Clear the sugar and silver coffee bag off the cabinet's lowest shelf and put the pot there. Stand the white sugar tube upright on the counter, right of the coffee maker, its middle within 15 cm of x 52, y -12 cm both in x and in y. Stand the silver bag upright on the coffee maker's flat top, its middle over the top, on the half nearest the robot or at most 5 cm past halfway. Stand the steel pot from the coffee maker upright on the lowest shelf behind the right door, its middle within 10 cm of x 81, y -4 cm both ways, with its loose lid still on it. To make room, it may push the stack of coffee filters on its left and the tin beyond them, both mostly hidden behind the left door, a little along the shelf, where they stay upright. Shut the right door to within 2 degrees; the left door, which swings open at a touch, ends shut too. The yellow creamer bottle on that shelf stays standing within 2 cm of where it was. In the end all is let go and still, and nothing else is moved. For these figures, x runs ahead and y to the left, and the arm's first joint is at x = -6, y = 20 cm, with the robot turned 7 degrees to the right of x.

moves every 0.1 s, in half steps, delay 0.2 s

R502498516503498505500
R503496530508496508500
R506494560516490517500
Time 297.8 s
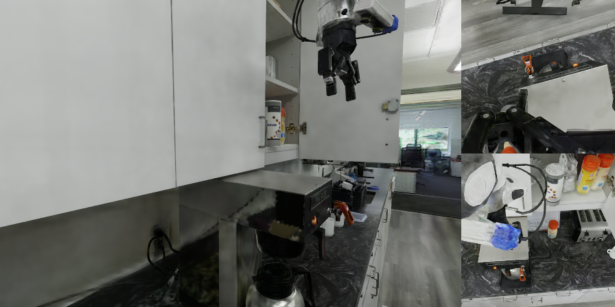C504 R568481387504599487420495440088e632419296

R510490584522486523500
R511494569517488521500
R514494573520488522500
R508494576523486527500
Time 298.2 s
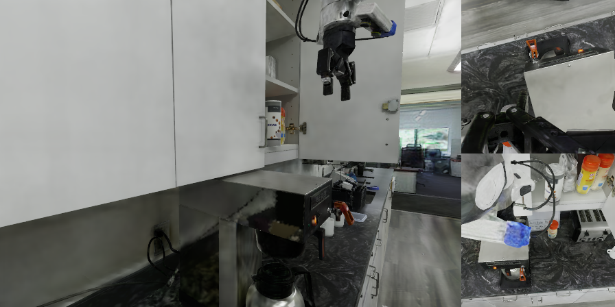C504 R568480395497600494423494437088e633419297

R505494571521486526500
R508494574521486528500
R507490581524484531500
R505492571523486527500
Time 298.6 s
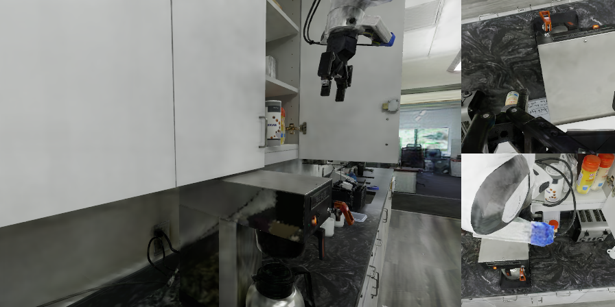C504 R570479405489599503427494432088e634419297

R508492576524484529500
R505492581525484529500
R503494573523486525500
R505494579523484527500
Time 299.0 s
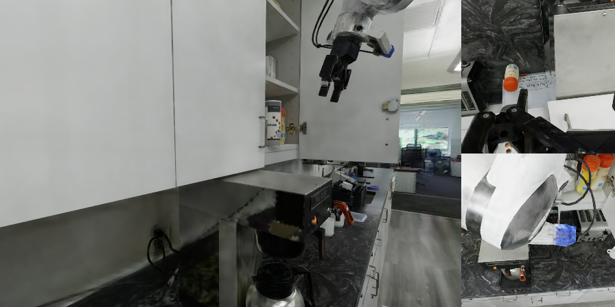C504 R571477418474596514433492426088e635419298

R502492586525484529500
R500492576523486525500
R501492582525486525500
R498490587527484526500
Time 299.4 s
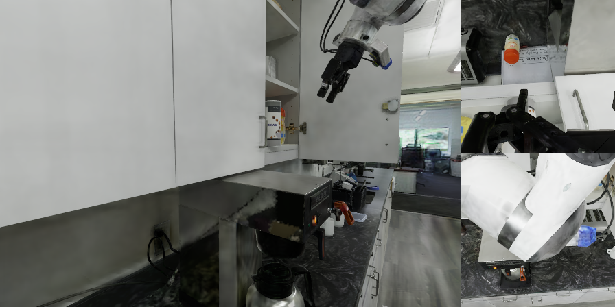C504 R573476430461589522439492421088e636419301

R497488581525484525500
R495486590527486528500
R489482599530486532500
R487484581526490524500
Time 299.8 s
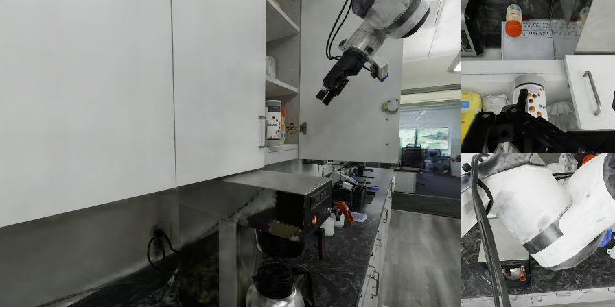C504 R574475440448581528445493416088e635419305

R480488581526492524500
R470486579527492528500
R471486567524494523500
R472490562524496521500
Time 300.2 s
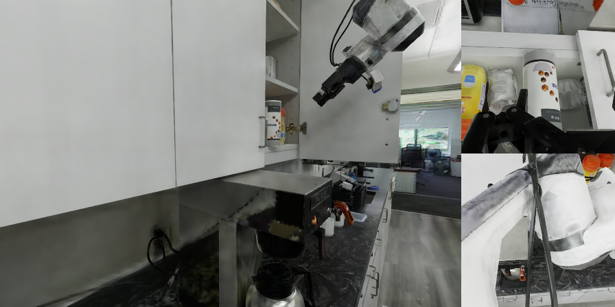C504 R573474451435568533451495413088e632420311

R470490555522498522500
R469488549522498522500
R477492541516500517500
R479492534515500513500
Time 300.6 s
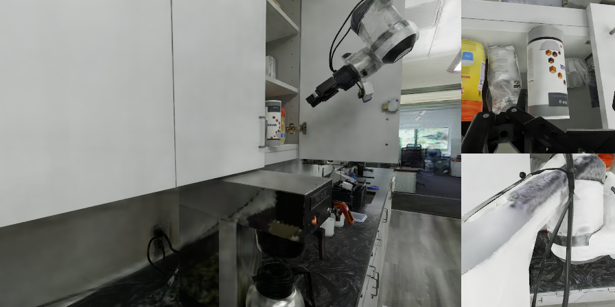C504 R569474457426556537454496411088e629420316

R480490529513500511500
R480490527513500511500
R481490525513500511500
R485492522511500510500
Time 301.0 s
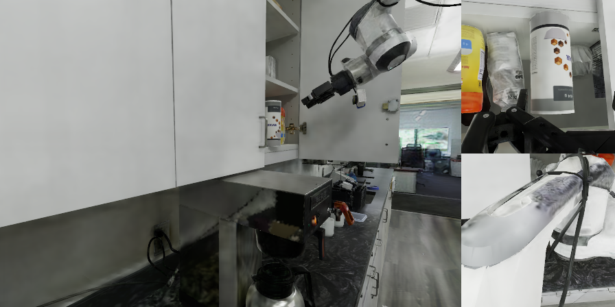C504 R566474460422549539454497411088e627421318

R484492520511500510500
R484492518511500510500
R487490515508500506500
R491492513507500504500
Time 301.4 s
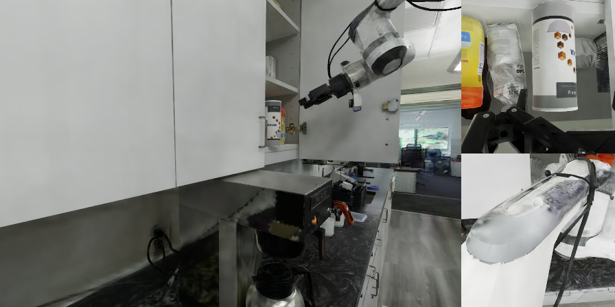C504 R564474463419543541454498411088e625421320

R494490510505498503500
R494490510507498502500
R496490509
R496490507
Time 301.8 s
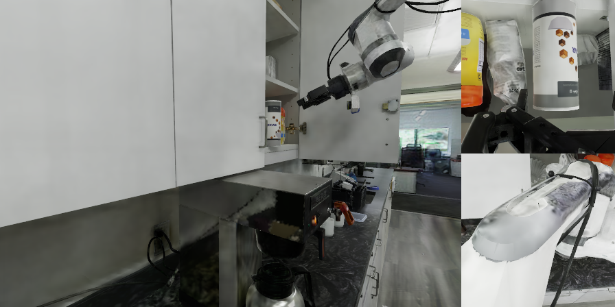C504 R563474463419541542454498411088e625422321

R496492507
R497494503
R496498501
R498500500
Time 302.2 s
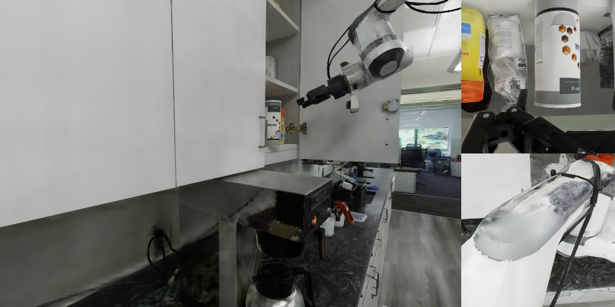C504 R562473464418539542454500411088e624422321

hold
hold
hold
hold
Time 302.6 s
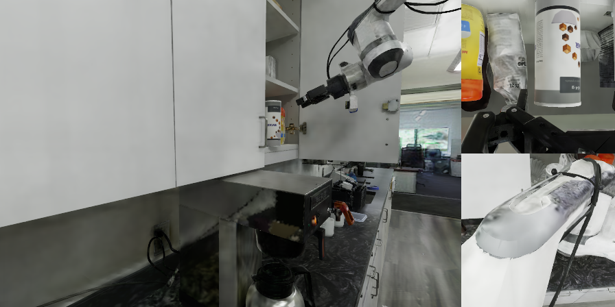C504 R562473465418539542454500411088e624422322

R487502507
R475506516501502504500
R450514533502502508500
R433522545504500507500
R440524541
R435524545503500503500
R433518547
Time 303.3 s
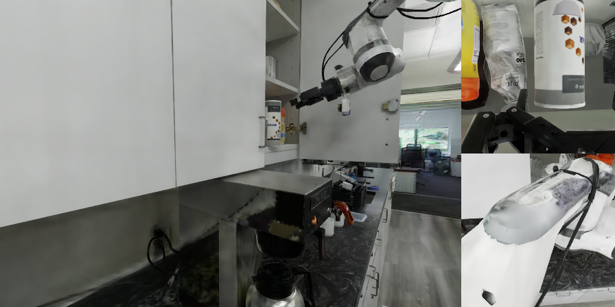C504 R556473468417535543454499411088e620423325

R435510545
R436506542
R440504539
R447504535
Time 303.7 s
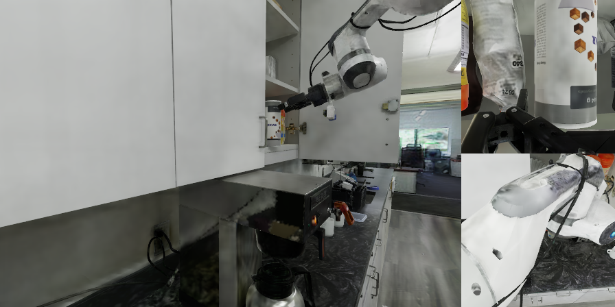C504 R547476473416533543455500411088e614426331

R460504530
R469504526496506501500
R474504521496508501500
R485502516496508501500
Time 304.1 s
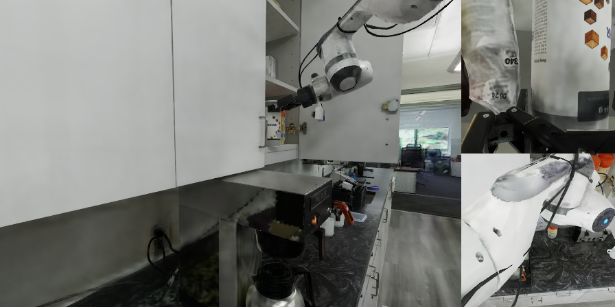C504 R538476477415532541457501410088e609429335

R493502514496508499500
R501502512496508499500
R503502512496508499500
R504504509494508499500
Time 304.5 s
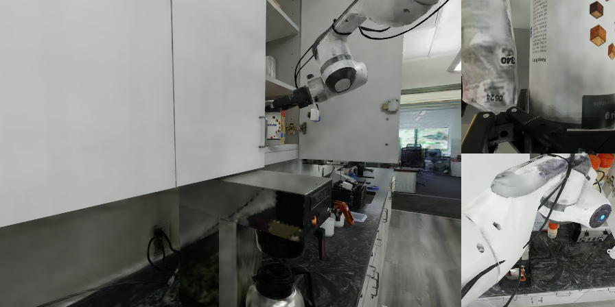C504 R535476478415532541457502410088e607431337

R504504509494508499500
R504504507496506499460
R503504503498504499460
R502504501498502499460
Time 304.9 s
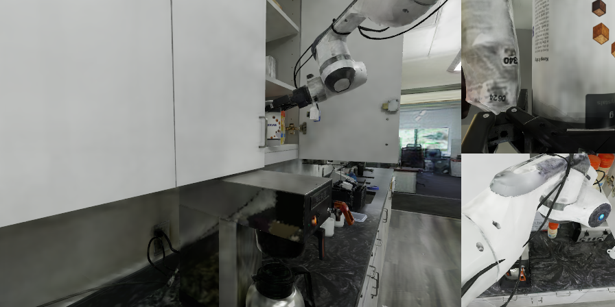C504 R535476479415532543455500411086e607431337

R504504501500500498460
R504504499500500498460
R504506499500500498460
R504506499500500498460
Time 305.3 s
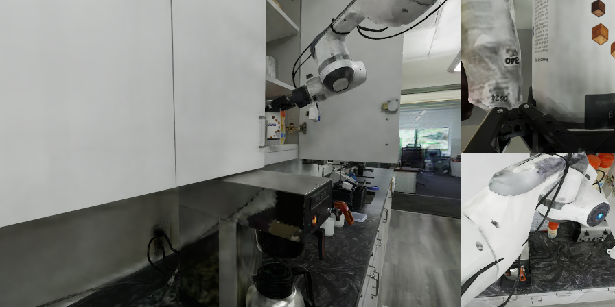C504 R535476479416532544454499411071e607431337

R504506499
R504506499
R504506499
R504504499
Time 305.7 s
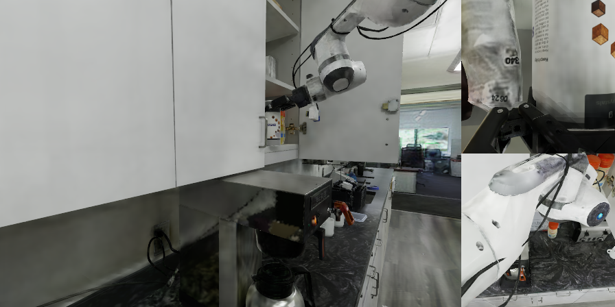C504 R535476479416532543454499411071e607431337

R503494497
R503482495
R503476495
R501468496
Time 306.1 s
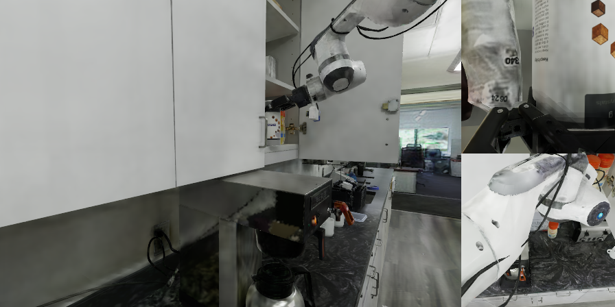C504 R535476479416533543454499411071e607431337

R501468496
R499468494
R499468494
R498468492
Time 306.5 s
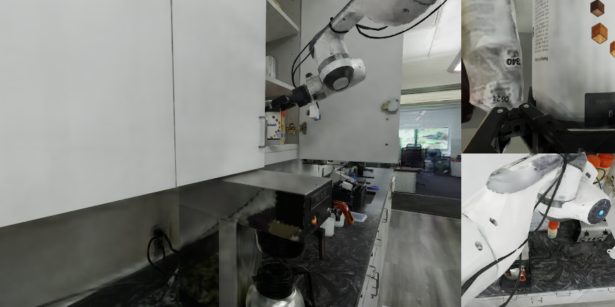C504 R535476479417535543454499411071e607431337

R498468492
R498468492
R496468493
R496468491
R494472491
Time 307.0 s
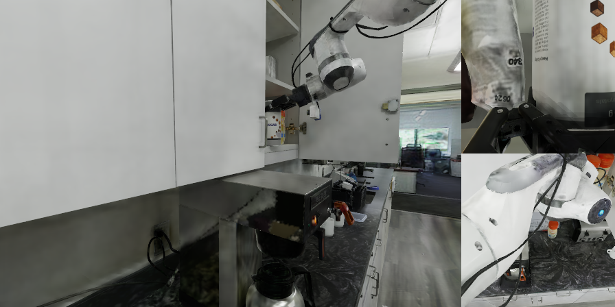C504 R536476479417535544453500412071e607431337

R494480493
R494492493
R495500495
R495506497
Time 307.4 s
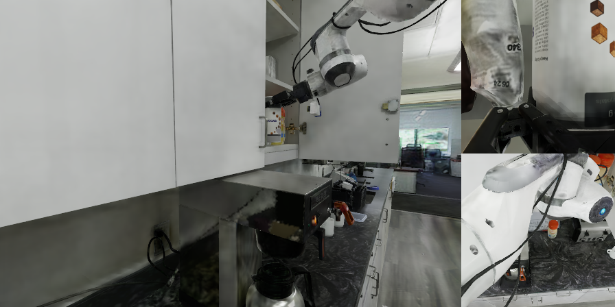C504 R536472479417533544453500412071e608430336

R498506499
R500506500
R500506500
R500504502
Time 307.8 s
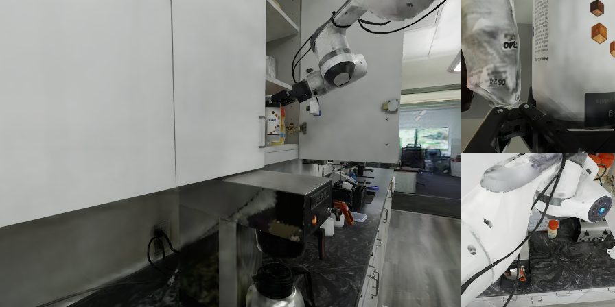C504 R535472478416533544454500411071e608430335

hold
hold
hold
hold
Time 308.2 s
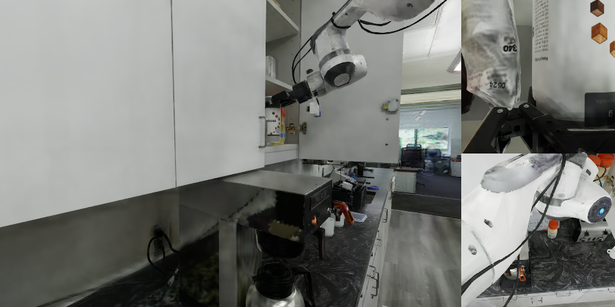C504 R535472478416533544454499411071e608430335

R517498496
R536500489
R565500478
R584496465
R592492457
R599492449504496499490
R598498445504494499490
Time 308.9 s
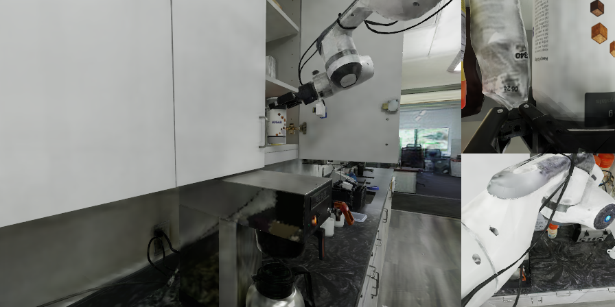C504 R543474478417534545452498412071e611428334

R599504443503494497490
R575504451503494497490
R559530463
R545552475503498497490
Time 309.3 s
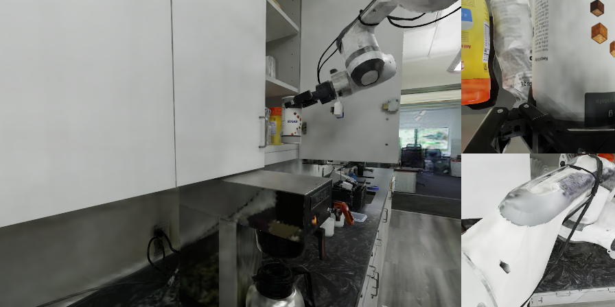C504 R555473475417532546451498413071e617425330

R542576486
R531560491
R525564502504502499490
R520568514
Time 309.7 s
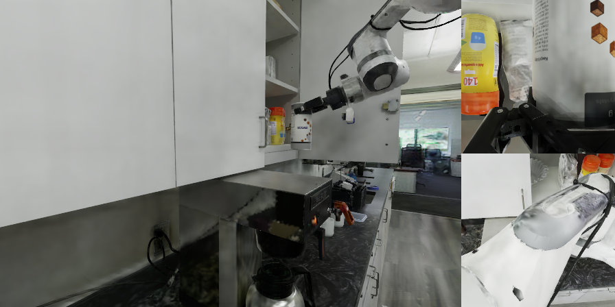C504 R564481471417533546451498413071e620424328

R515580521504504499490
R513570521
R514574523504502499490
R514576525504504499490
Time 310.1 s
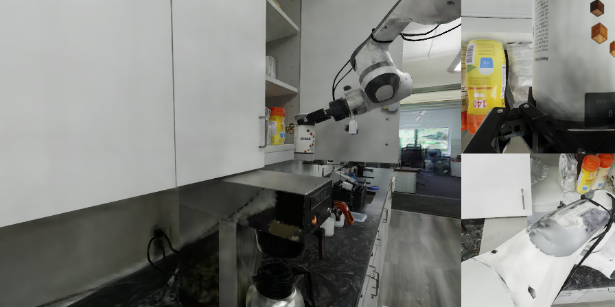C504 R567491472419533548449498414071e619426331

R517582527504504499490
R513568521
R512572524504502499490
R512574526504502501490
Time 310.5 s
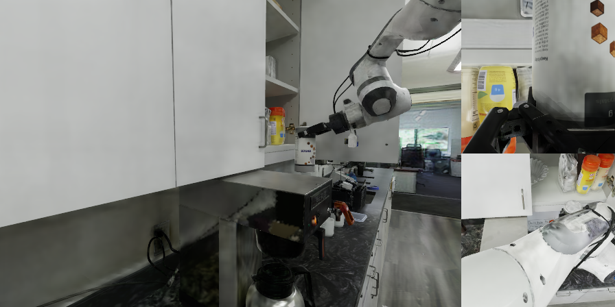C504 R569503475420534550446498416071e615429336

R513582530506504501490
R512568526
R513574528504502499490
R511574530504502499490
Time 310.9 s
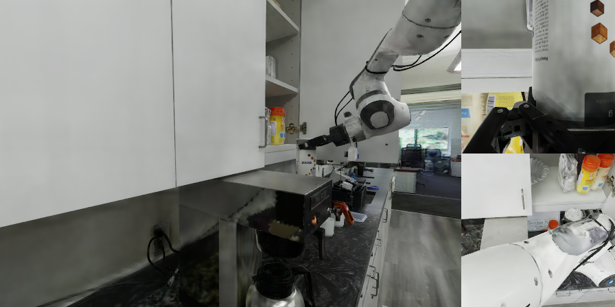C504 R571515477422534552444498417071e612432342

R513580536
R510566535506502499490
R511572536
R509576539504502501490
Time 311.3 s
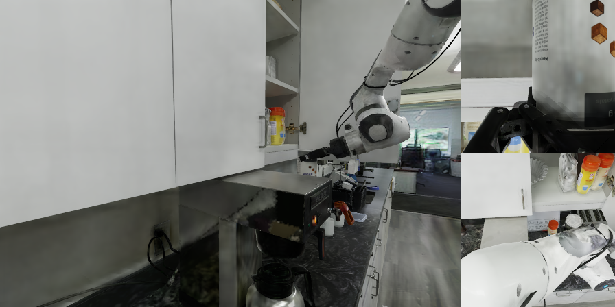C504 R573526479423534554442498419071e610437347

R512584540
R511570536
R511576538504500499490
R512578540
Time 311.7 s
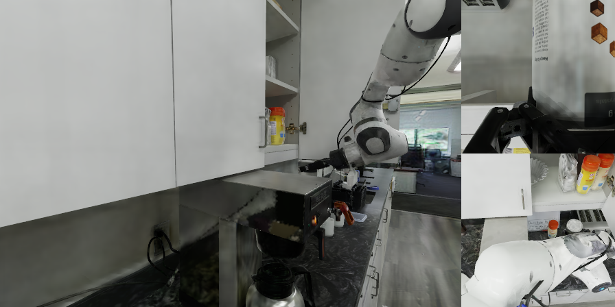C504 R574537482424534556440498420071e608442353

R510586543506502501490
R508570535
R511578536
R511582538
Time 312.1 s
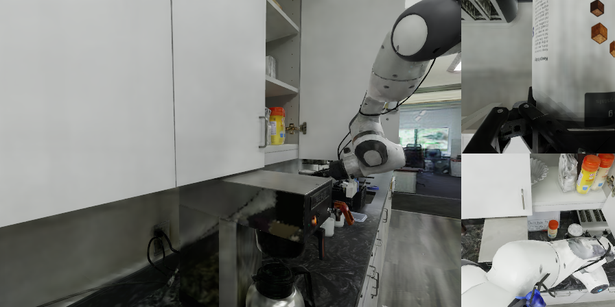C504 R576548486425534557439498421071e606450360

R512588542
R511574536
R511578538
R512582540
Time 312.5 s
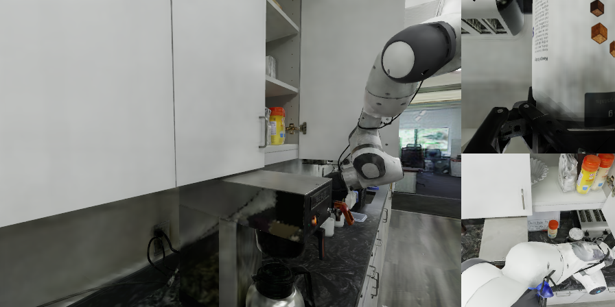C504 R577560490426534557438499421071e605458366

R512588542
R509574537
R511582536
R511586538
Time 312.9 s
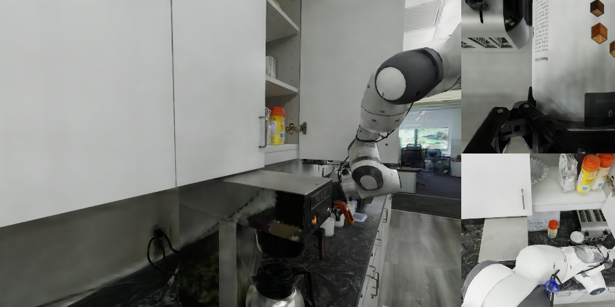C504 R579571494426534557438499421071e606468371

R512592540
R510578535
R509584531
R509586529
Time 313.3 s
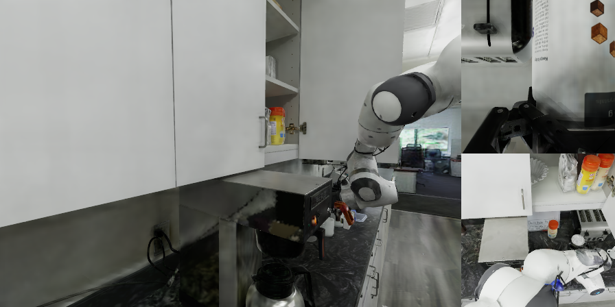C504 R580582497426535557439499421071e607478375

R507588527
R508576523
R507570519
R506560515
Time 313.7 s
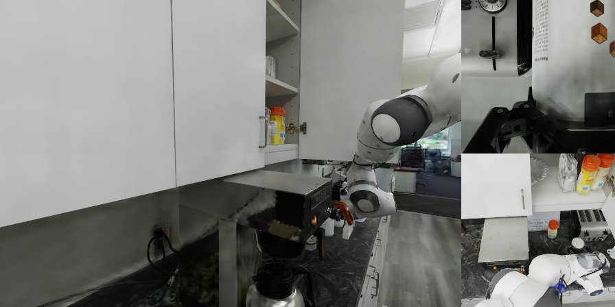C504 R581593500425534557439499421071e609489378

R506550515
R505544513
R507538511
R509532510
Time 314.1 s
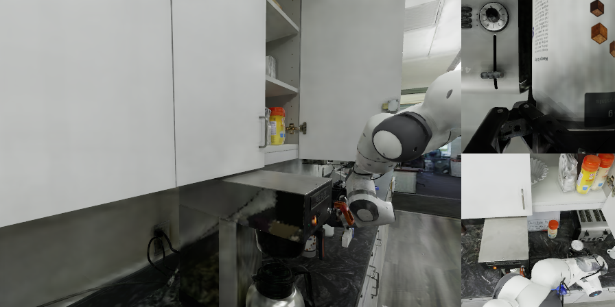C504 R581601501425534557440499420071e610497379

R508530508
R510530508
R510530506
R510532506
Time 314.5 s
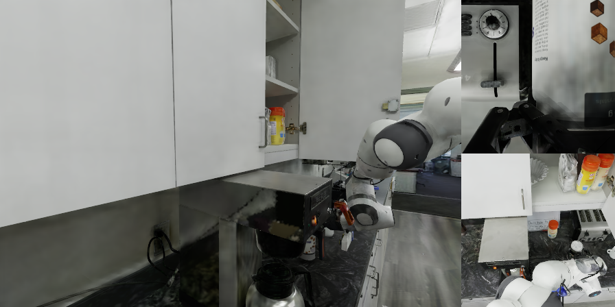C504 R581604502425534556440499420071e611501380

R510526506
R510520506
R510516506
R510512506
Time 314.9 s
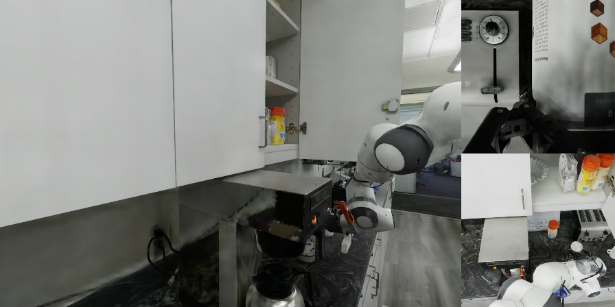C504 R581607502424533556440499420071e612504380

R509512504
R509512504
R509514504
R509512502
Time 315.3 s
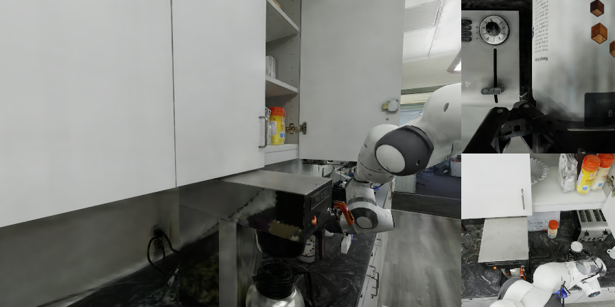C504 R581607502424533556440499420071e612505380

R505508503
R502506500
R500506498
R499506496
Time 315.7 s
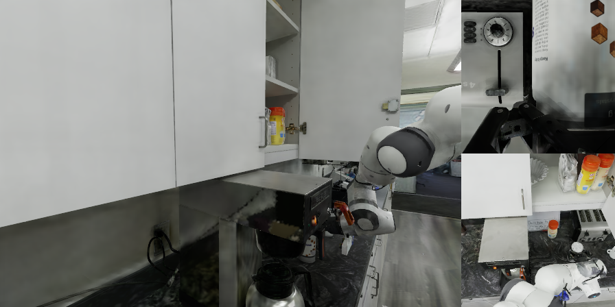C504 R582608503425532557439500421071e614506380

R499506496
R499506496
R501506496
R501506496
R501504496
R501504496
R501504496
R501504496498500499517
R501504496498500499517
R501504496498500499517
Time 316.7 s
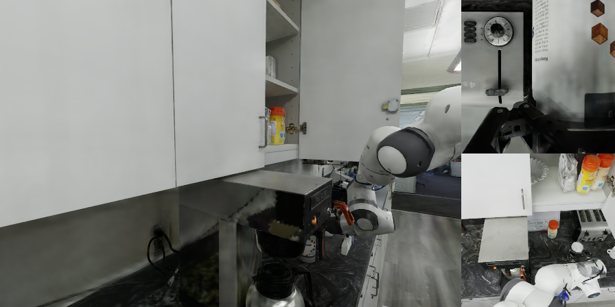C504 R582608503425532558439500421071e614506380

R501504496498500499511
R499502496
R497500495
R497500495
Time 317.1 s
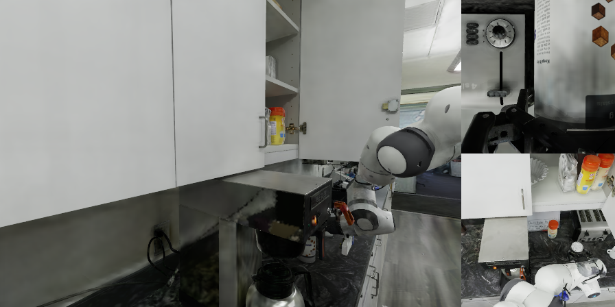C504 R582608503425533558439500421088e614506380

R497500497
hold
hold
hold
hold
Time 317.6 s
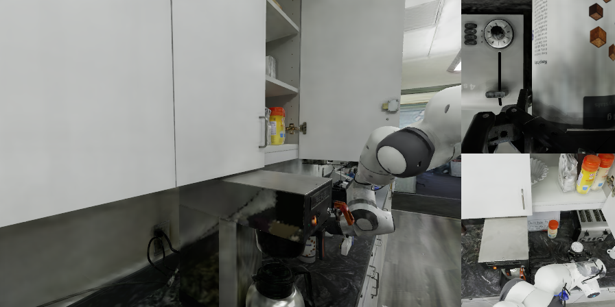C504 R582609503425533558439500421088e613506380

R503488497
R503476495
R504464493
R504452491
R505444488
R505442486
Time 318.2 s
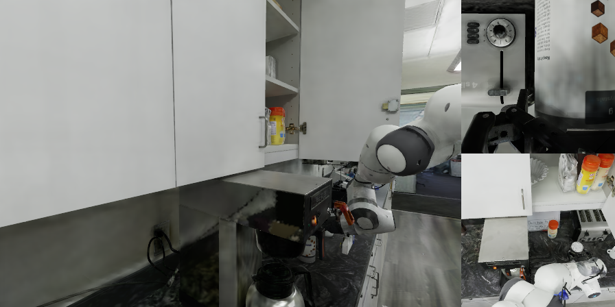C504 R583608503426533558439500421088e613505380

R506434482
R505430476
R502404465
R498380451
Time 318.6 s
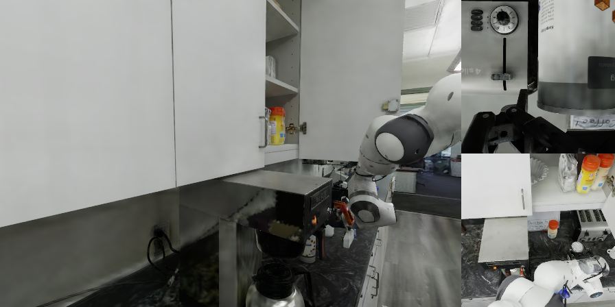C504 R584602503426534558438501421088e612498380

R495356437
R492338426
R490374434
R487370431
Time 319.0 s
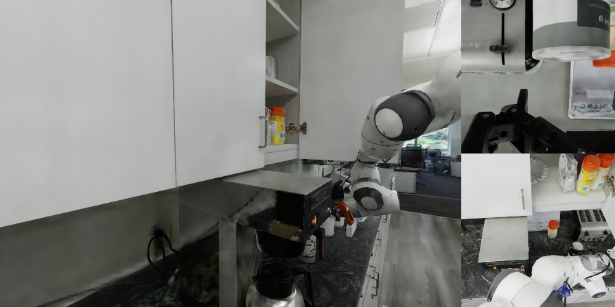C504 R585589500426534558438500422088e611485378

R485368431
R482354432502500501500
R478338435
R473328441500502502500
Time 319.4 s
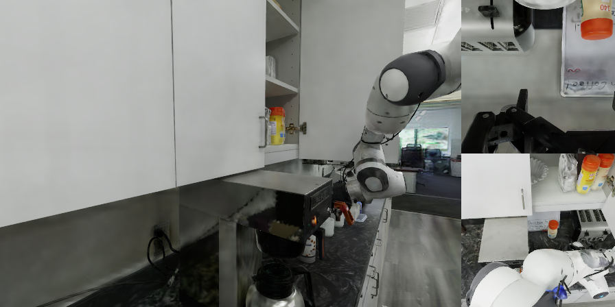C504 R584571494426534558438500421088e610467372

R470326445500504500500
R466328453
R463332458500506500500
R460334464500506500500
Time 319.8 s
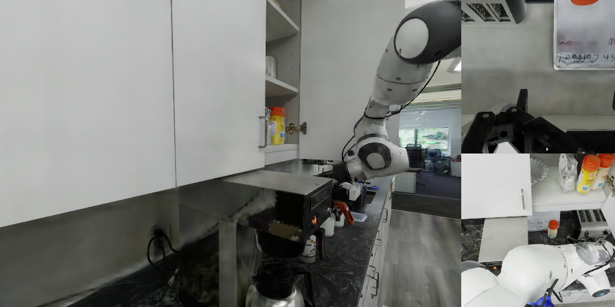C504 R580546487426533559437500422088e610448359

R458336469500508500500
R457336473500508500500
R457336477500506500500
R456336480502506500500
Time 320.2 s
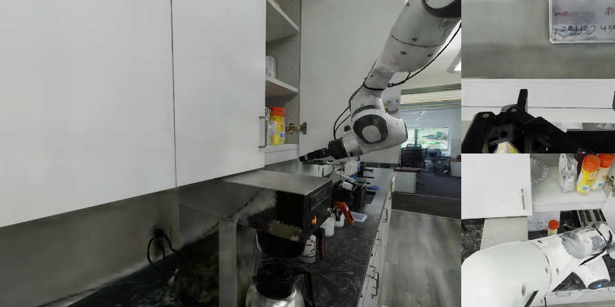C504 R574526483428533562435499424088e611436348

R456336482502506500500
R457340484502506500500
R455340486502506500500
R459356493502506500500
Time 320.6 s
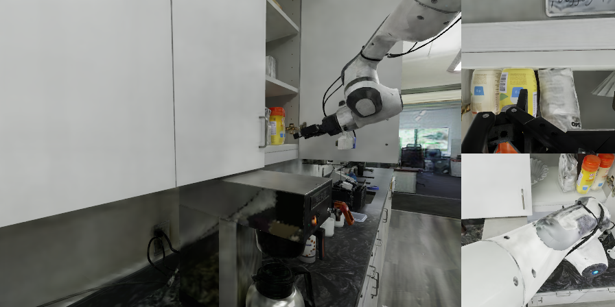C504 R567500480431533564431499427088e614428335

R463370499504506499500
R472400505504506499500
R477424508
R486452512
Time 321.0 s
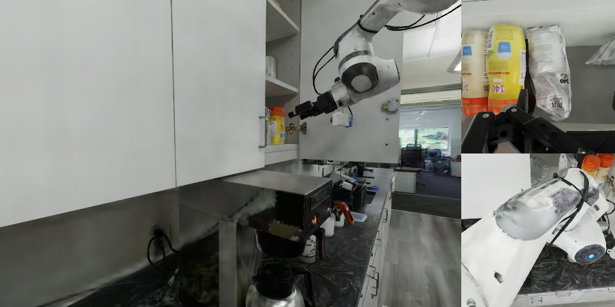C504 R561481477433533566429498429088e617424327

R491468513
R493476514
R493478514
R493478514
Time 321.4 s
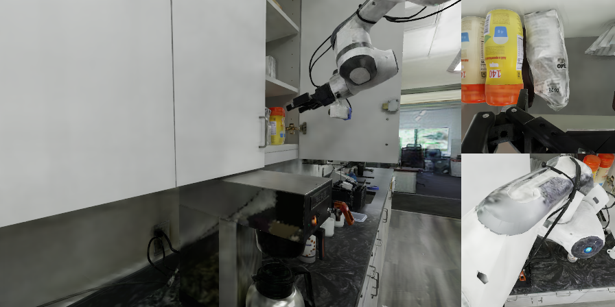C504 R560476477434533567428498430088e618423325

R493478512
R493480512
R494488510
R496496509
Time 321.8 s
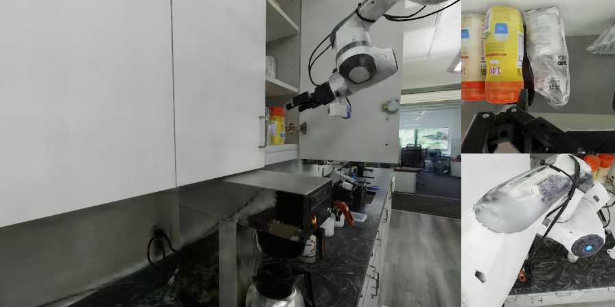C504 R560475477434533567428499430088e618423325

R500504508
R502506508
R503508505
R501504504
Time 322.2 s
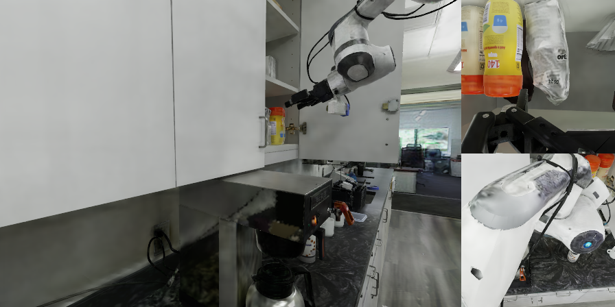C504 R559473478434532568428500430088e618424325

hold
hold
hold
hold
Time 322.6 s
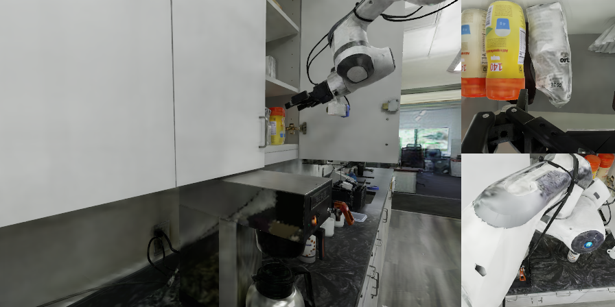C504 R559474478434533568428500431088e617424326

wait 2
R487502513503500503500
R476506526505500505500
R456510550509500510500
R443514569513500511500
R440514576515500513500
R436514583515500511500
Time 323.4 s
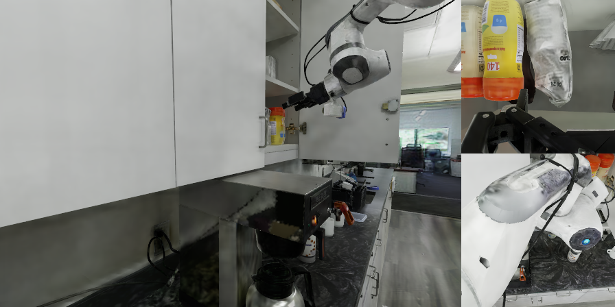C504 R557474480434531568428499431088e616425328

R432508586514500509500
R444500573512498505500
R443496569511498503500
R442492567509498504500
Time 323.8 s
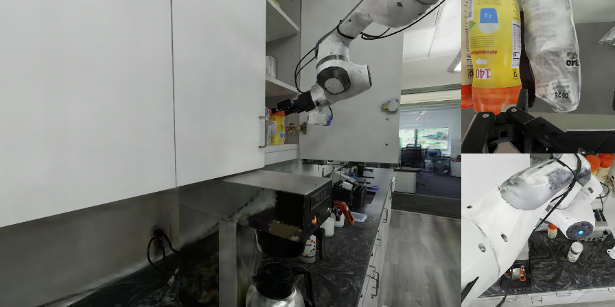C504 R547477491433525570427498431088e608431338

R457490552505500505500
R462492546505500505500
R465492543
R470492538
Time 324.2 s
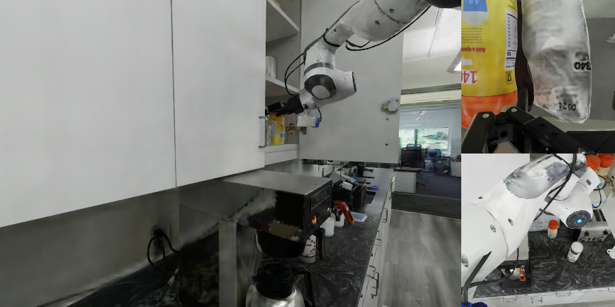C504 R541478498432523570428500430088e603437344

R475492531
R477494526
R481496523
R482494521
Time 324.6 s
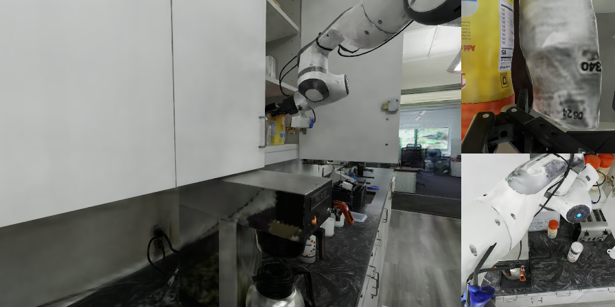C504 R536477502432522570429500430088e600441348

R482496521
R488496517
R493498512
R496498509
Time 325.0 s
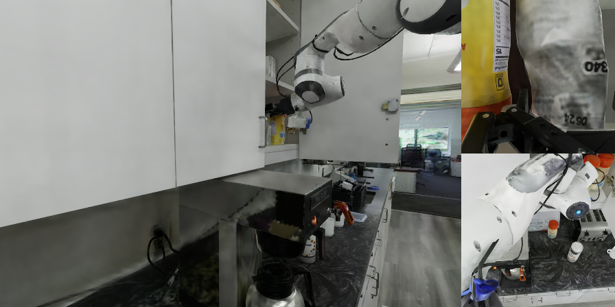C504 R533477505431521570429499430088e599443350

R498496507
R499496504
R499496502
R499498502500502500460
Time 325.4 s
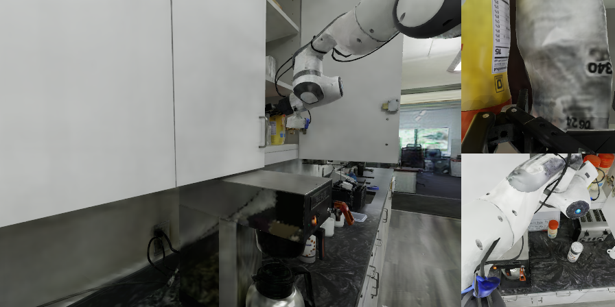C504 R533477506431521570429499430088e598445351

R498500500500502500460
R498502500500500500460
R498502500500500500460
R498502499500500500460
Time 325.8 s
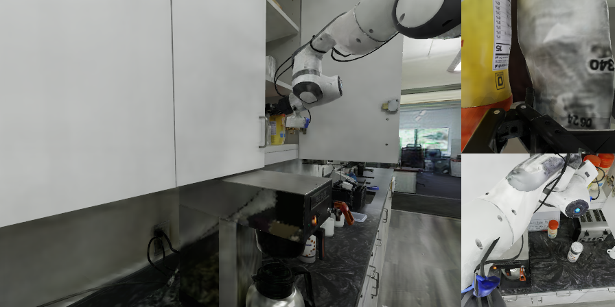C504 R533477506432521571428500431075e598445351

R498502499500500500460
R498502499500500500460
R498502499500500500460
hold
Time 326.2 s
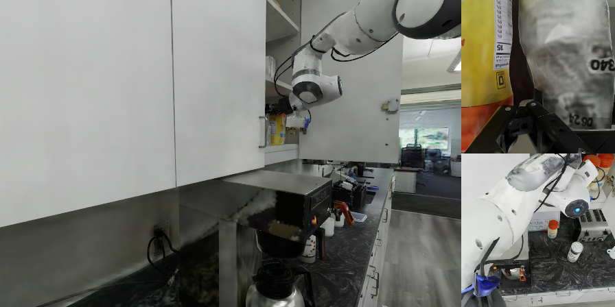C504 R533476506432521571428500431061e598445351

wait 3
R495492495
R492482494
R492476492
R491470490
R494472491
R498472492
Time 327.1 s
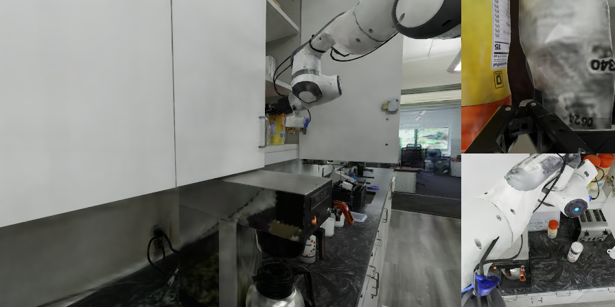C504 R533476506433521571427500431061e598445351

R503472495
R505472497
R505472497
R505472497
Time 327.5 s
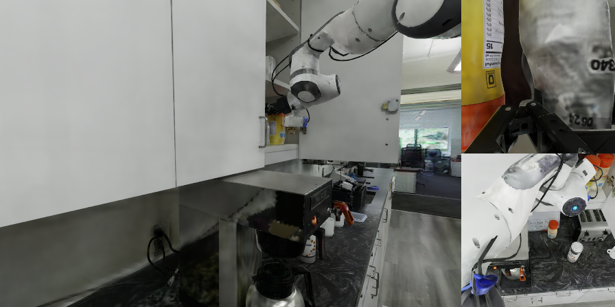C504 R531476505433522571428500431061e597445351

R505472497
R505476497
R505482497
R505490497
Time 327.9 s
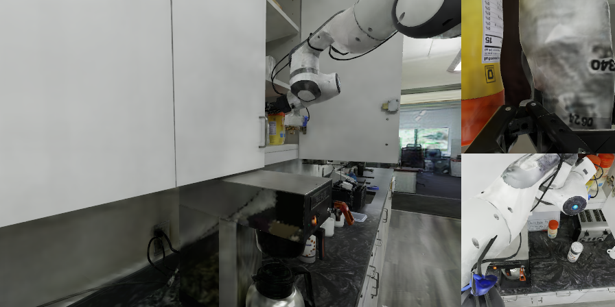C504 R531475505432521571428500431060e597445351

R505498497
R503504497
R503506497
R501508496
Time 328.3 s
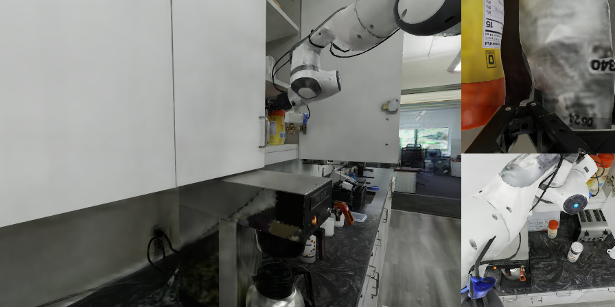C504 R531472505432520571428500431060e598444350

R501506496
R501506496
R499502496
hold
R499498496
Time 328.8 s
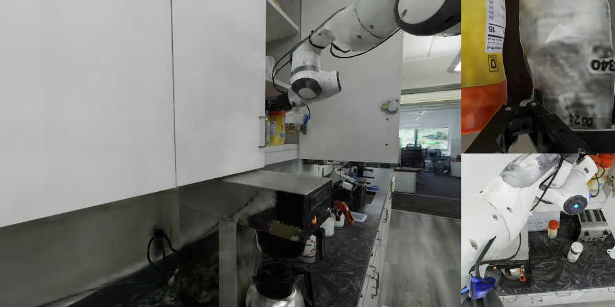C504 R532473505433521571427500431060e598444350

R499498496
hold
hold
hold
hold
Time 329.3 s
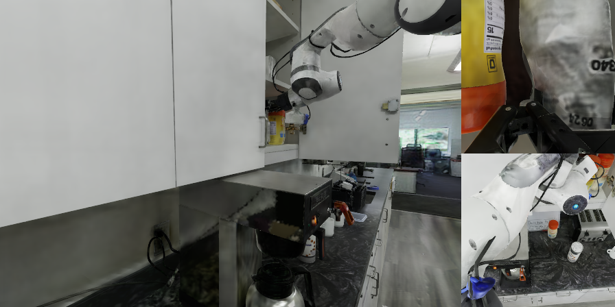C504 R532473505433521571427499431060e598444350

hold
R509498487
R521498474
R540496451
R554492433
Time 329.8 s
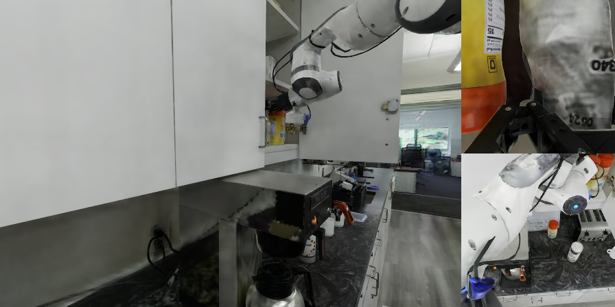C504 R532473504433521571427499431060e598443349

R553490430
R557488420501494504490
R560488416501492504490
R563490413503490503490
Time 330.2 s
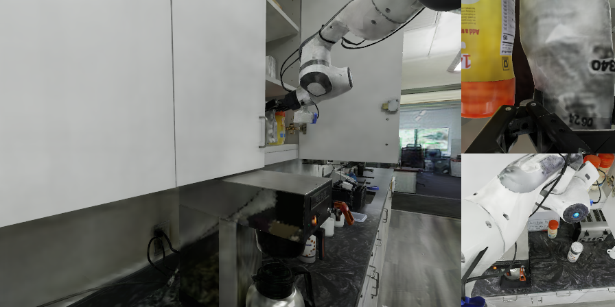C504 R538474499434523572427500432060e602437344

R548490433503492503490
R548488433503490505490
R551488432503488505490
R559488430505486503490
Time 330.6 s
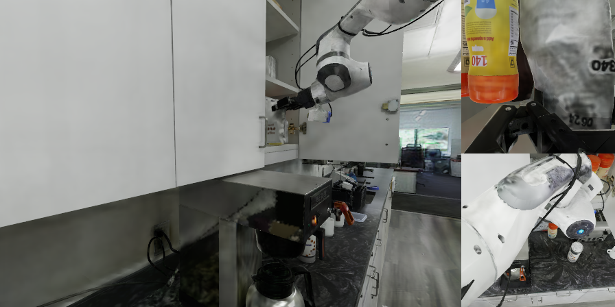C504 R548473488432523570428500430060e610429335

R548486445505488503490
R549484441504488501490
R548484433504486501490
R552486424504484501490
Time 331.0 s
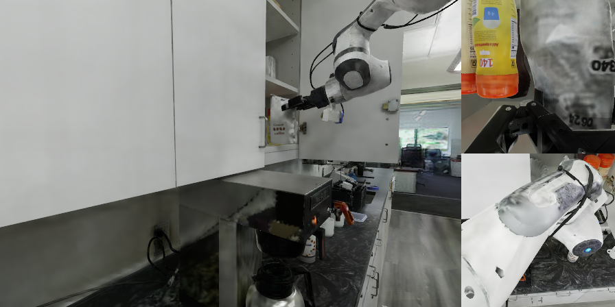C504 R556474480429523567431498427060e617425328

R539484441507488502490
R535484434507488502490
R529486425507486502490
R529490415506482501490
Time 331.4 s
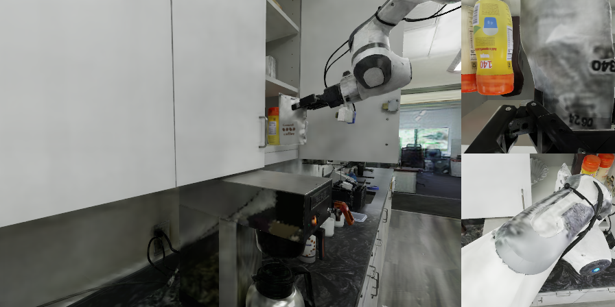C504 R563475470426523563435498424060e623422321

R523486435506486501490
R522484431507486502490
R517484424507486502490
R514488412507484502490
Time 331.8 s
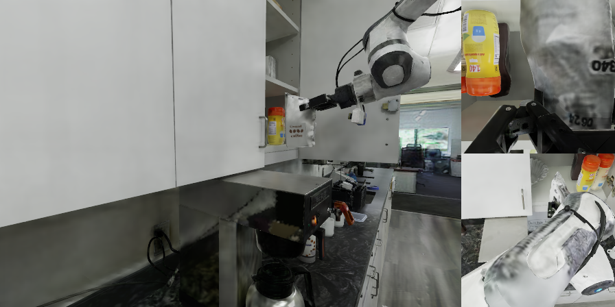C504 R567477459422523558440498420060e629420313

R513484435507488502490
R504482431507486502490
R495482429509486502490
R487484421509484502490
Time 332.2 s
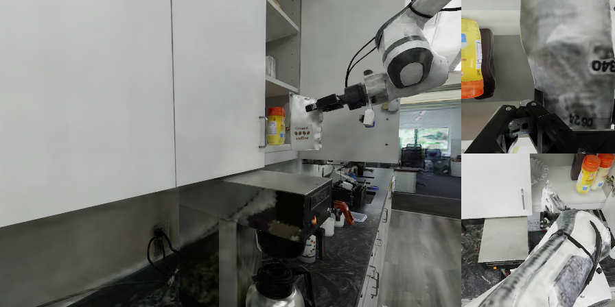C504 R567479447418523553445497416060e635419306

R490482441509488502490
R479482439507488502490
R469482440506488501490
R459484432506486501490
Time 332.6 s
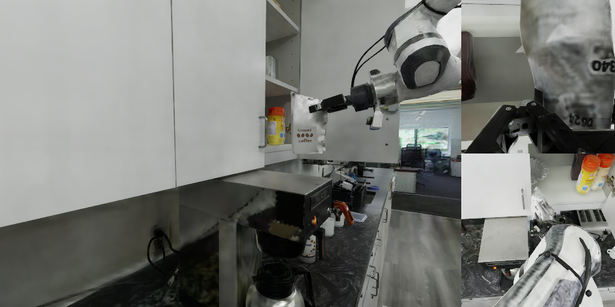C504 R566481437415523548451497413060e639419300

R467480450508488500490
R465480449509488502490
R465482447509488502490
R456484439507486502490
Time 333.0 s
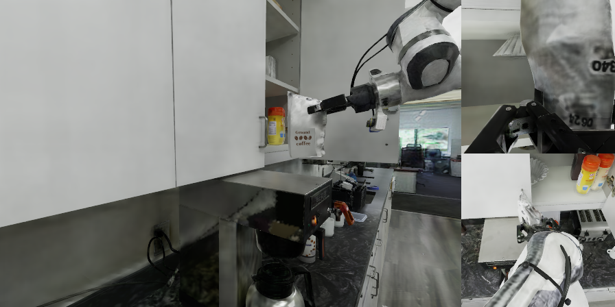C504 R560483426412523541457497410060e642420295

R467480457507490502490
R464478453507490502490
R461478450507490502490
R455480441507488502490
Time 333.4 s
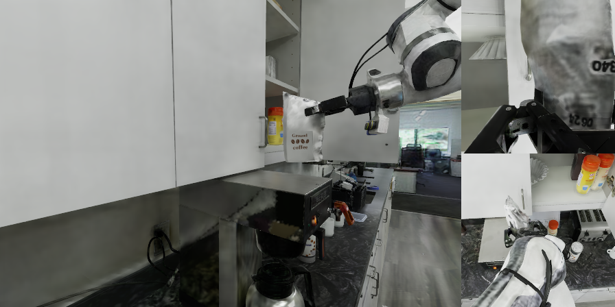C504 R554485417410523536463497407060e644421291

R465478459507492504490
R466488461507494504490
R469496466507494504490
R467500467507494504490
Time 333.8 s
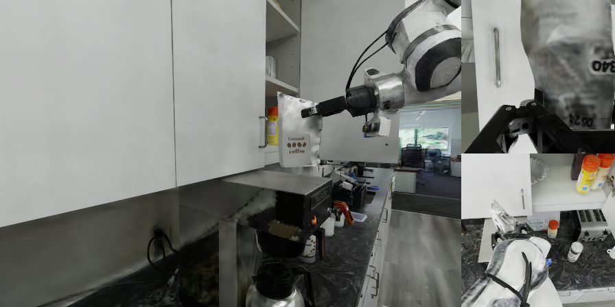C504 R548487407407524529469497405060e646421288

R473494480506496507490
R480494495506500507490
R488494509506502509490
R492496516506504507490
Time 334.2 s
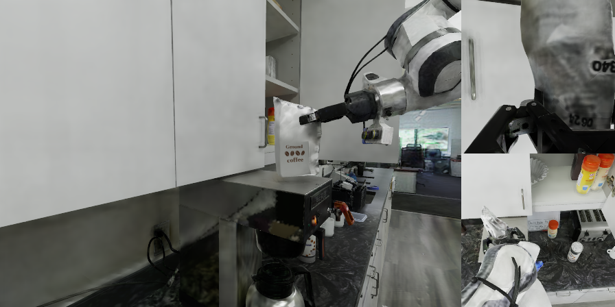C504 R544493398406525524474498403060e647422287

R491496521506504507490
R490496525506504507490
R490494527505502505490
R490500527505502505490
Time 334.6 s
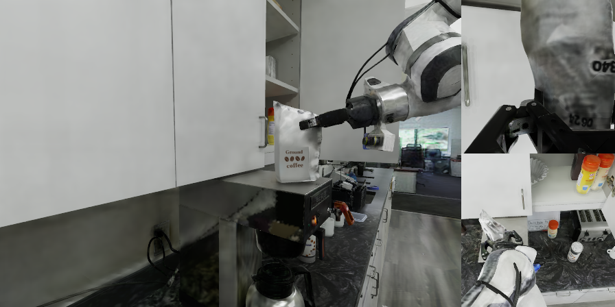C504 R544495396406523524474498403060e647422287

R493506529
R493512531
R493514531
R493514531
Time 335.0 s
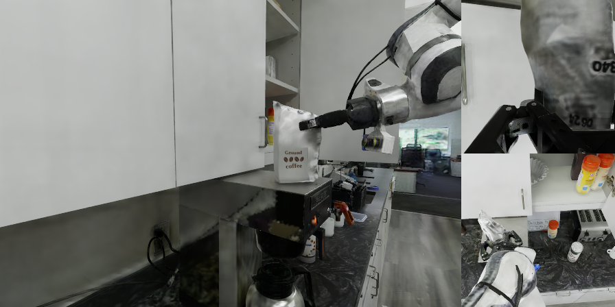C504 R543496395405522524475500403060e647422287

R493512531
R493512531
R493512531
R495512530
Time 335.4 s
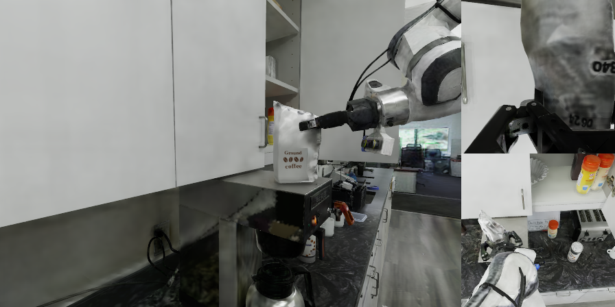C504 R543496395405520524475500403060e646422288

R496512528
R500510525
R501510520
R503508514
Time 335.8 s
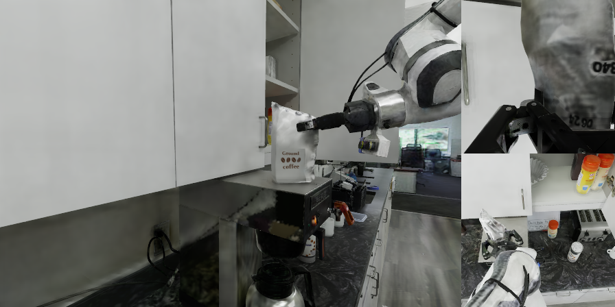C504 R542496397405519525475500403060e644421290

R506506507
R507504502
R508502500
R508502498
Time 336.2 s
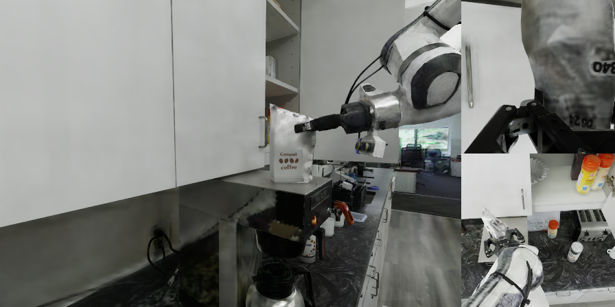C504 R541497399405520525474500403060e643420292

R506502499
R505502497
R503502497
R503502495
R503502495
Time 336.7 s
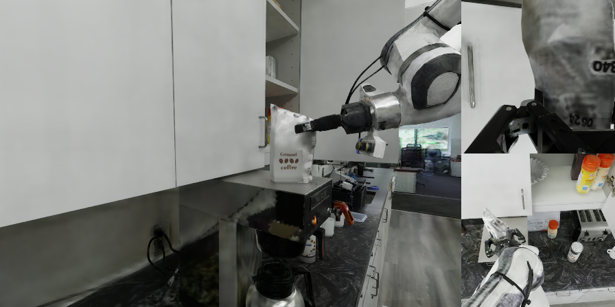C504 R542497400405520525474500403060e642420292

R503502495
R503500495
R503500495498502499529
R503500495498502499529
R503500495498500500529
R496492493499498502521
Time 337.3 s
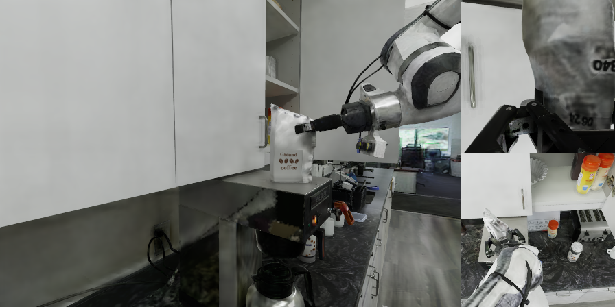C504 R542498400406521526473501404063e643420292

R494486493499498504512
R493482496499498506500
R493482496499498506500
R493484496499498506500
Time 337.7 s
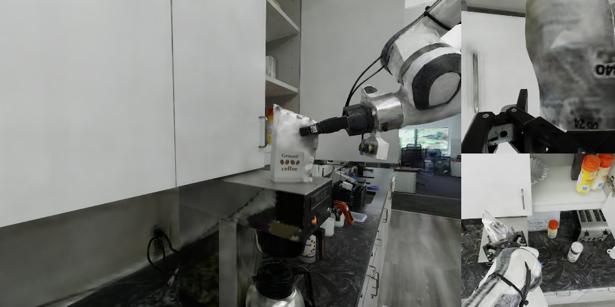C504 R543499400407523527472501404088e643420292

R493486496
R493490496
R495494497
hold
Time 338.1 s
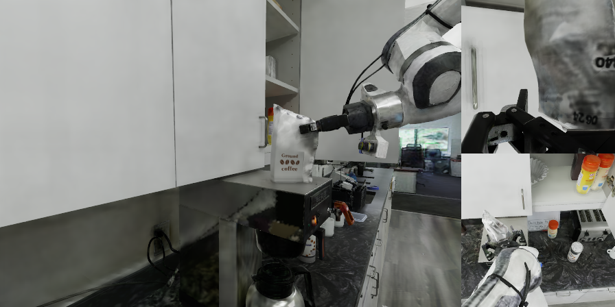C504 R543498400406522527472501404088e643420291

hold
R514500497
R527500493
R556498484
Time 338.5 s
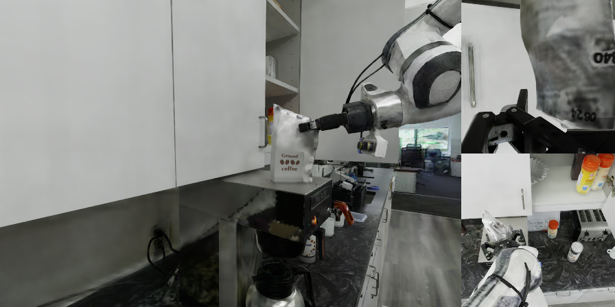C504 R542497399406520526473500404088e643421291

R583496476
R584494473
R593492475500496500500
R596494479498494499500
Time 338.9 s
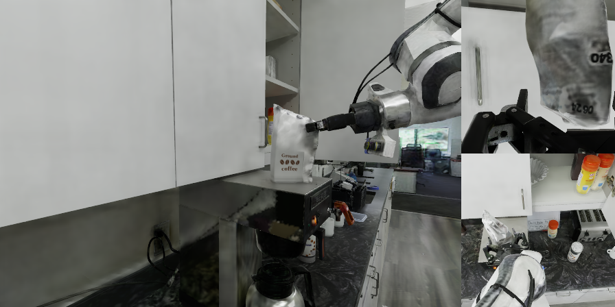C504 R547497399406521527472499404088e645421289

R603498483494494499500
R577502487496496499500
R572510507490494500500
R567518523485490499500
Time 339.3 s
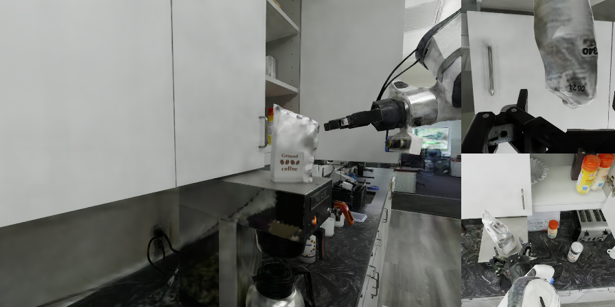C504 R561495398405520526473497404088e650424281

R574526544479488499500
R563526549483492496500
R564534561480492495500
R565540565478488493500
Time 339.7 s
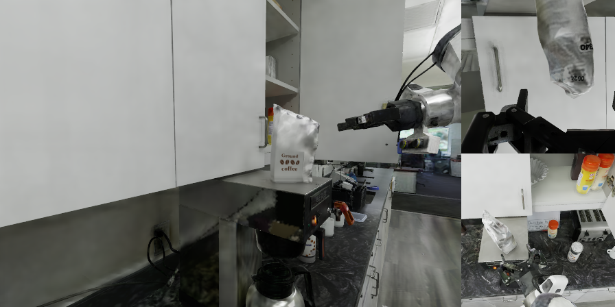C504 R571495399404518522476490403088e650424282

R575544570476486494500
R562542561480488493500
R562556561476488494500
R559568558471486493500
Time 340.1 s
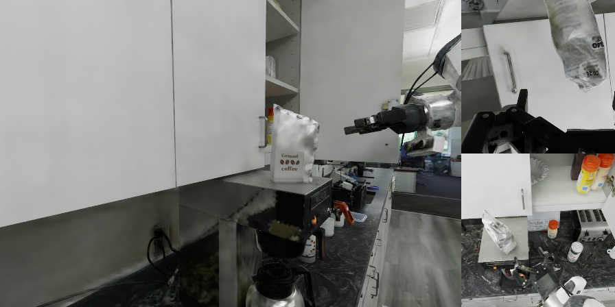C504 R579497405403517517480481404088e647421293

R564578559468486493500
R561596557463486492492
R553612551459484493492
R543612543461486493494
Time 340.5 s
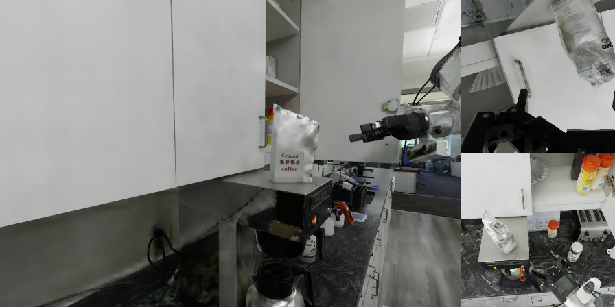C504 R587502412402516511484469406087e640420308

R531618534461486493493
R520620530462488495493
R514614525462490497494
R510616522463492499494
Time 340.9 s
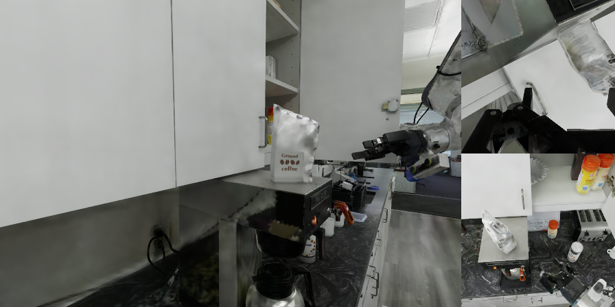C504 R592515415402518503489452413076e630424328

R504618517461492499494
R502616516461494499495
R501616514461494499494
R501616512461494501493
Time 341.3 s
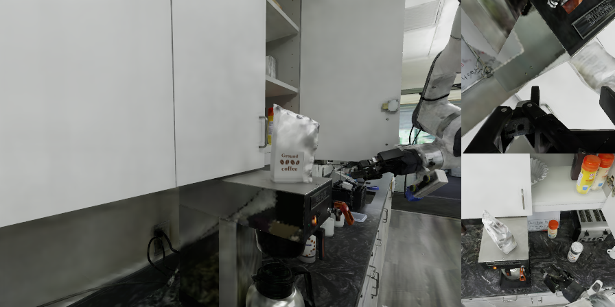C504 R592529416402517497492438422066e624432344

R503612512461492501495
R503614512460492504493
R503616512460492504494
R503614512462494503500
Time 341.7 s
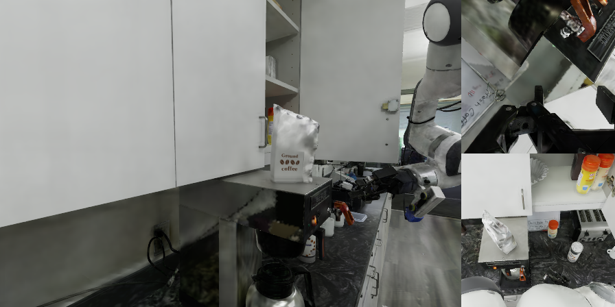C504 R591542416402515492494426433060e621441355

R502616510462494503494
R502616508460494504493
R502614508460494504495
R499614506460494504493
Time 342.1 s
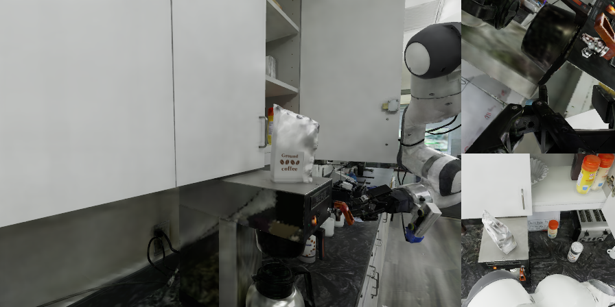C504 R591556416402512488496415447052e620453366

R499616506460494504494
R499616504460494506500
R490614502462498505495
R483612498463504507494
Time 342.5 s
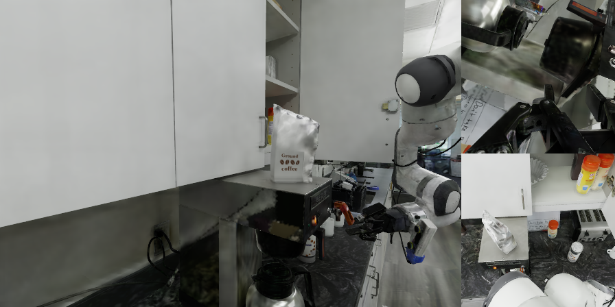C504 R590571416402508484498407464040e621466374

R476610494463508507500
R466600488466514506500
R462586487470518503500
R462574487476518502500
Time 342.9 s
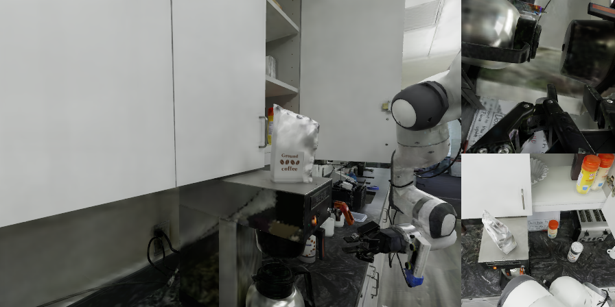C504 R586586415401502485500402483034e622480379

R470560489481516498500
R474548488485516496500
R479540489486516495500
R481534488488516495500
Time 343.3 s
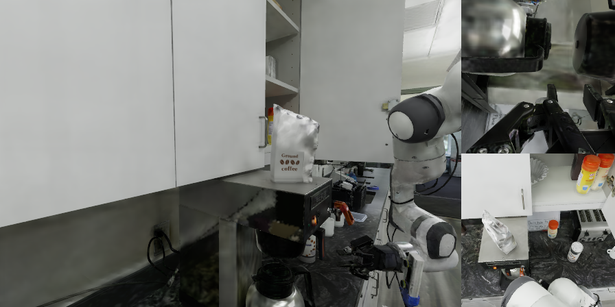C504 R580594414400498492503400492034e622487380

R483532488488514495500
R484530485490512494500
R488526486490510494500
R488526486492510494500
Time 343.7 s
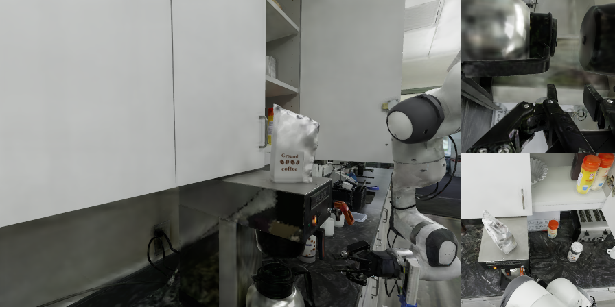C504 R577597413400497499503400496034e621488380

R488526486492510494500
R487524487492510494500
R491522488494508493500
R495520489494506493500
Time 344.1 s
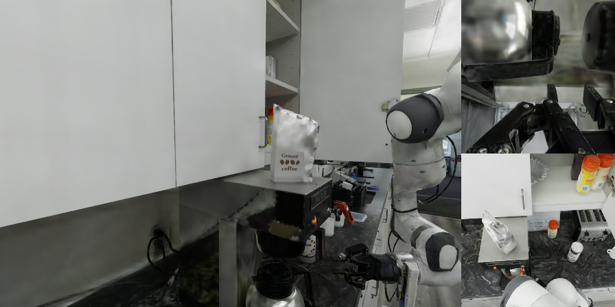C504 R575598413400497503503400497034e621488380

R498518490496504493500
R500516490496502493500
R500516490496502493500
R500516490496502493500
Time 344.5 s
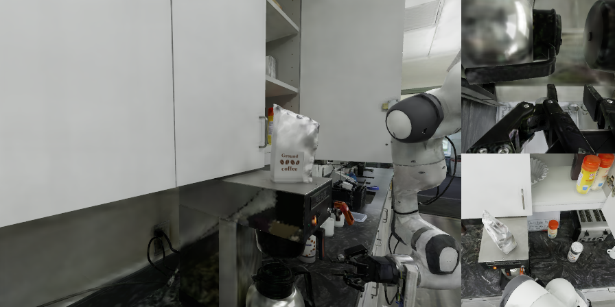C504 R574599412400496505504400499034e620488380

R498512492497502495500
R499506494
hold
hold
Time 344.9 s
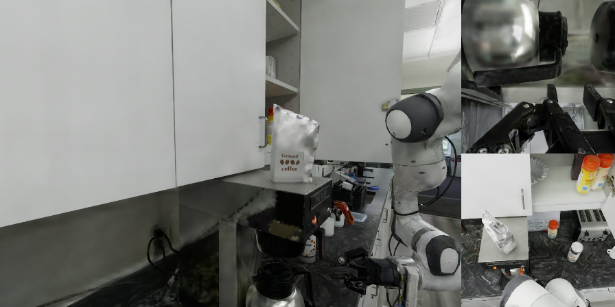C504 R574601411400499505501400500034e620488380

R501496504
R501498504
hold
hold
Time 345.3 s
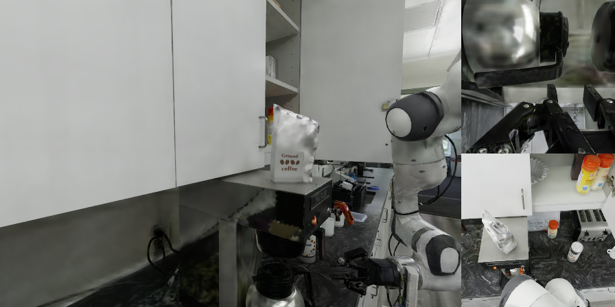C504 R574601411400500506500400500034e620487380

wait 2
R490502486
R479502474
R466502461
R456500455
R446498464
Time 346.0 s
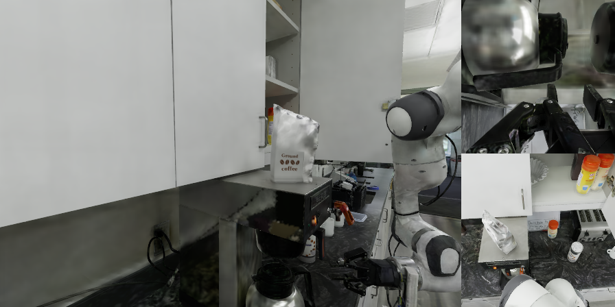C504 R573601409400499506501400501034e620487380

R441498475
R437498486505498495500
R435498493505498495500
R436498497505498495500
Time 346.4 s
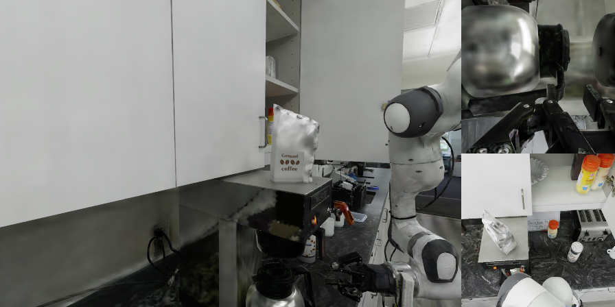C504 R565601405400498507502400502034e618486380

R436498499
R438500501
R441500502
R448502513
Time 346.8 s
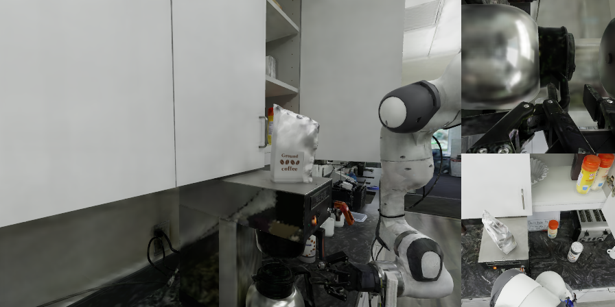C504 R556601405400499507501400501034e614484379

R455502525
R462504538
R464504548
R466506554
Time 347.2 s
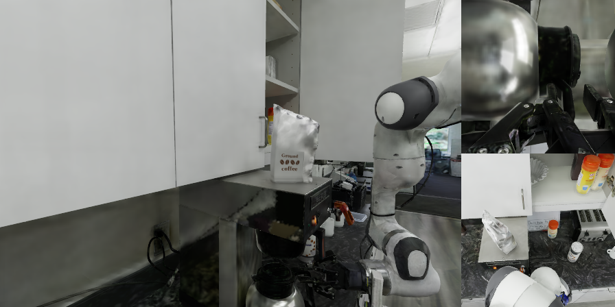C504 R548600407400500508501400500034e611483378

R465506558
R465508552
R468510545
R473510531
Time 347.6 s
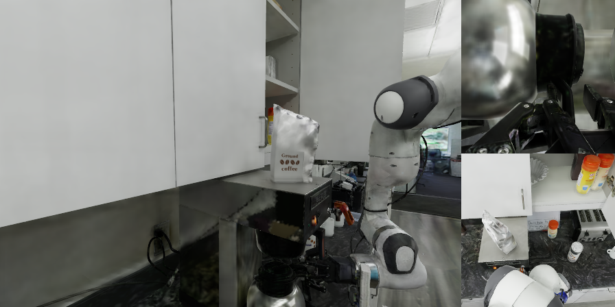C504 R545600412400500508500400500034e610483378

R476508520
R478508511499496504500
R479508507499496504500
R481508507499496504500
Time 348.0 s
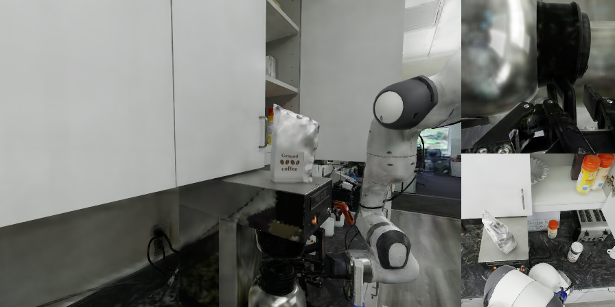C504 R544600417400502508498400500034e610484378

R481508507501496504500
R483506504501496504465
R488506501501496504465
R493504496501496504469
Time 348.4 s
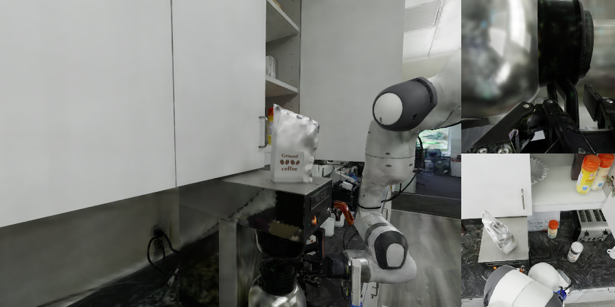C504 R542601418400502508498400500033e609485378

R497496497501498504477
R498494499500498502477
R498494499500498502477
R498494499
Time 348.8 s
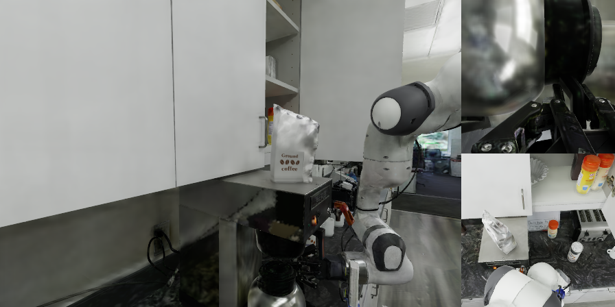C504 R541602418400501507499400500022e608487378

R498494499
R498494499
R500494498
R501480498
R503468495
R506450492
R510432491
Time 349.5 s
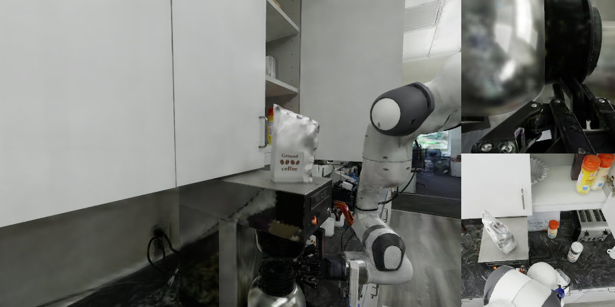C504 R541602418400501506499400500022e608487378

R513424493
R515418492
R517422492
R519428493
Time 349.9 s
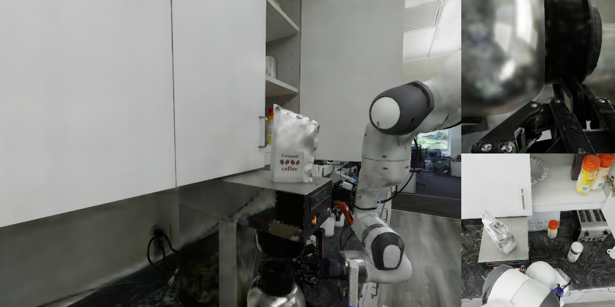C504 R541601417400501505499400500022e607486377

R519436493
R519442493
R519446493
R519448493
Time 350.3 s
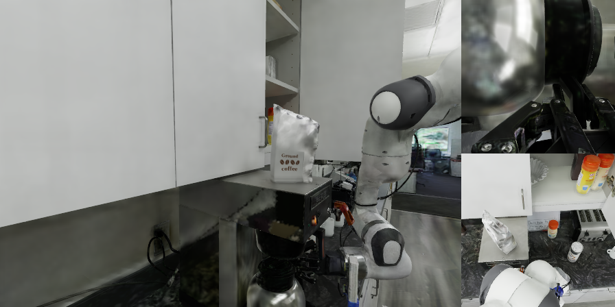C504 R540598417400501505499400499022e607483377

R515456494
R511466495
R508478498
R501490498
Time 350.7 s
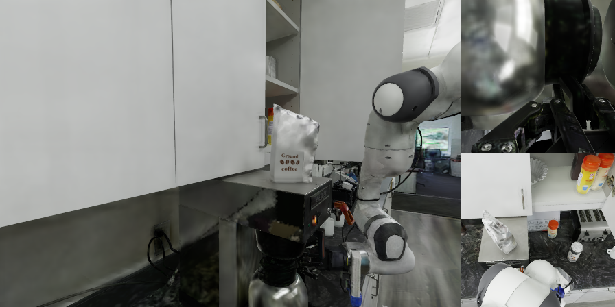C504 R542594417400501505499400499022e608479376

hold
R494504499
R494506501
R495506503
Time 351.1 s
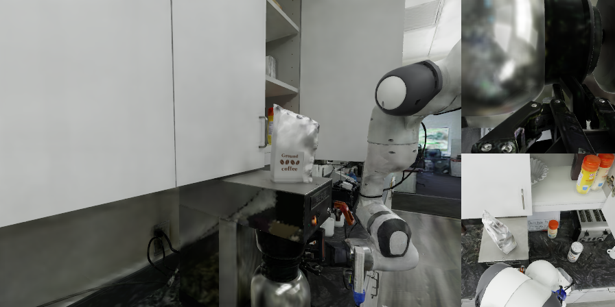C504 R543591416400501506499400500022e609476375

R497506505
R499508506
R499508506
R499508506
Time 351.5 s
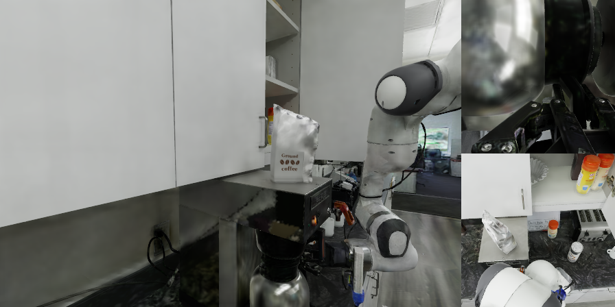C504 R543590416400500506500400500022e609476375

R499508506
R499506504
R499504502
hold
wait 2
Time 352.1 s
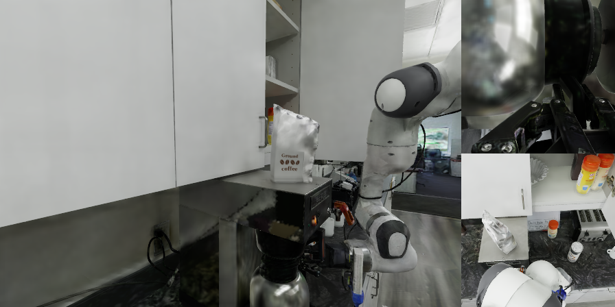C504 R543591416400500506500400500022e609477376

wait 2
R514498515
R528498530500502500490
R547498550500504500490
R563500565
R568502568498504499490
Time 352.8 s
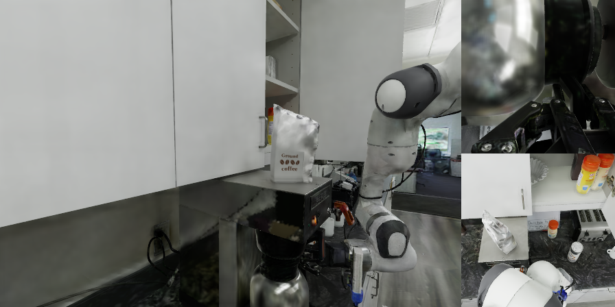C504 R544591419400500507500400499022e610478376

R570504569
R566504568498502499490
R564506567
R547506550
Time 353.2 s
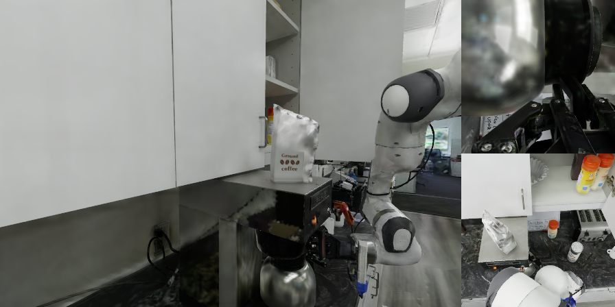C504 R553590428401500511500400499022e615479378

R548506552498498500490
R551506556498500500490
R557506564
R548506554
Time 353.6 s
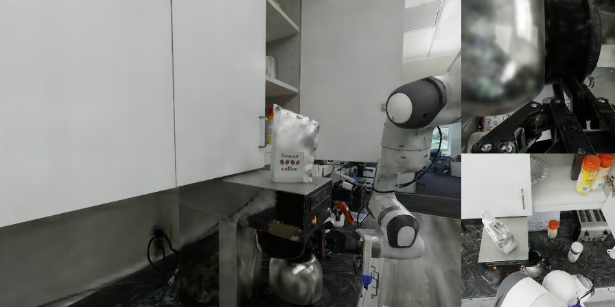C504 R563590438401500513500400499022e620482379

R551500556498500499490
R553494559498502499490
R557490564498504499490
R546490553
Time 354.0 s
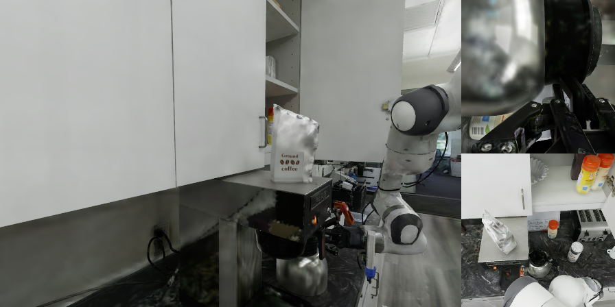C504 R570590446401499515501400499022e624485380

R552458555498508500490
R557428558498516500490
R550388545498524500490
R543350535498530499490
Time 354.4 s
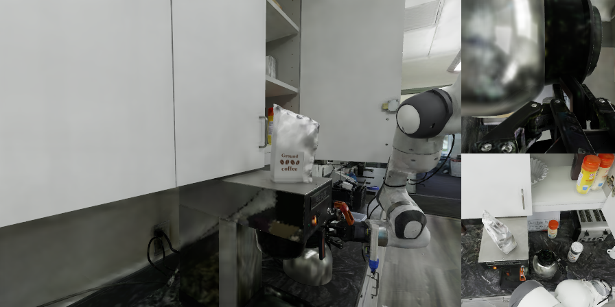C504 R579587456402499519500400499022e628485380

R531324517496536499490
R518314500493540498490
R513314487493542496490
R509320479490544494490
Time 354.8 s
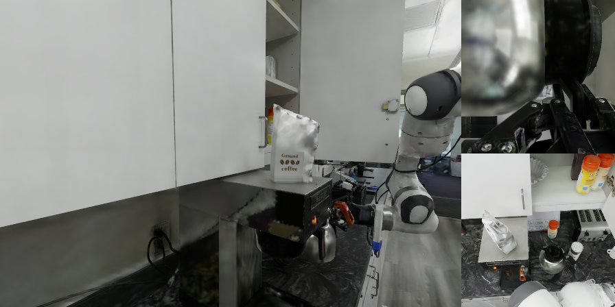C504 R586573462404497527502400497022e631477378

R506324476490542494490
R508324473490540494490
R509324477491538496490
R512322481493536496490
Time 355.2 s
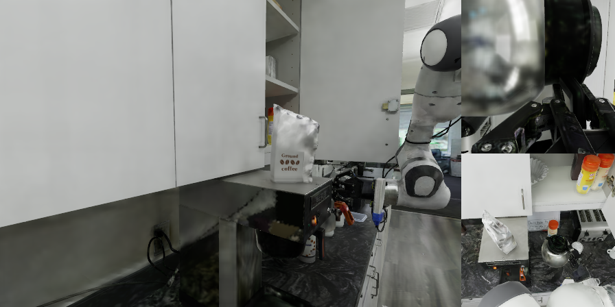C504 R588545462410497543502400497022e630451364

R515320484493532498490
R515320486494530499490
R518320489494528499490
R519320493494526499490
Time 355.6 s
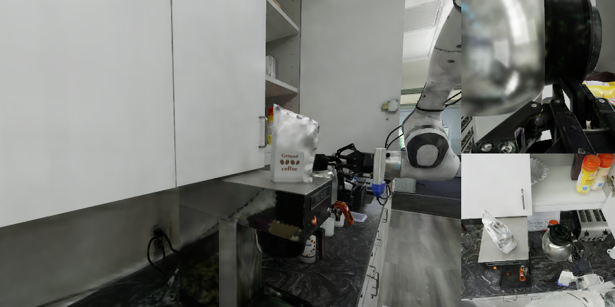C504 R589521461416499553500400498022e629433346

R519318495496526501490
R517318496496524501490
R505322503497524503490
R495326512497522503490
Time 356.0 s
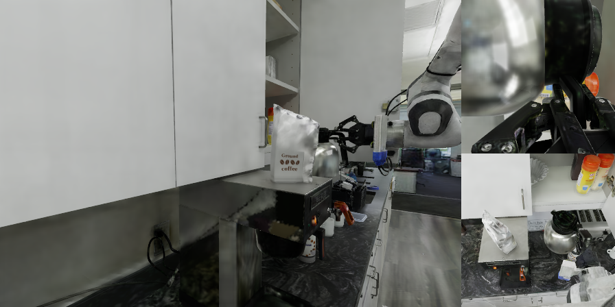C504 R590500462419500559499400498022e629424330

R470366530496518501490
R452404549496516501490
R440438566496514501490
R454464565497514503490
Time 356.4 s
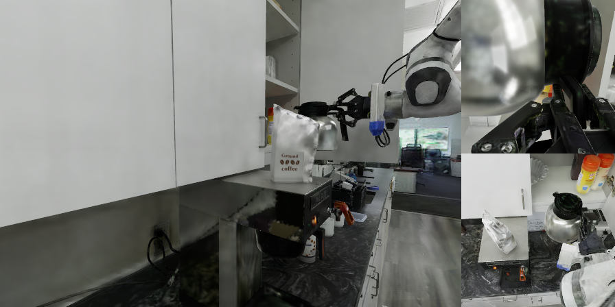C504 R588475462423500564499400498022e630420316

R452476575497514503490
R451482586497514503490
R443482594497514503490
R453482586499512502490
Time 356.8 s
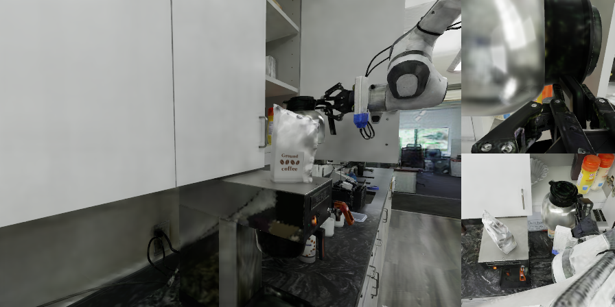C504 R578471466424500565499400499022e628421317

R447480587499512502490
R443480588499514502490
R438478593499514502490
R448478583499514502490
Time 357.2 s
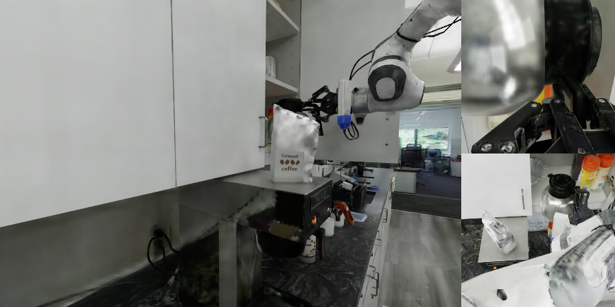C504 R570472473423500564499400499022e625422324

R444480583499512502490
R441482586499514502490
R434480592499514502490
R446480581499514502490
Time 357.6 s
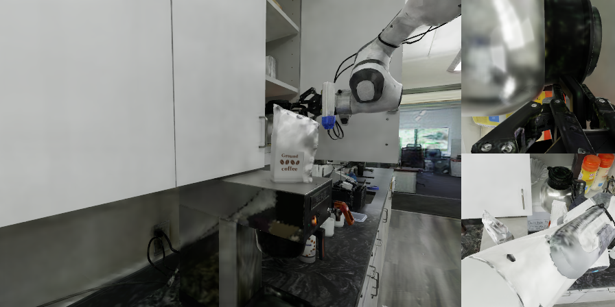C504 R560472482424500565499400500022e621426332

R440482582499512502490
R440482582499512502490
R440482584499512502490
R448482576497514503490
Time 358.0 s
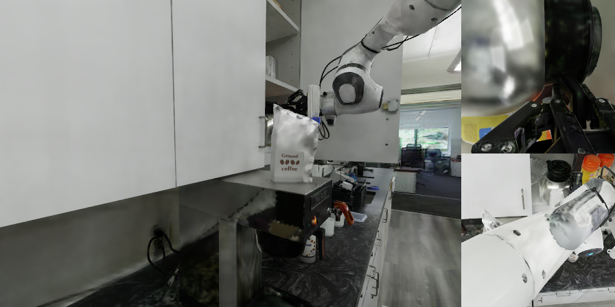C504 R552472488424500565499400499022e617429339

R453486569497514503490
R455490560497512505490
R453490551497510505490
R451492543497508505490
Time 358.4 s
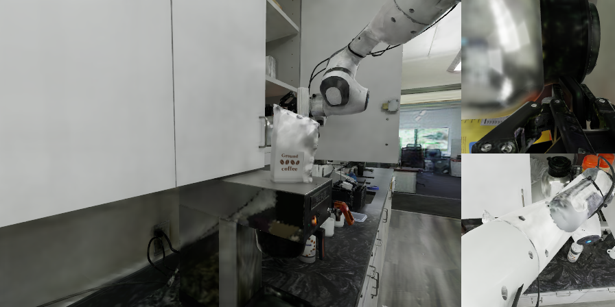C504 R545473497425501566498400499023e613435346

R453494536497510503490
R466492531497510503490
R477498526496510501490
R485504522498510500490
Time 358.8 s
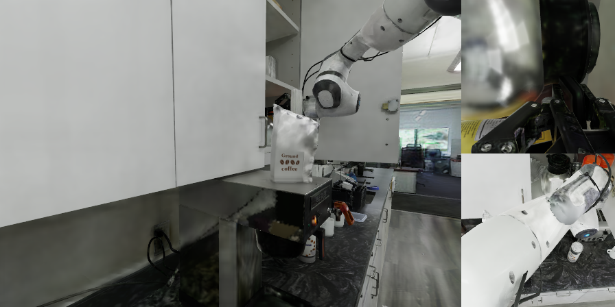C504 R540473500424500565499400499023e611438350

R484510520498510500490
R484514518498510500490
R484514518498510500490
R483512516500510498490
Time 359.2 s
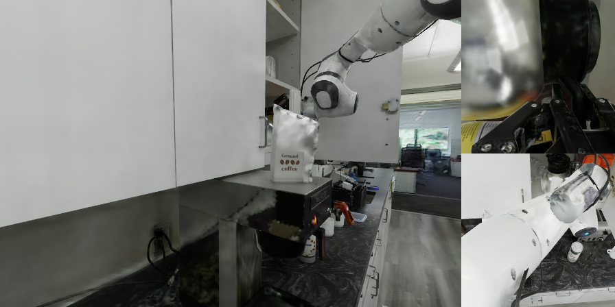C504 R540473501425499566500400499023e611439351

R483510514500508498490
R483510514499508496490
R483510514499508496490
R483510514499508496490
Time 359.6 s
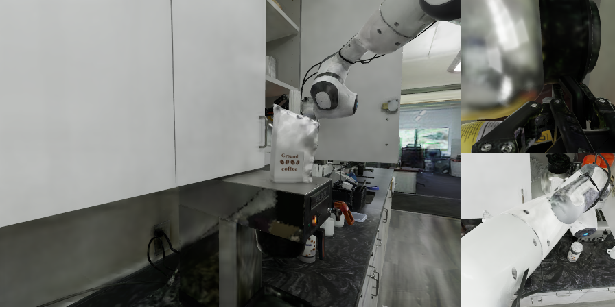C504 R540474502425499566501400500023e611439351

R484510512499508496490
R485508508501506496490
R488508503
R494508501
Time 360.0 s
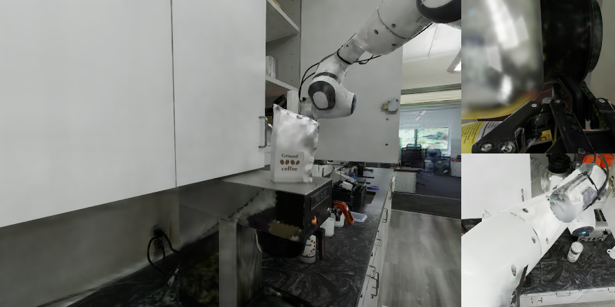C504 R539474503426499568501400500022e610440352

R500508500
R506508499
R508508498
R508506498
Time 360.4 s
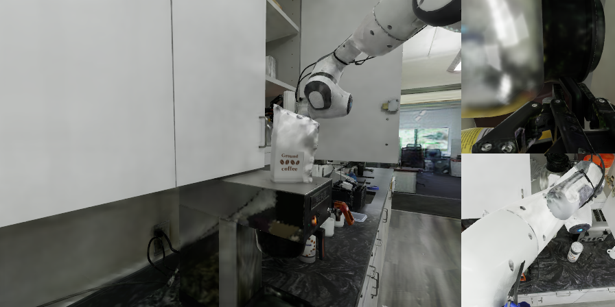C504 R537474504427499569500400500022e608441352

R508506498
R507504496
R505502497
R505502497
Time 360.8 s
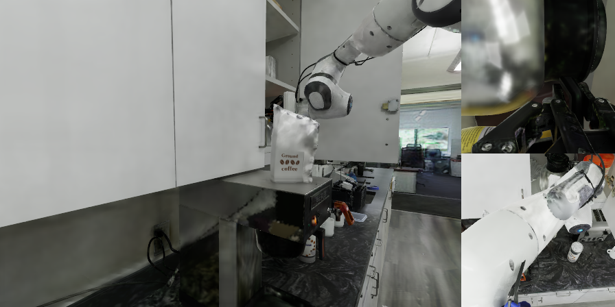C504 R537475504427500569500400500022e608441353

R505502497
R505502497
R505502497498500500514
R505502497498500500512
R505502497498500500512
R505504497498500500506
R505508497
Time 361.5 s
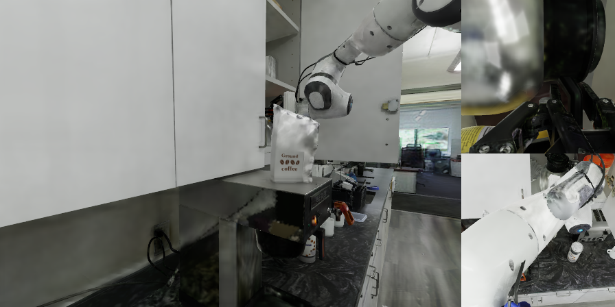C504 R537474504427500569500400499031e608441353

R505512497
R505512497
R503508497
R504504499
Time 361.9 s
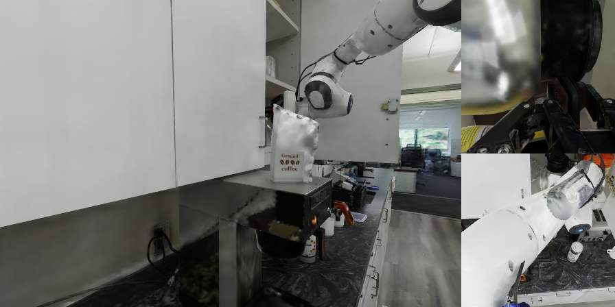C504 R537474504428500569500400499034e608441352

hold
hold
R508496490
R516498480
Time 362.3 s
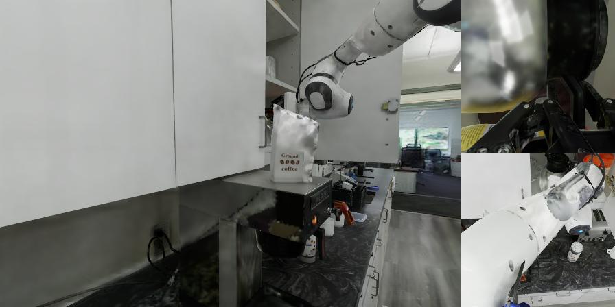C504 R538475504428500569500400500034e608441352

R535498459
R551498440
R565496429
R573494421
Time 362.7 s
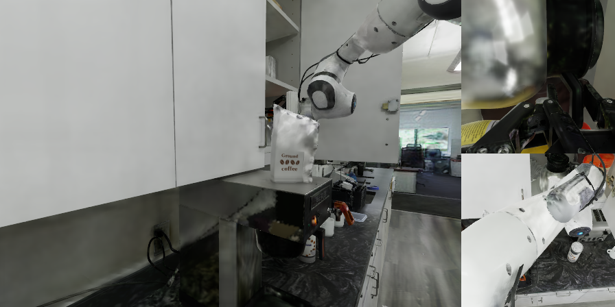C504 R540476501428501569500400502034e610439350

R574494416
R554494433
R555492437
R557492439506500499500
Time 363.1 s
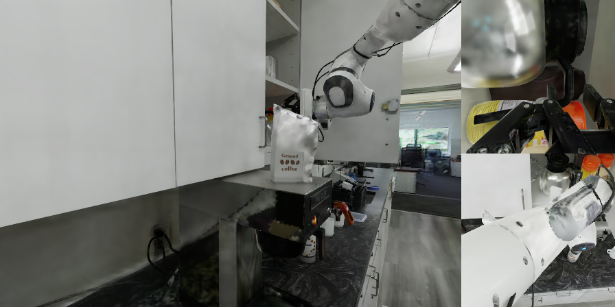C504 R551476492428502569500400503034e615432342

R567492438
R554492452
R559488455503500495496
R566488457502500493500
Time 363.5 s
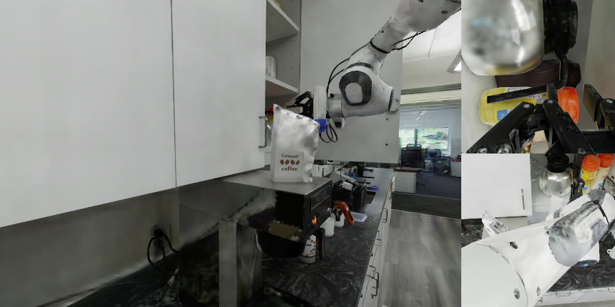C504 R560475484429502570501400503034e619427334

R574486455500502492500
R558486466
R562484467499500494500
R567486469497500495500
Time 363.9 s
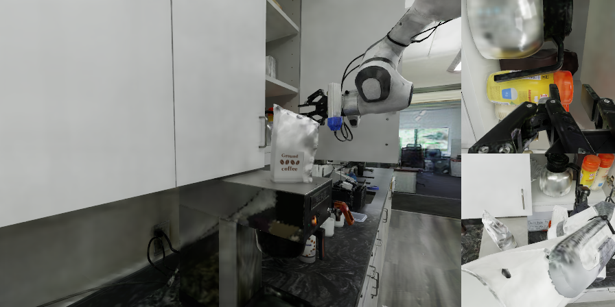C504 R571475479431503572499400504030e623424327

R579486471496502493500
R563486479
R564484476497502495492
R566484474497502495492
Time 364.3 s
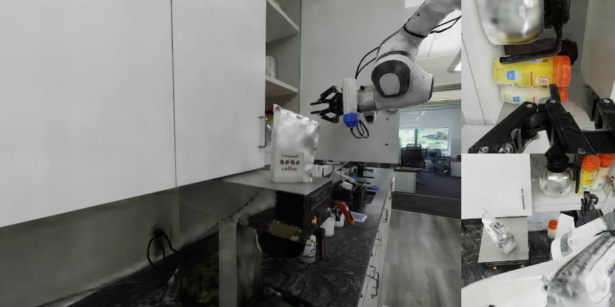C504 R582474474432506573497400506030e626421321

R576484473496504493494
R561484481497502495500
R565484480496504493500
R569484479496504493500
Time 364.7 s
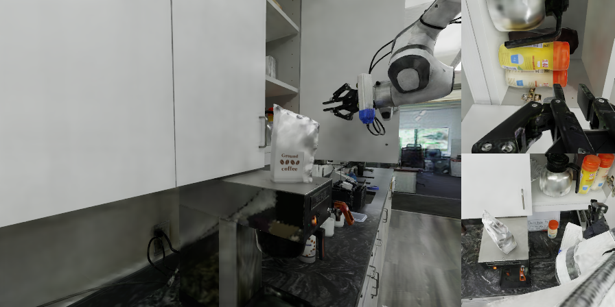C504 R591473471434509575496400508022e629420316

R581484476496504491500
R566484482496504493500
R570482481496504493493
R571482481496504493493
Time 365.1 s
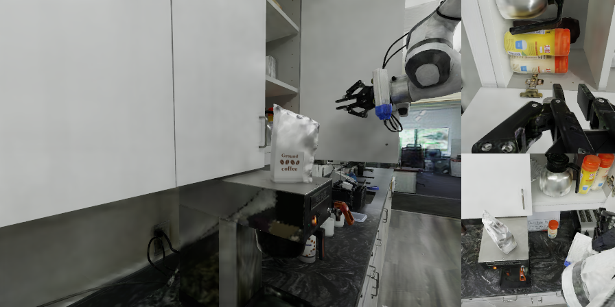C504 R603471467436512576494401511022e631419310

R583482478494506491495
R566482484496504493500
R568480484496504493500
R572482483496504491500
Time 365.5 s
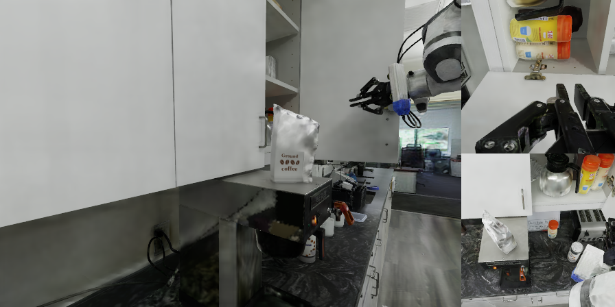C504 R614470463439516578493401514015e633419305

R584482480496506491500
R567482486498504492500
R570480485496504493492
R572480483496504491492
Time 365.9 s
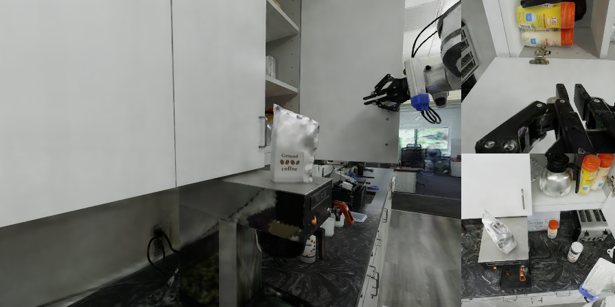C504 R625469460442519579491402518015e635419301

R584478480496504491495
R567478486498502492500
R571478487496502493500
R575480488496504493500
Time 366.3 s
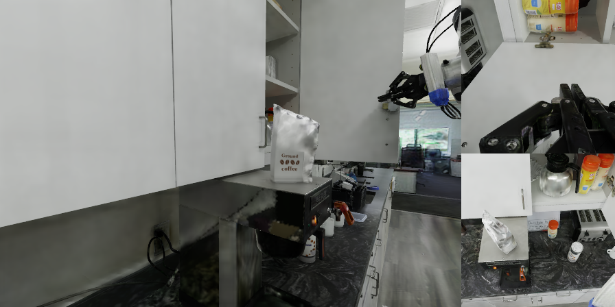C504 R636468456445523580489403521007e636419297

R587480487496504491500
R568478494498502492500
R574476507498504492494
R580474524496506493494
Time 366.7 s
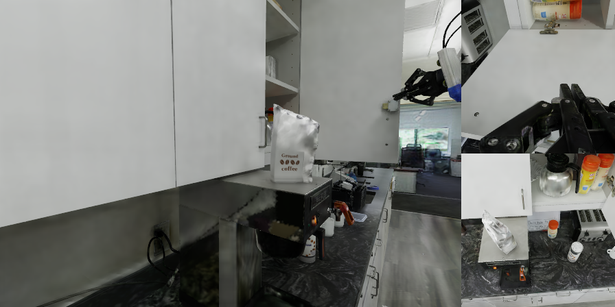C504 R647468452448526581488404524007e637419295

R593474535496506491495
R575476537496504491500
R574484560498504492500
R573488579496504493500
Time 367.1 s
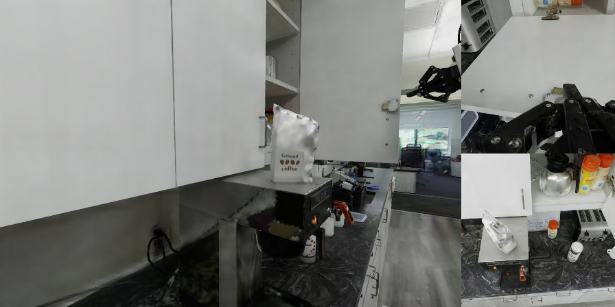C504 R657466451451528583488404525001e637419295

R579492596496506493500
R564492587498504492500
R563492598498506492500
R560490603501506494500
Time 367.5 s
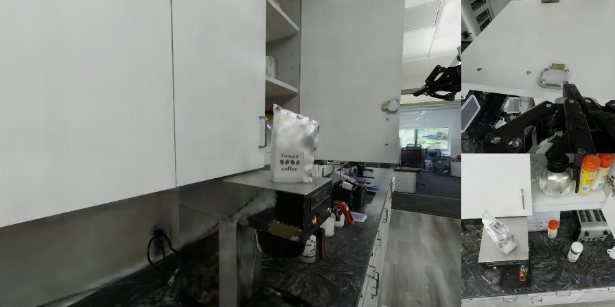C504 R665465455454529584489404527000e638419300

R560486605501506496500
R552486594503504495500
R546488588503504495500
R540488579503502495500
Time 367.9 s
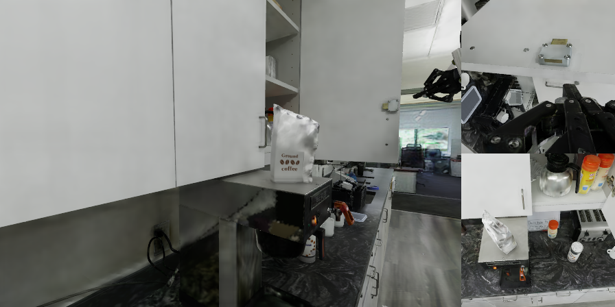C504 R672465464457531585489405528000e638420310

R536486574
R532486566503502495500
R529486561
R523486554
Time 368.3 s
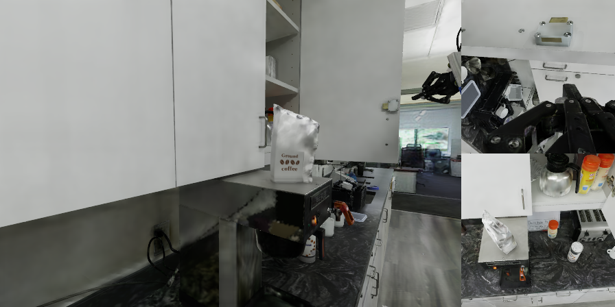C504 R677466471459531586489405529000e639421318

R521486553
R520486551
R520488551503500497500
R520488549
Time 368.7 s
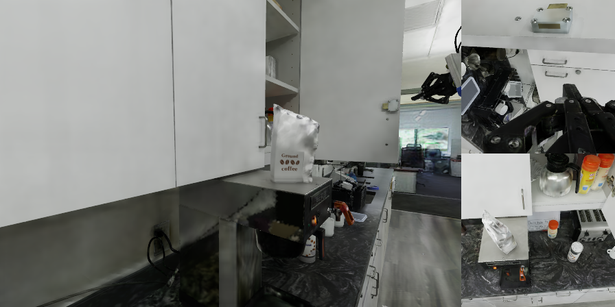C504 R679466475460531586488405529000e639423322

R517490545
R514488540
R511488536
R508488535
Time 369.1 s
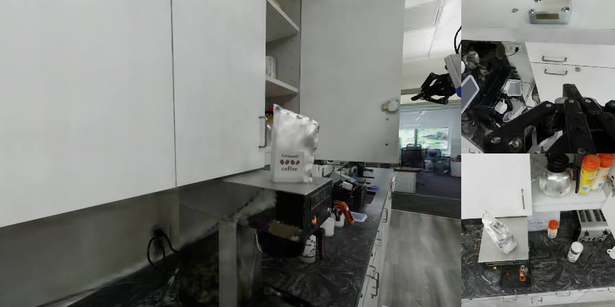C504 R681465476460531586489405529000e639423325

R508488533
R508488533
R507490529
R506490523
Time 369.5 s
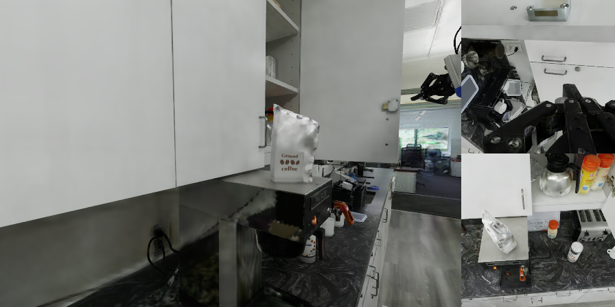C504 R681465478460531586489405529000e639424326

R504490516
R501490506
R500492500
R499496494
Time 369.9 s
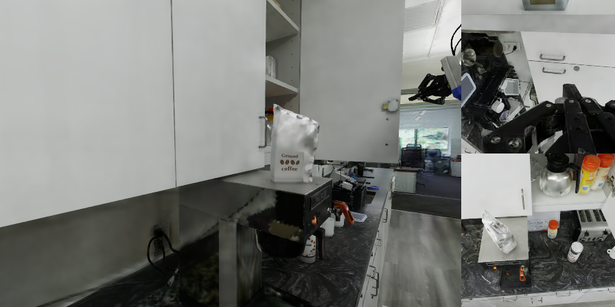C504 R682465481460531586487405528000e639425329

R499498494
R497500495
R497500495
R497500495
R497500495
R497500495
R497500495
R497500495
R481500505
R464500515500498500500
R439500529498494500500
R424502541498494500500
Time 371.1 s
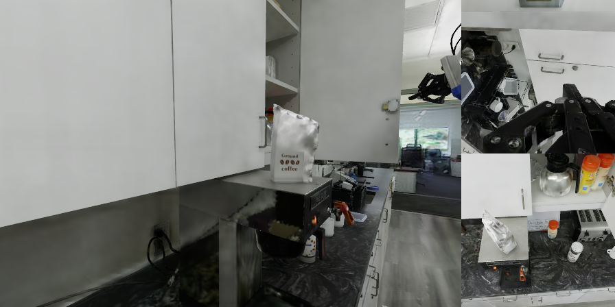C504 R682464482460531586487405528000e639425330

R437500538
R441500518500498498500
R445500501499498496500
R446500474
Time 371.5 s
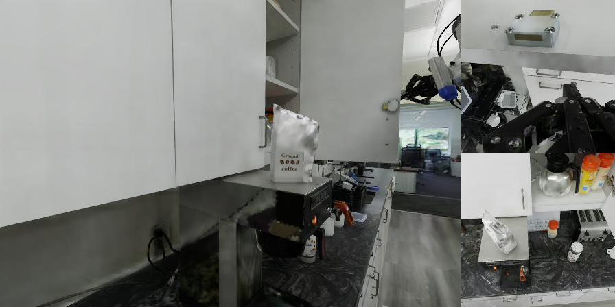C504 R671464485455530584487405528000e638425330

R444500448499500496500
R439502426501498496500
R432502414501496494500
R439506420500496492500
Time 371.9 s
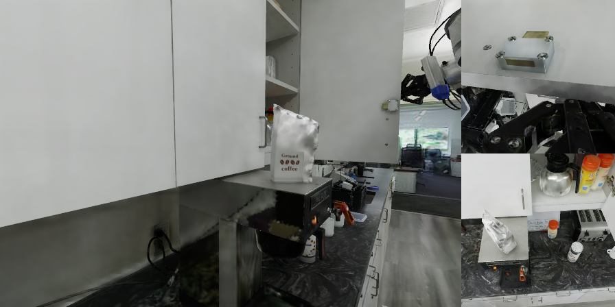C504 R663464483453530583488405527000e637424327

R437508419500496490500
R436510421500494490500
R429512420500494490500
R448512437500496490500
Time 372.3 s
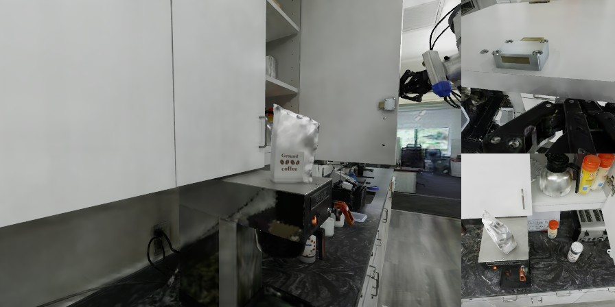C504 R654462473449528581489404526000e636421316

R444512439500496490500
R438512441499494488500
R430512439499494488500
R443510450499496488500
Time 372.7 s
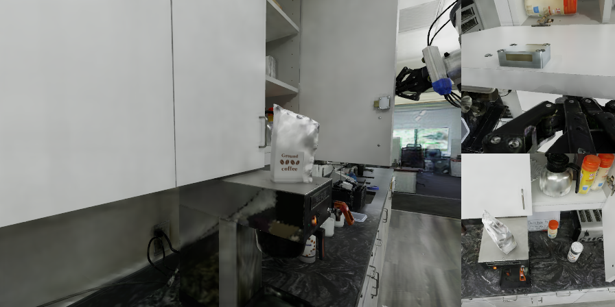C504 R644462465446528579488404525000e636419306

R439508453500496490500
R434508456500494490500
R426510456500494490500
R440510465500496490500
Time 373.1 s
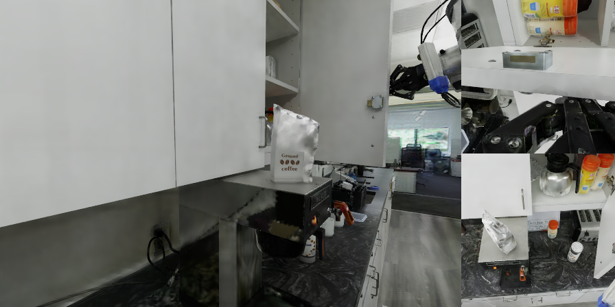C504 R633463458442528577487404525000e636419298

R435510468500496490500
R431508471500496490500
R422506474500494492500
R438504480500498492500
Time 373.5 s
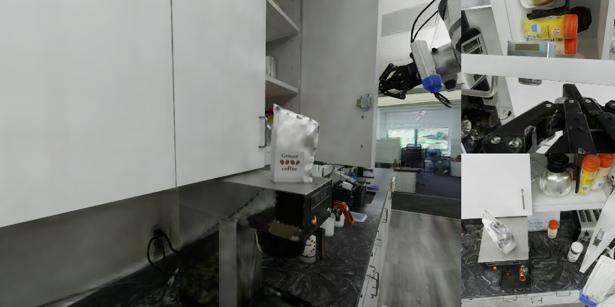C504 R622463453439529574484404524000e636419293

R437504484501498494500
R432502490501498496500
R420502493501498496500
R437502497
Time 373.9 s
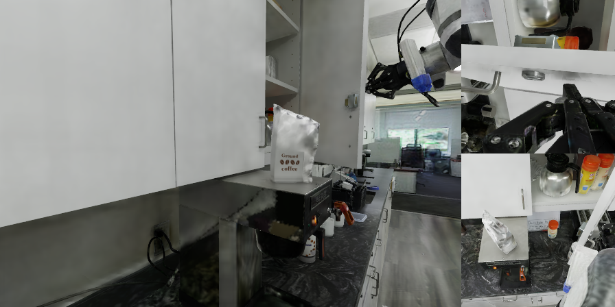C504 R611464450436530571481405523000e635420290

R435502501501498496500
R429500505501498496500
R420500509501496498500
R437502513
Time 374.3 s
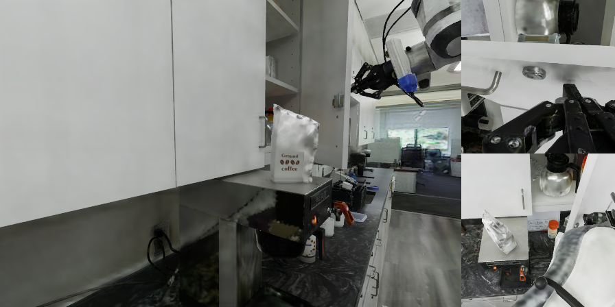C504 R598464448433530568480405522000e635420290

R433504522501500496500
R430504533501500496500
R420502542501498496500
R434500543
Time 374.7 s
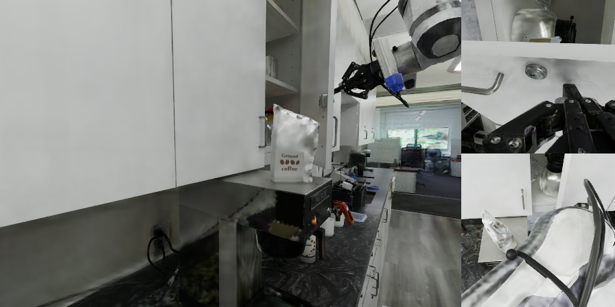C504 R586464446430530565480405522000e634419291

R432502551502500493500
R430500558503500495500
R420500562
R414500570503500495500
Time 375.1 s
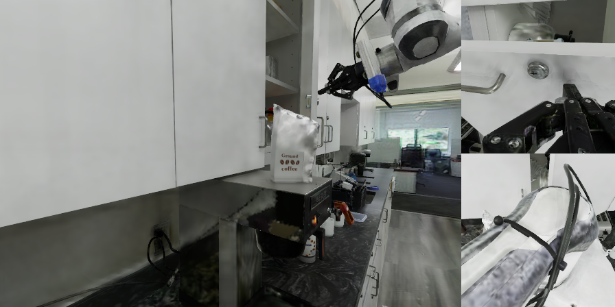C504 R575464448427530562479405522000e632419295

R411502575502500493500
R427502571502500493500
R428502575503502495500
R434502576501502498500
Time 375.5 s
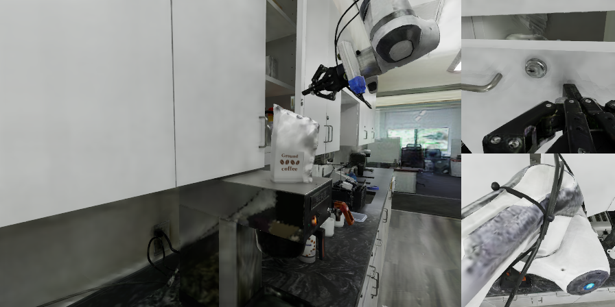C504 R563463452425530559478405521000e629419303

R449500568
R454500565501504498500
R459500561
R464500556501504498500
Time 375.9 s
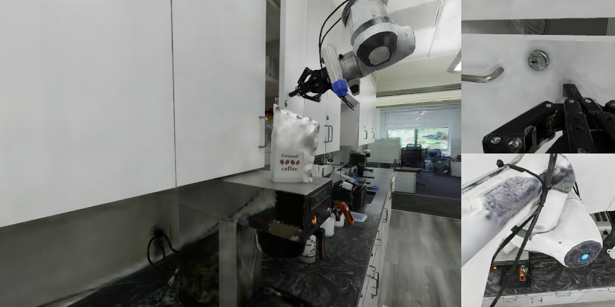C504 R553464458424530557477405520000e625420311

R471500550
R476502547501506498500
R480502544501506496500
R481502540501506496500
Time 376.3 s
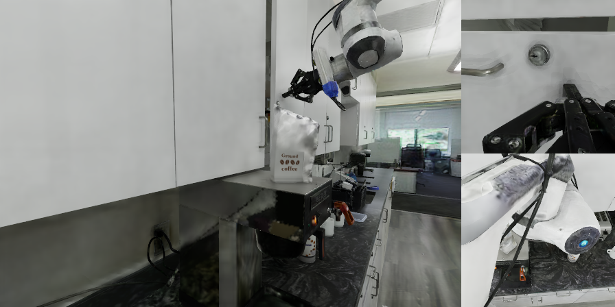C504 R549464462423530556477405519000e623420316

R481500540501504496500
R484502535501506496500
R484504537501504496500
R484504535501504496500
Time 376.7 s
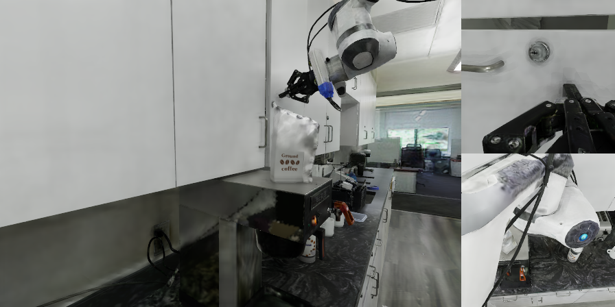C504 R546463464423530556477405519000e622421318

R488504534501506496500
R491504529501506496500
R494504526501506496500
R496504526501506496500
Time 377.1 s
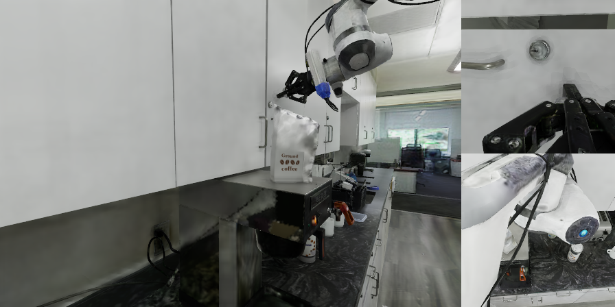C504 R545463466422529556477404519000e621422320

R498504525501506496500
R497504523501506496500
R497504521501504496500
R496504515
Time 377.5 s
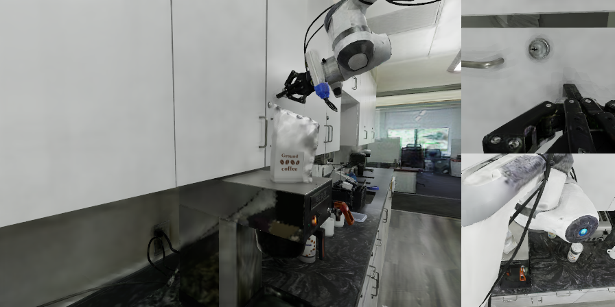C504 R545463466423529556477404519000e621422320

R498504509
R501502504
hold
hold
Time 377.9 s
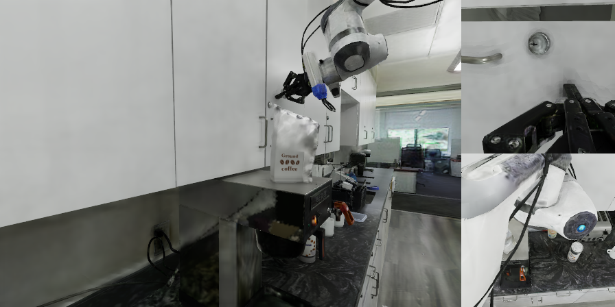C504 R544464469424530558476405519000e620422322

hold
R512498491
R528496479
R550490461
R570484442
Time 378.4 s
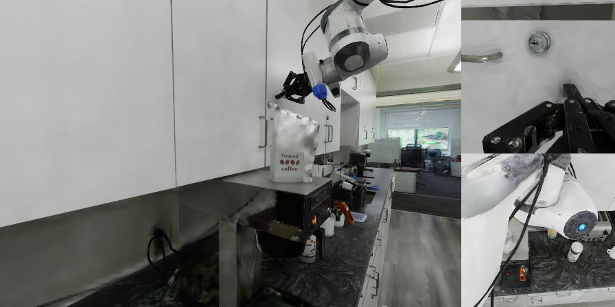C504 R544464469424531558476405519000e620422322

R575482426
R581476410498496500538
R579472401499494502538
R575474402497492503535
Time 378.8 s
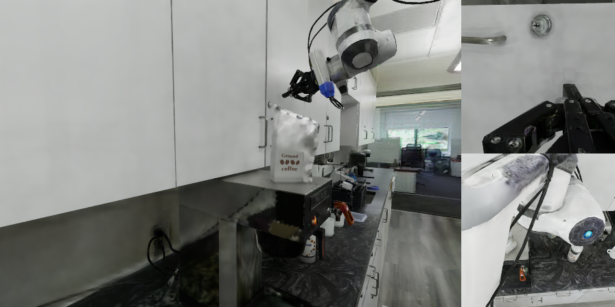C504 R552462468426531560475405519002e622421318

R558482410497492503526
R550486418497492503540
R539490425497492503540
R535494432497492503536
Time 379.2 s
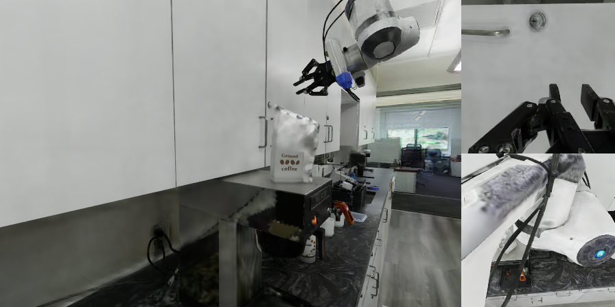C504 R560457462427531561475405519029e626419310

R532494437499492502527
R529496440499492502518
R524498445499492502510
R522498445499492502515
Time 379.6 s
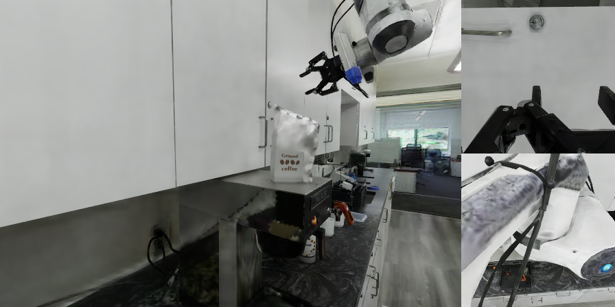C504 R565455457427531560475405519068e629419305

R520500448499492502514
R522498447499492502511
R520498448497492503500
R517500451497492503500
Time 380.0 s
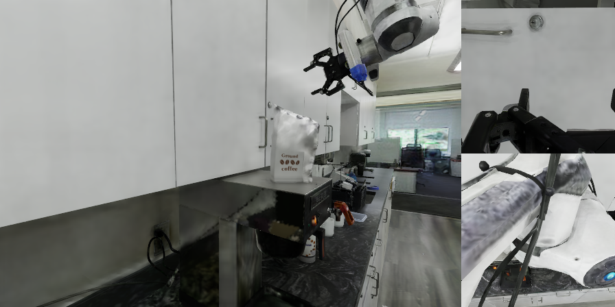C504 R567454456426531560475405519085e630419303

R513502454499492502500
R510506456499494502500
R509508459499494502500
R507508459499494502500
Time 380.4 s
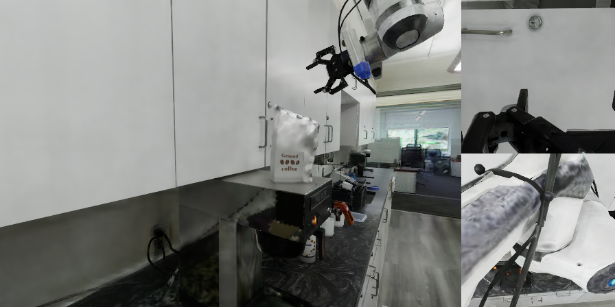C504 R569453454426531560476405519088e631419301

R507506461499494502500
R508504465499494502500
R506502474
R502500483
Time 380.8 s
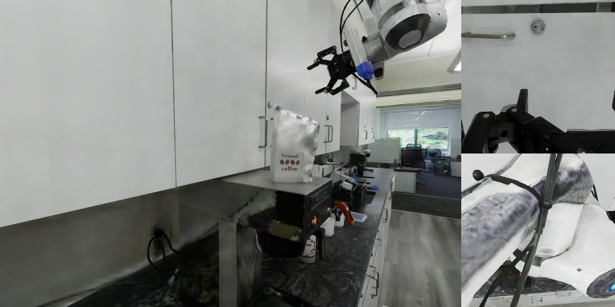C504 R569454452425531559476405520088e631419299

R499502494
R496502501
R496504507
R498502509
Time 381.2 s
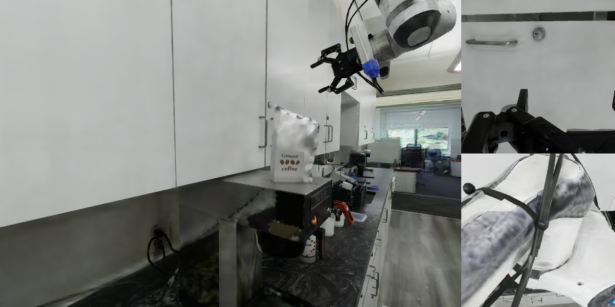C504 R570453448424530558477405520088e632419296

R500502510
R500502510
R500502510
R498502509
R498500509
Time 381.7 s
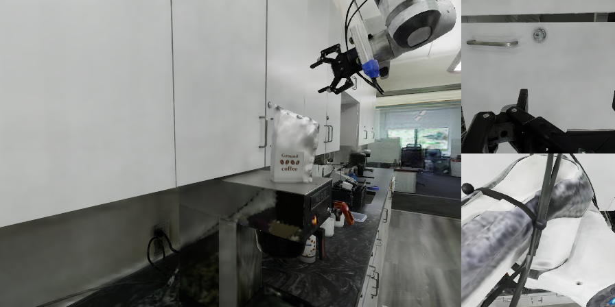C504 R570454448424531557476405519088e632419296

R498496507
R499494506
R499494506
R499496504
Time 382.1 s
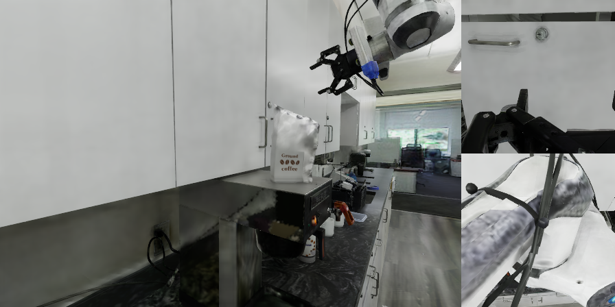C504 R570454449424531557476405519088e632419296

hold
hold
hold
hold
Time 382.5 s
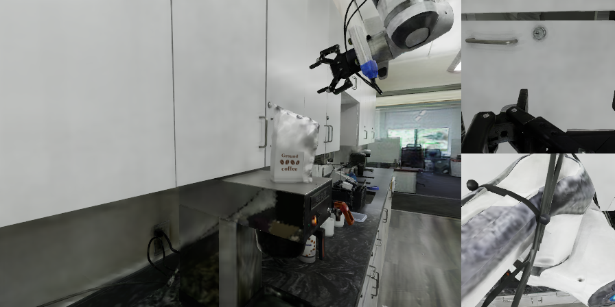C504 R570454449424531558476405519088e632419297

hold
hold
hold
hold
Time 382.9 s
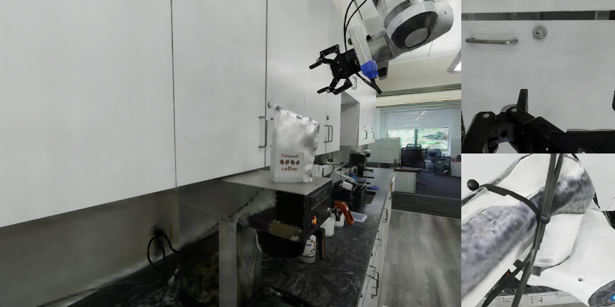C504 R570454449424531558476405519088e632419297

hold
hold
hold
hold
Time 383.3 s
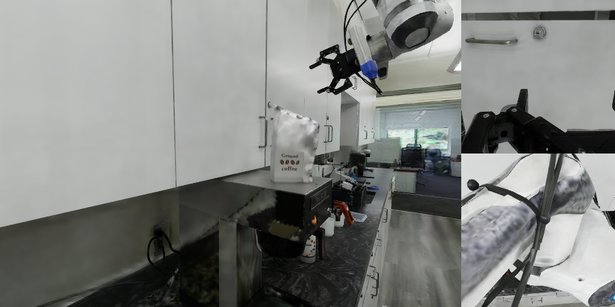C504 R570454449424531558476405519088e632419297

hold
hold
hold
hold
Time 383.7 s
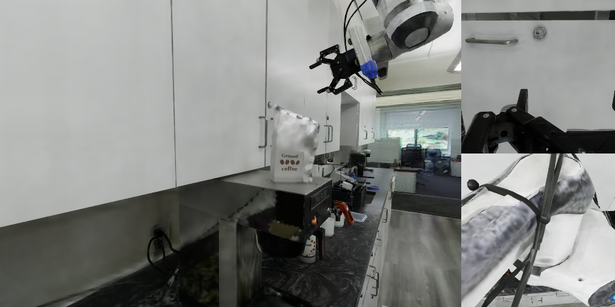C504 R570454449424531558476405519088e632419297

done
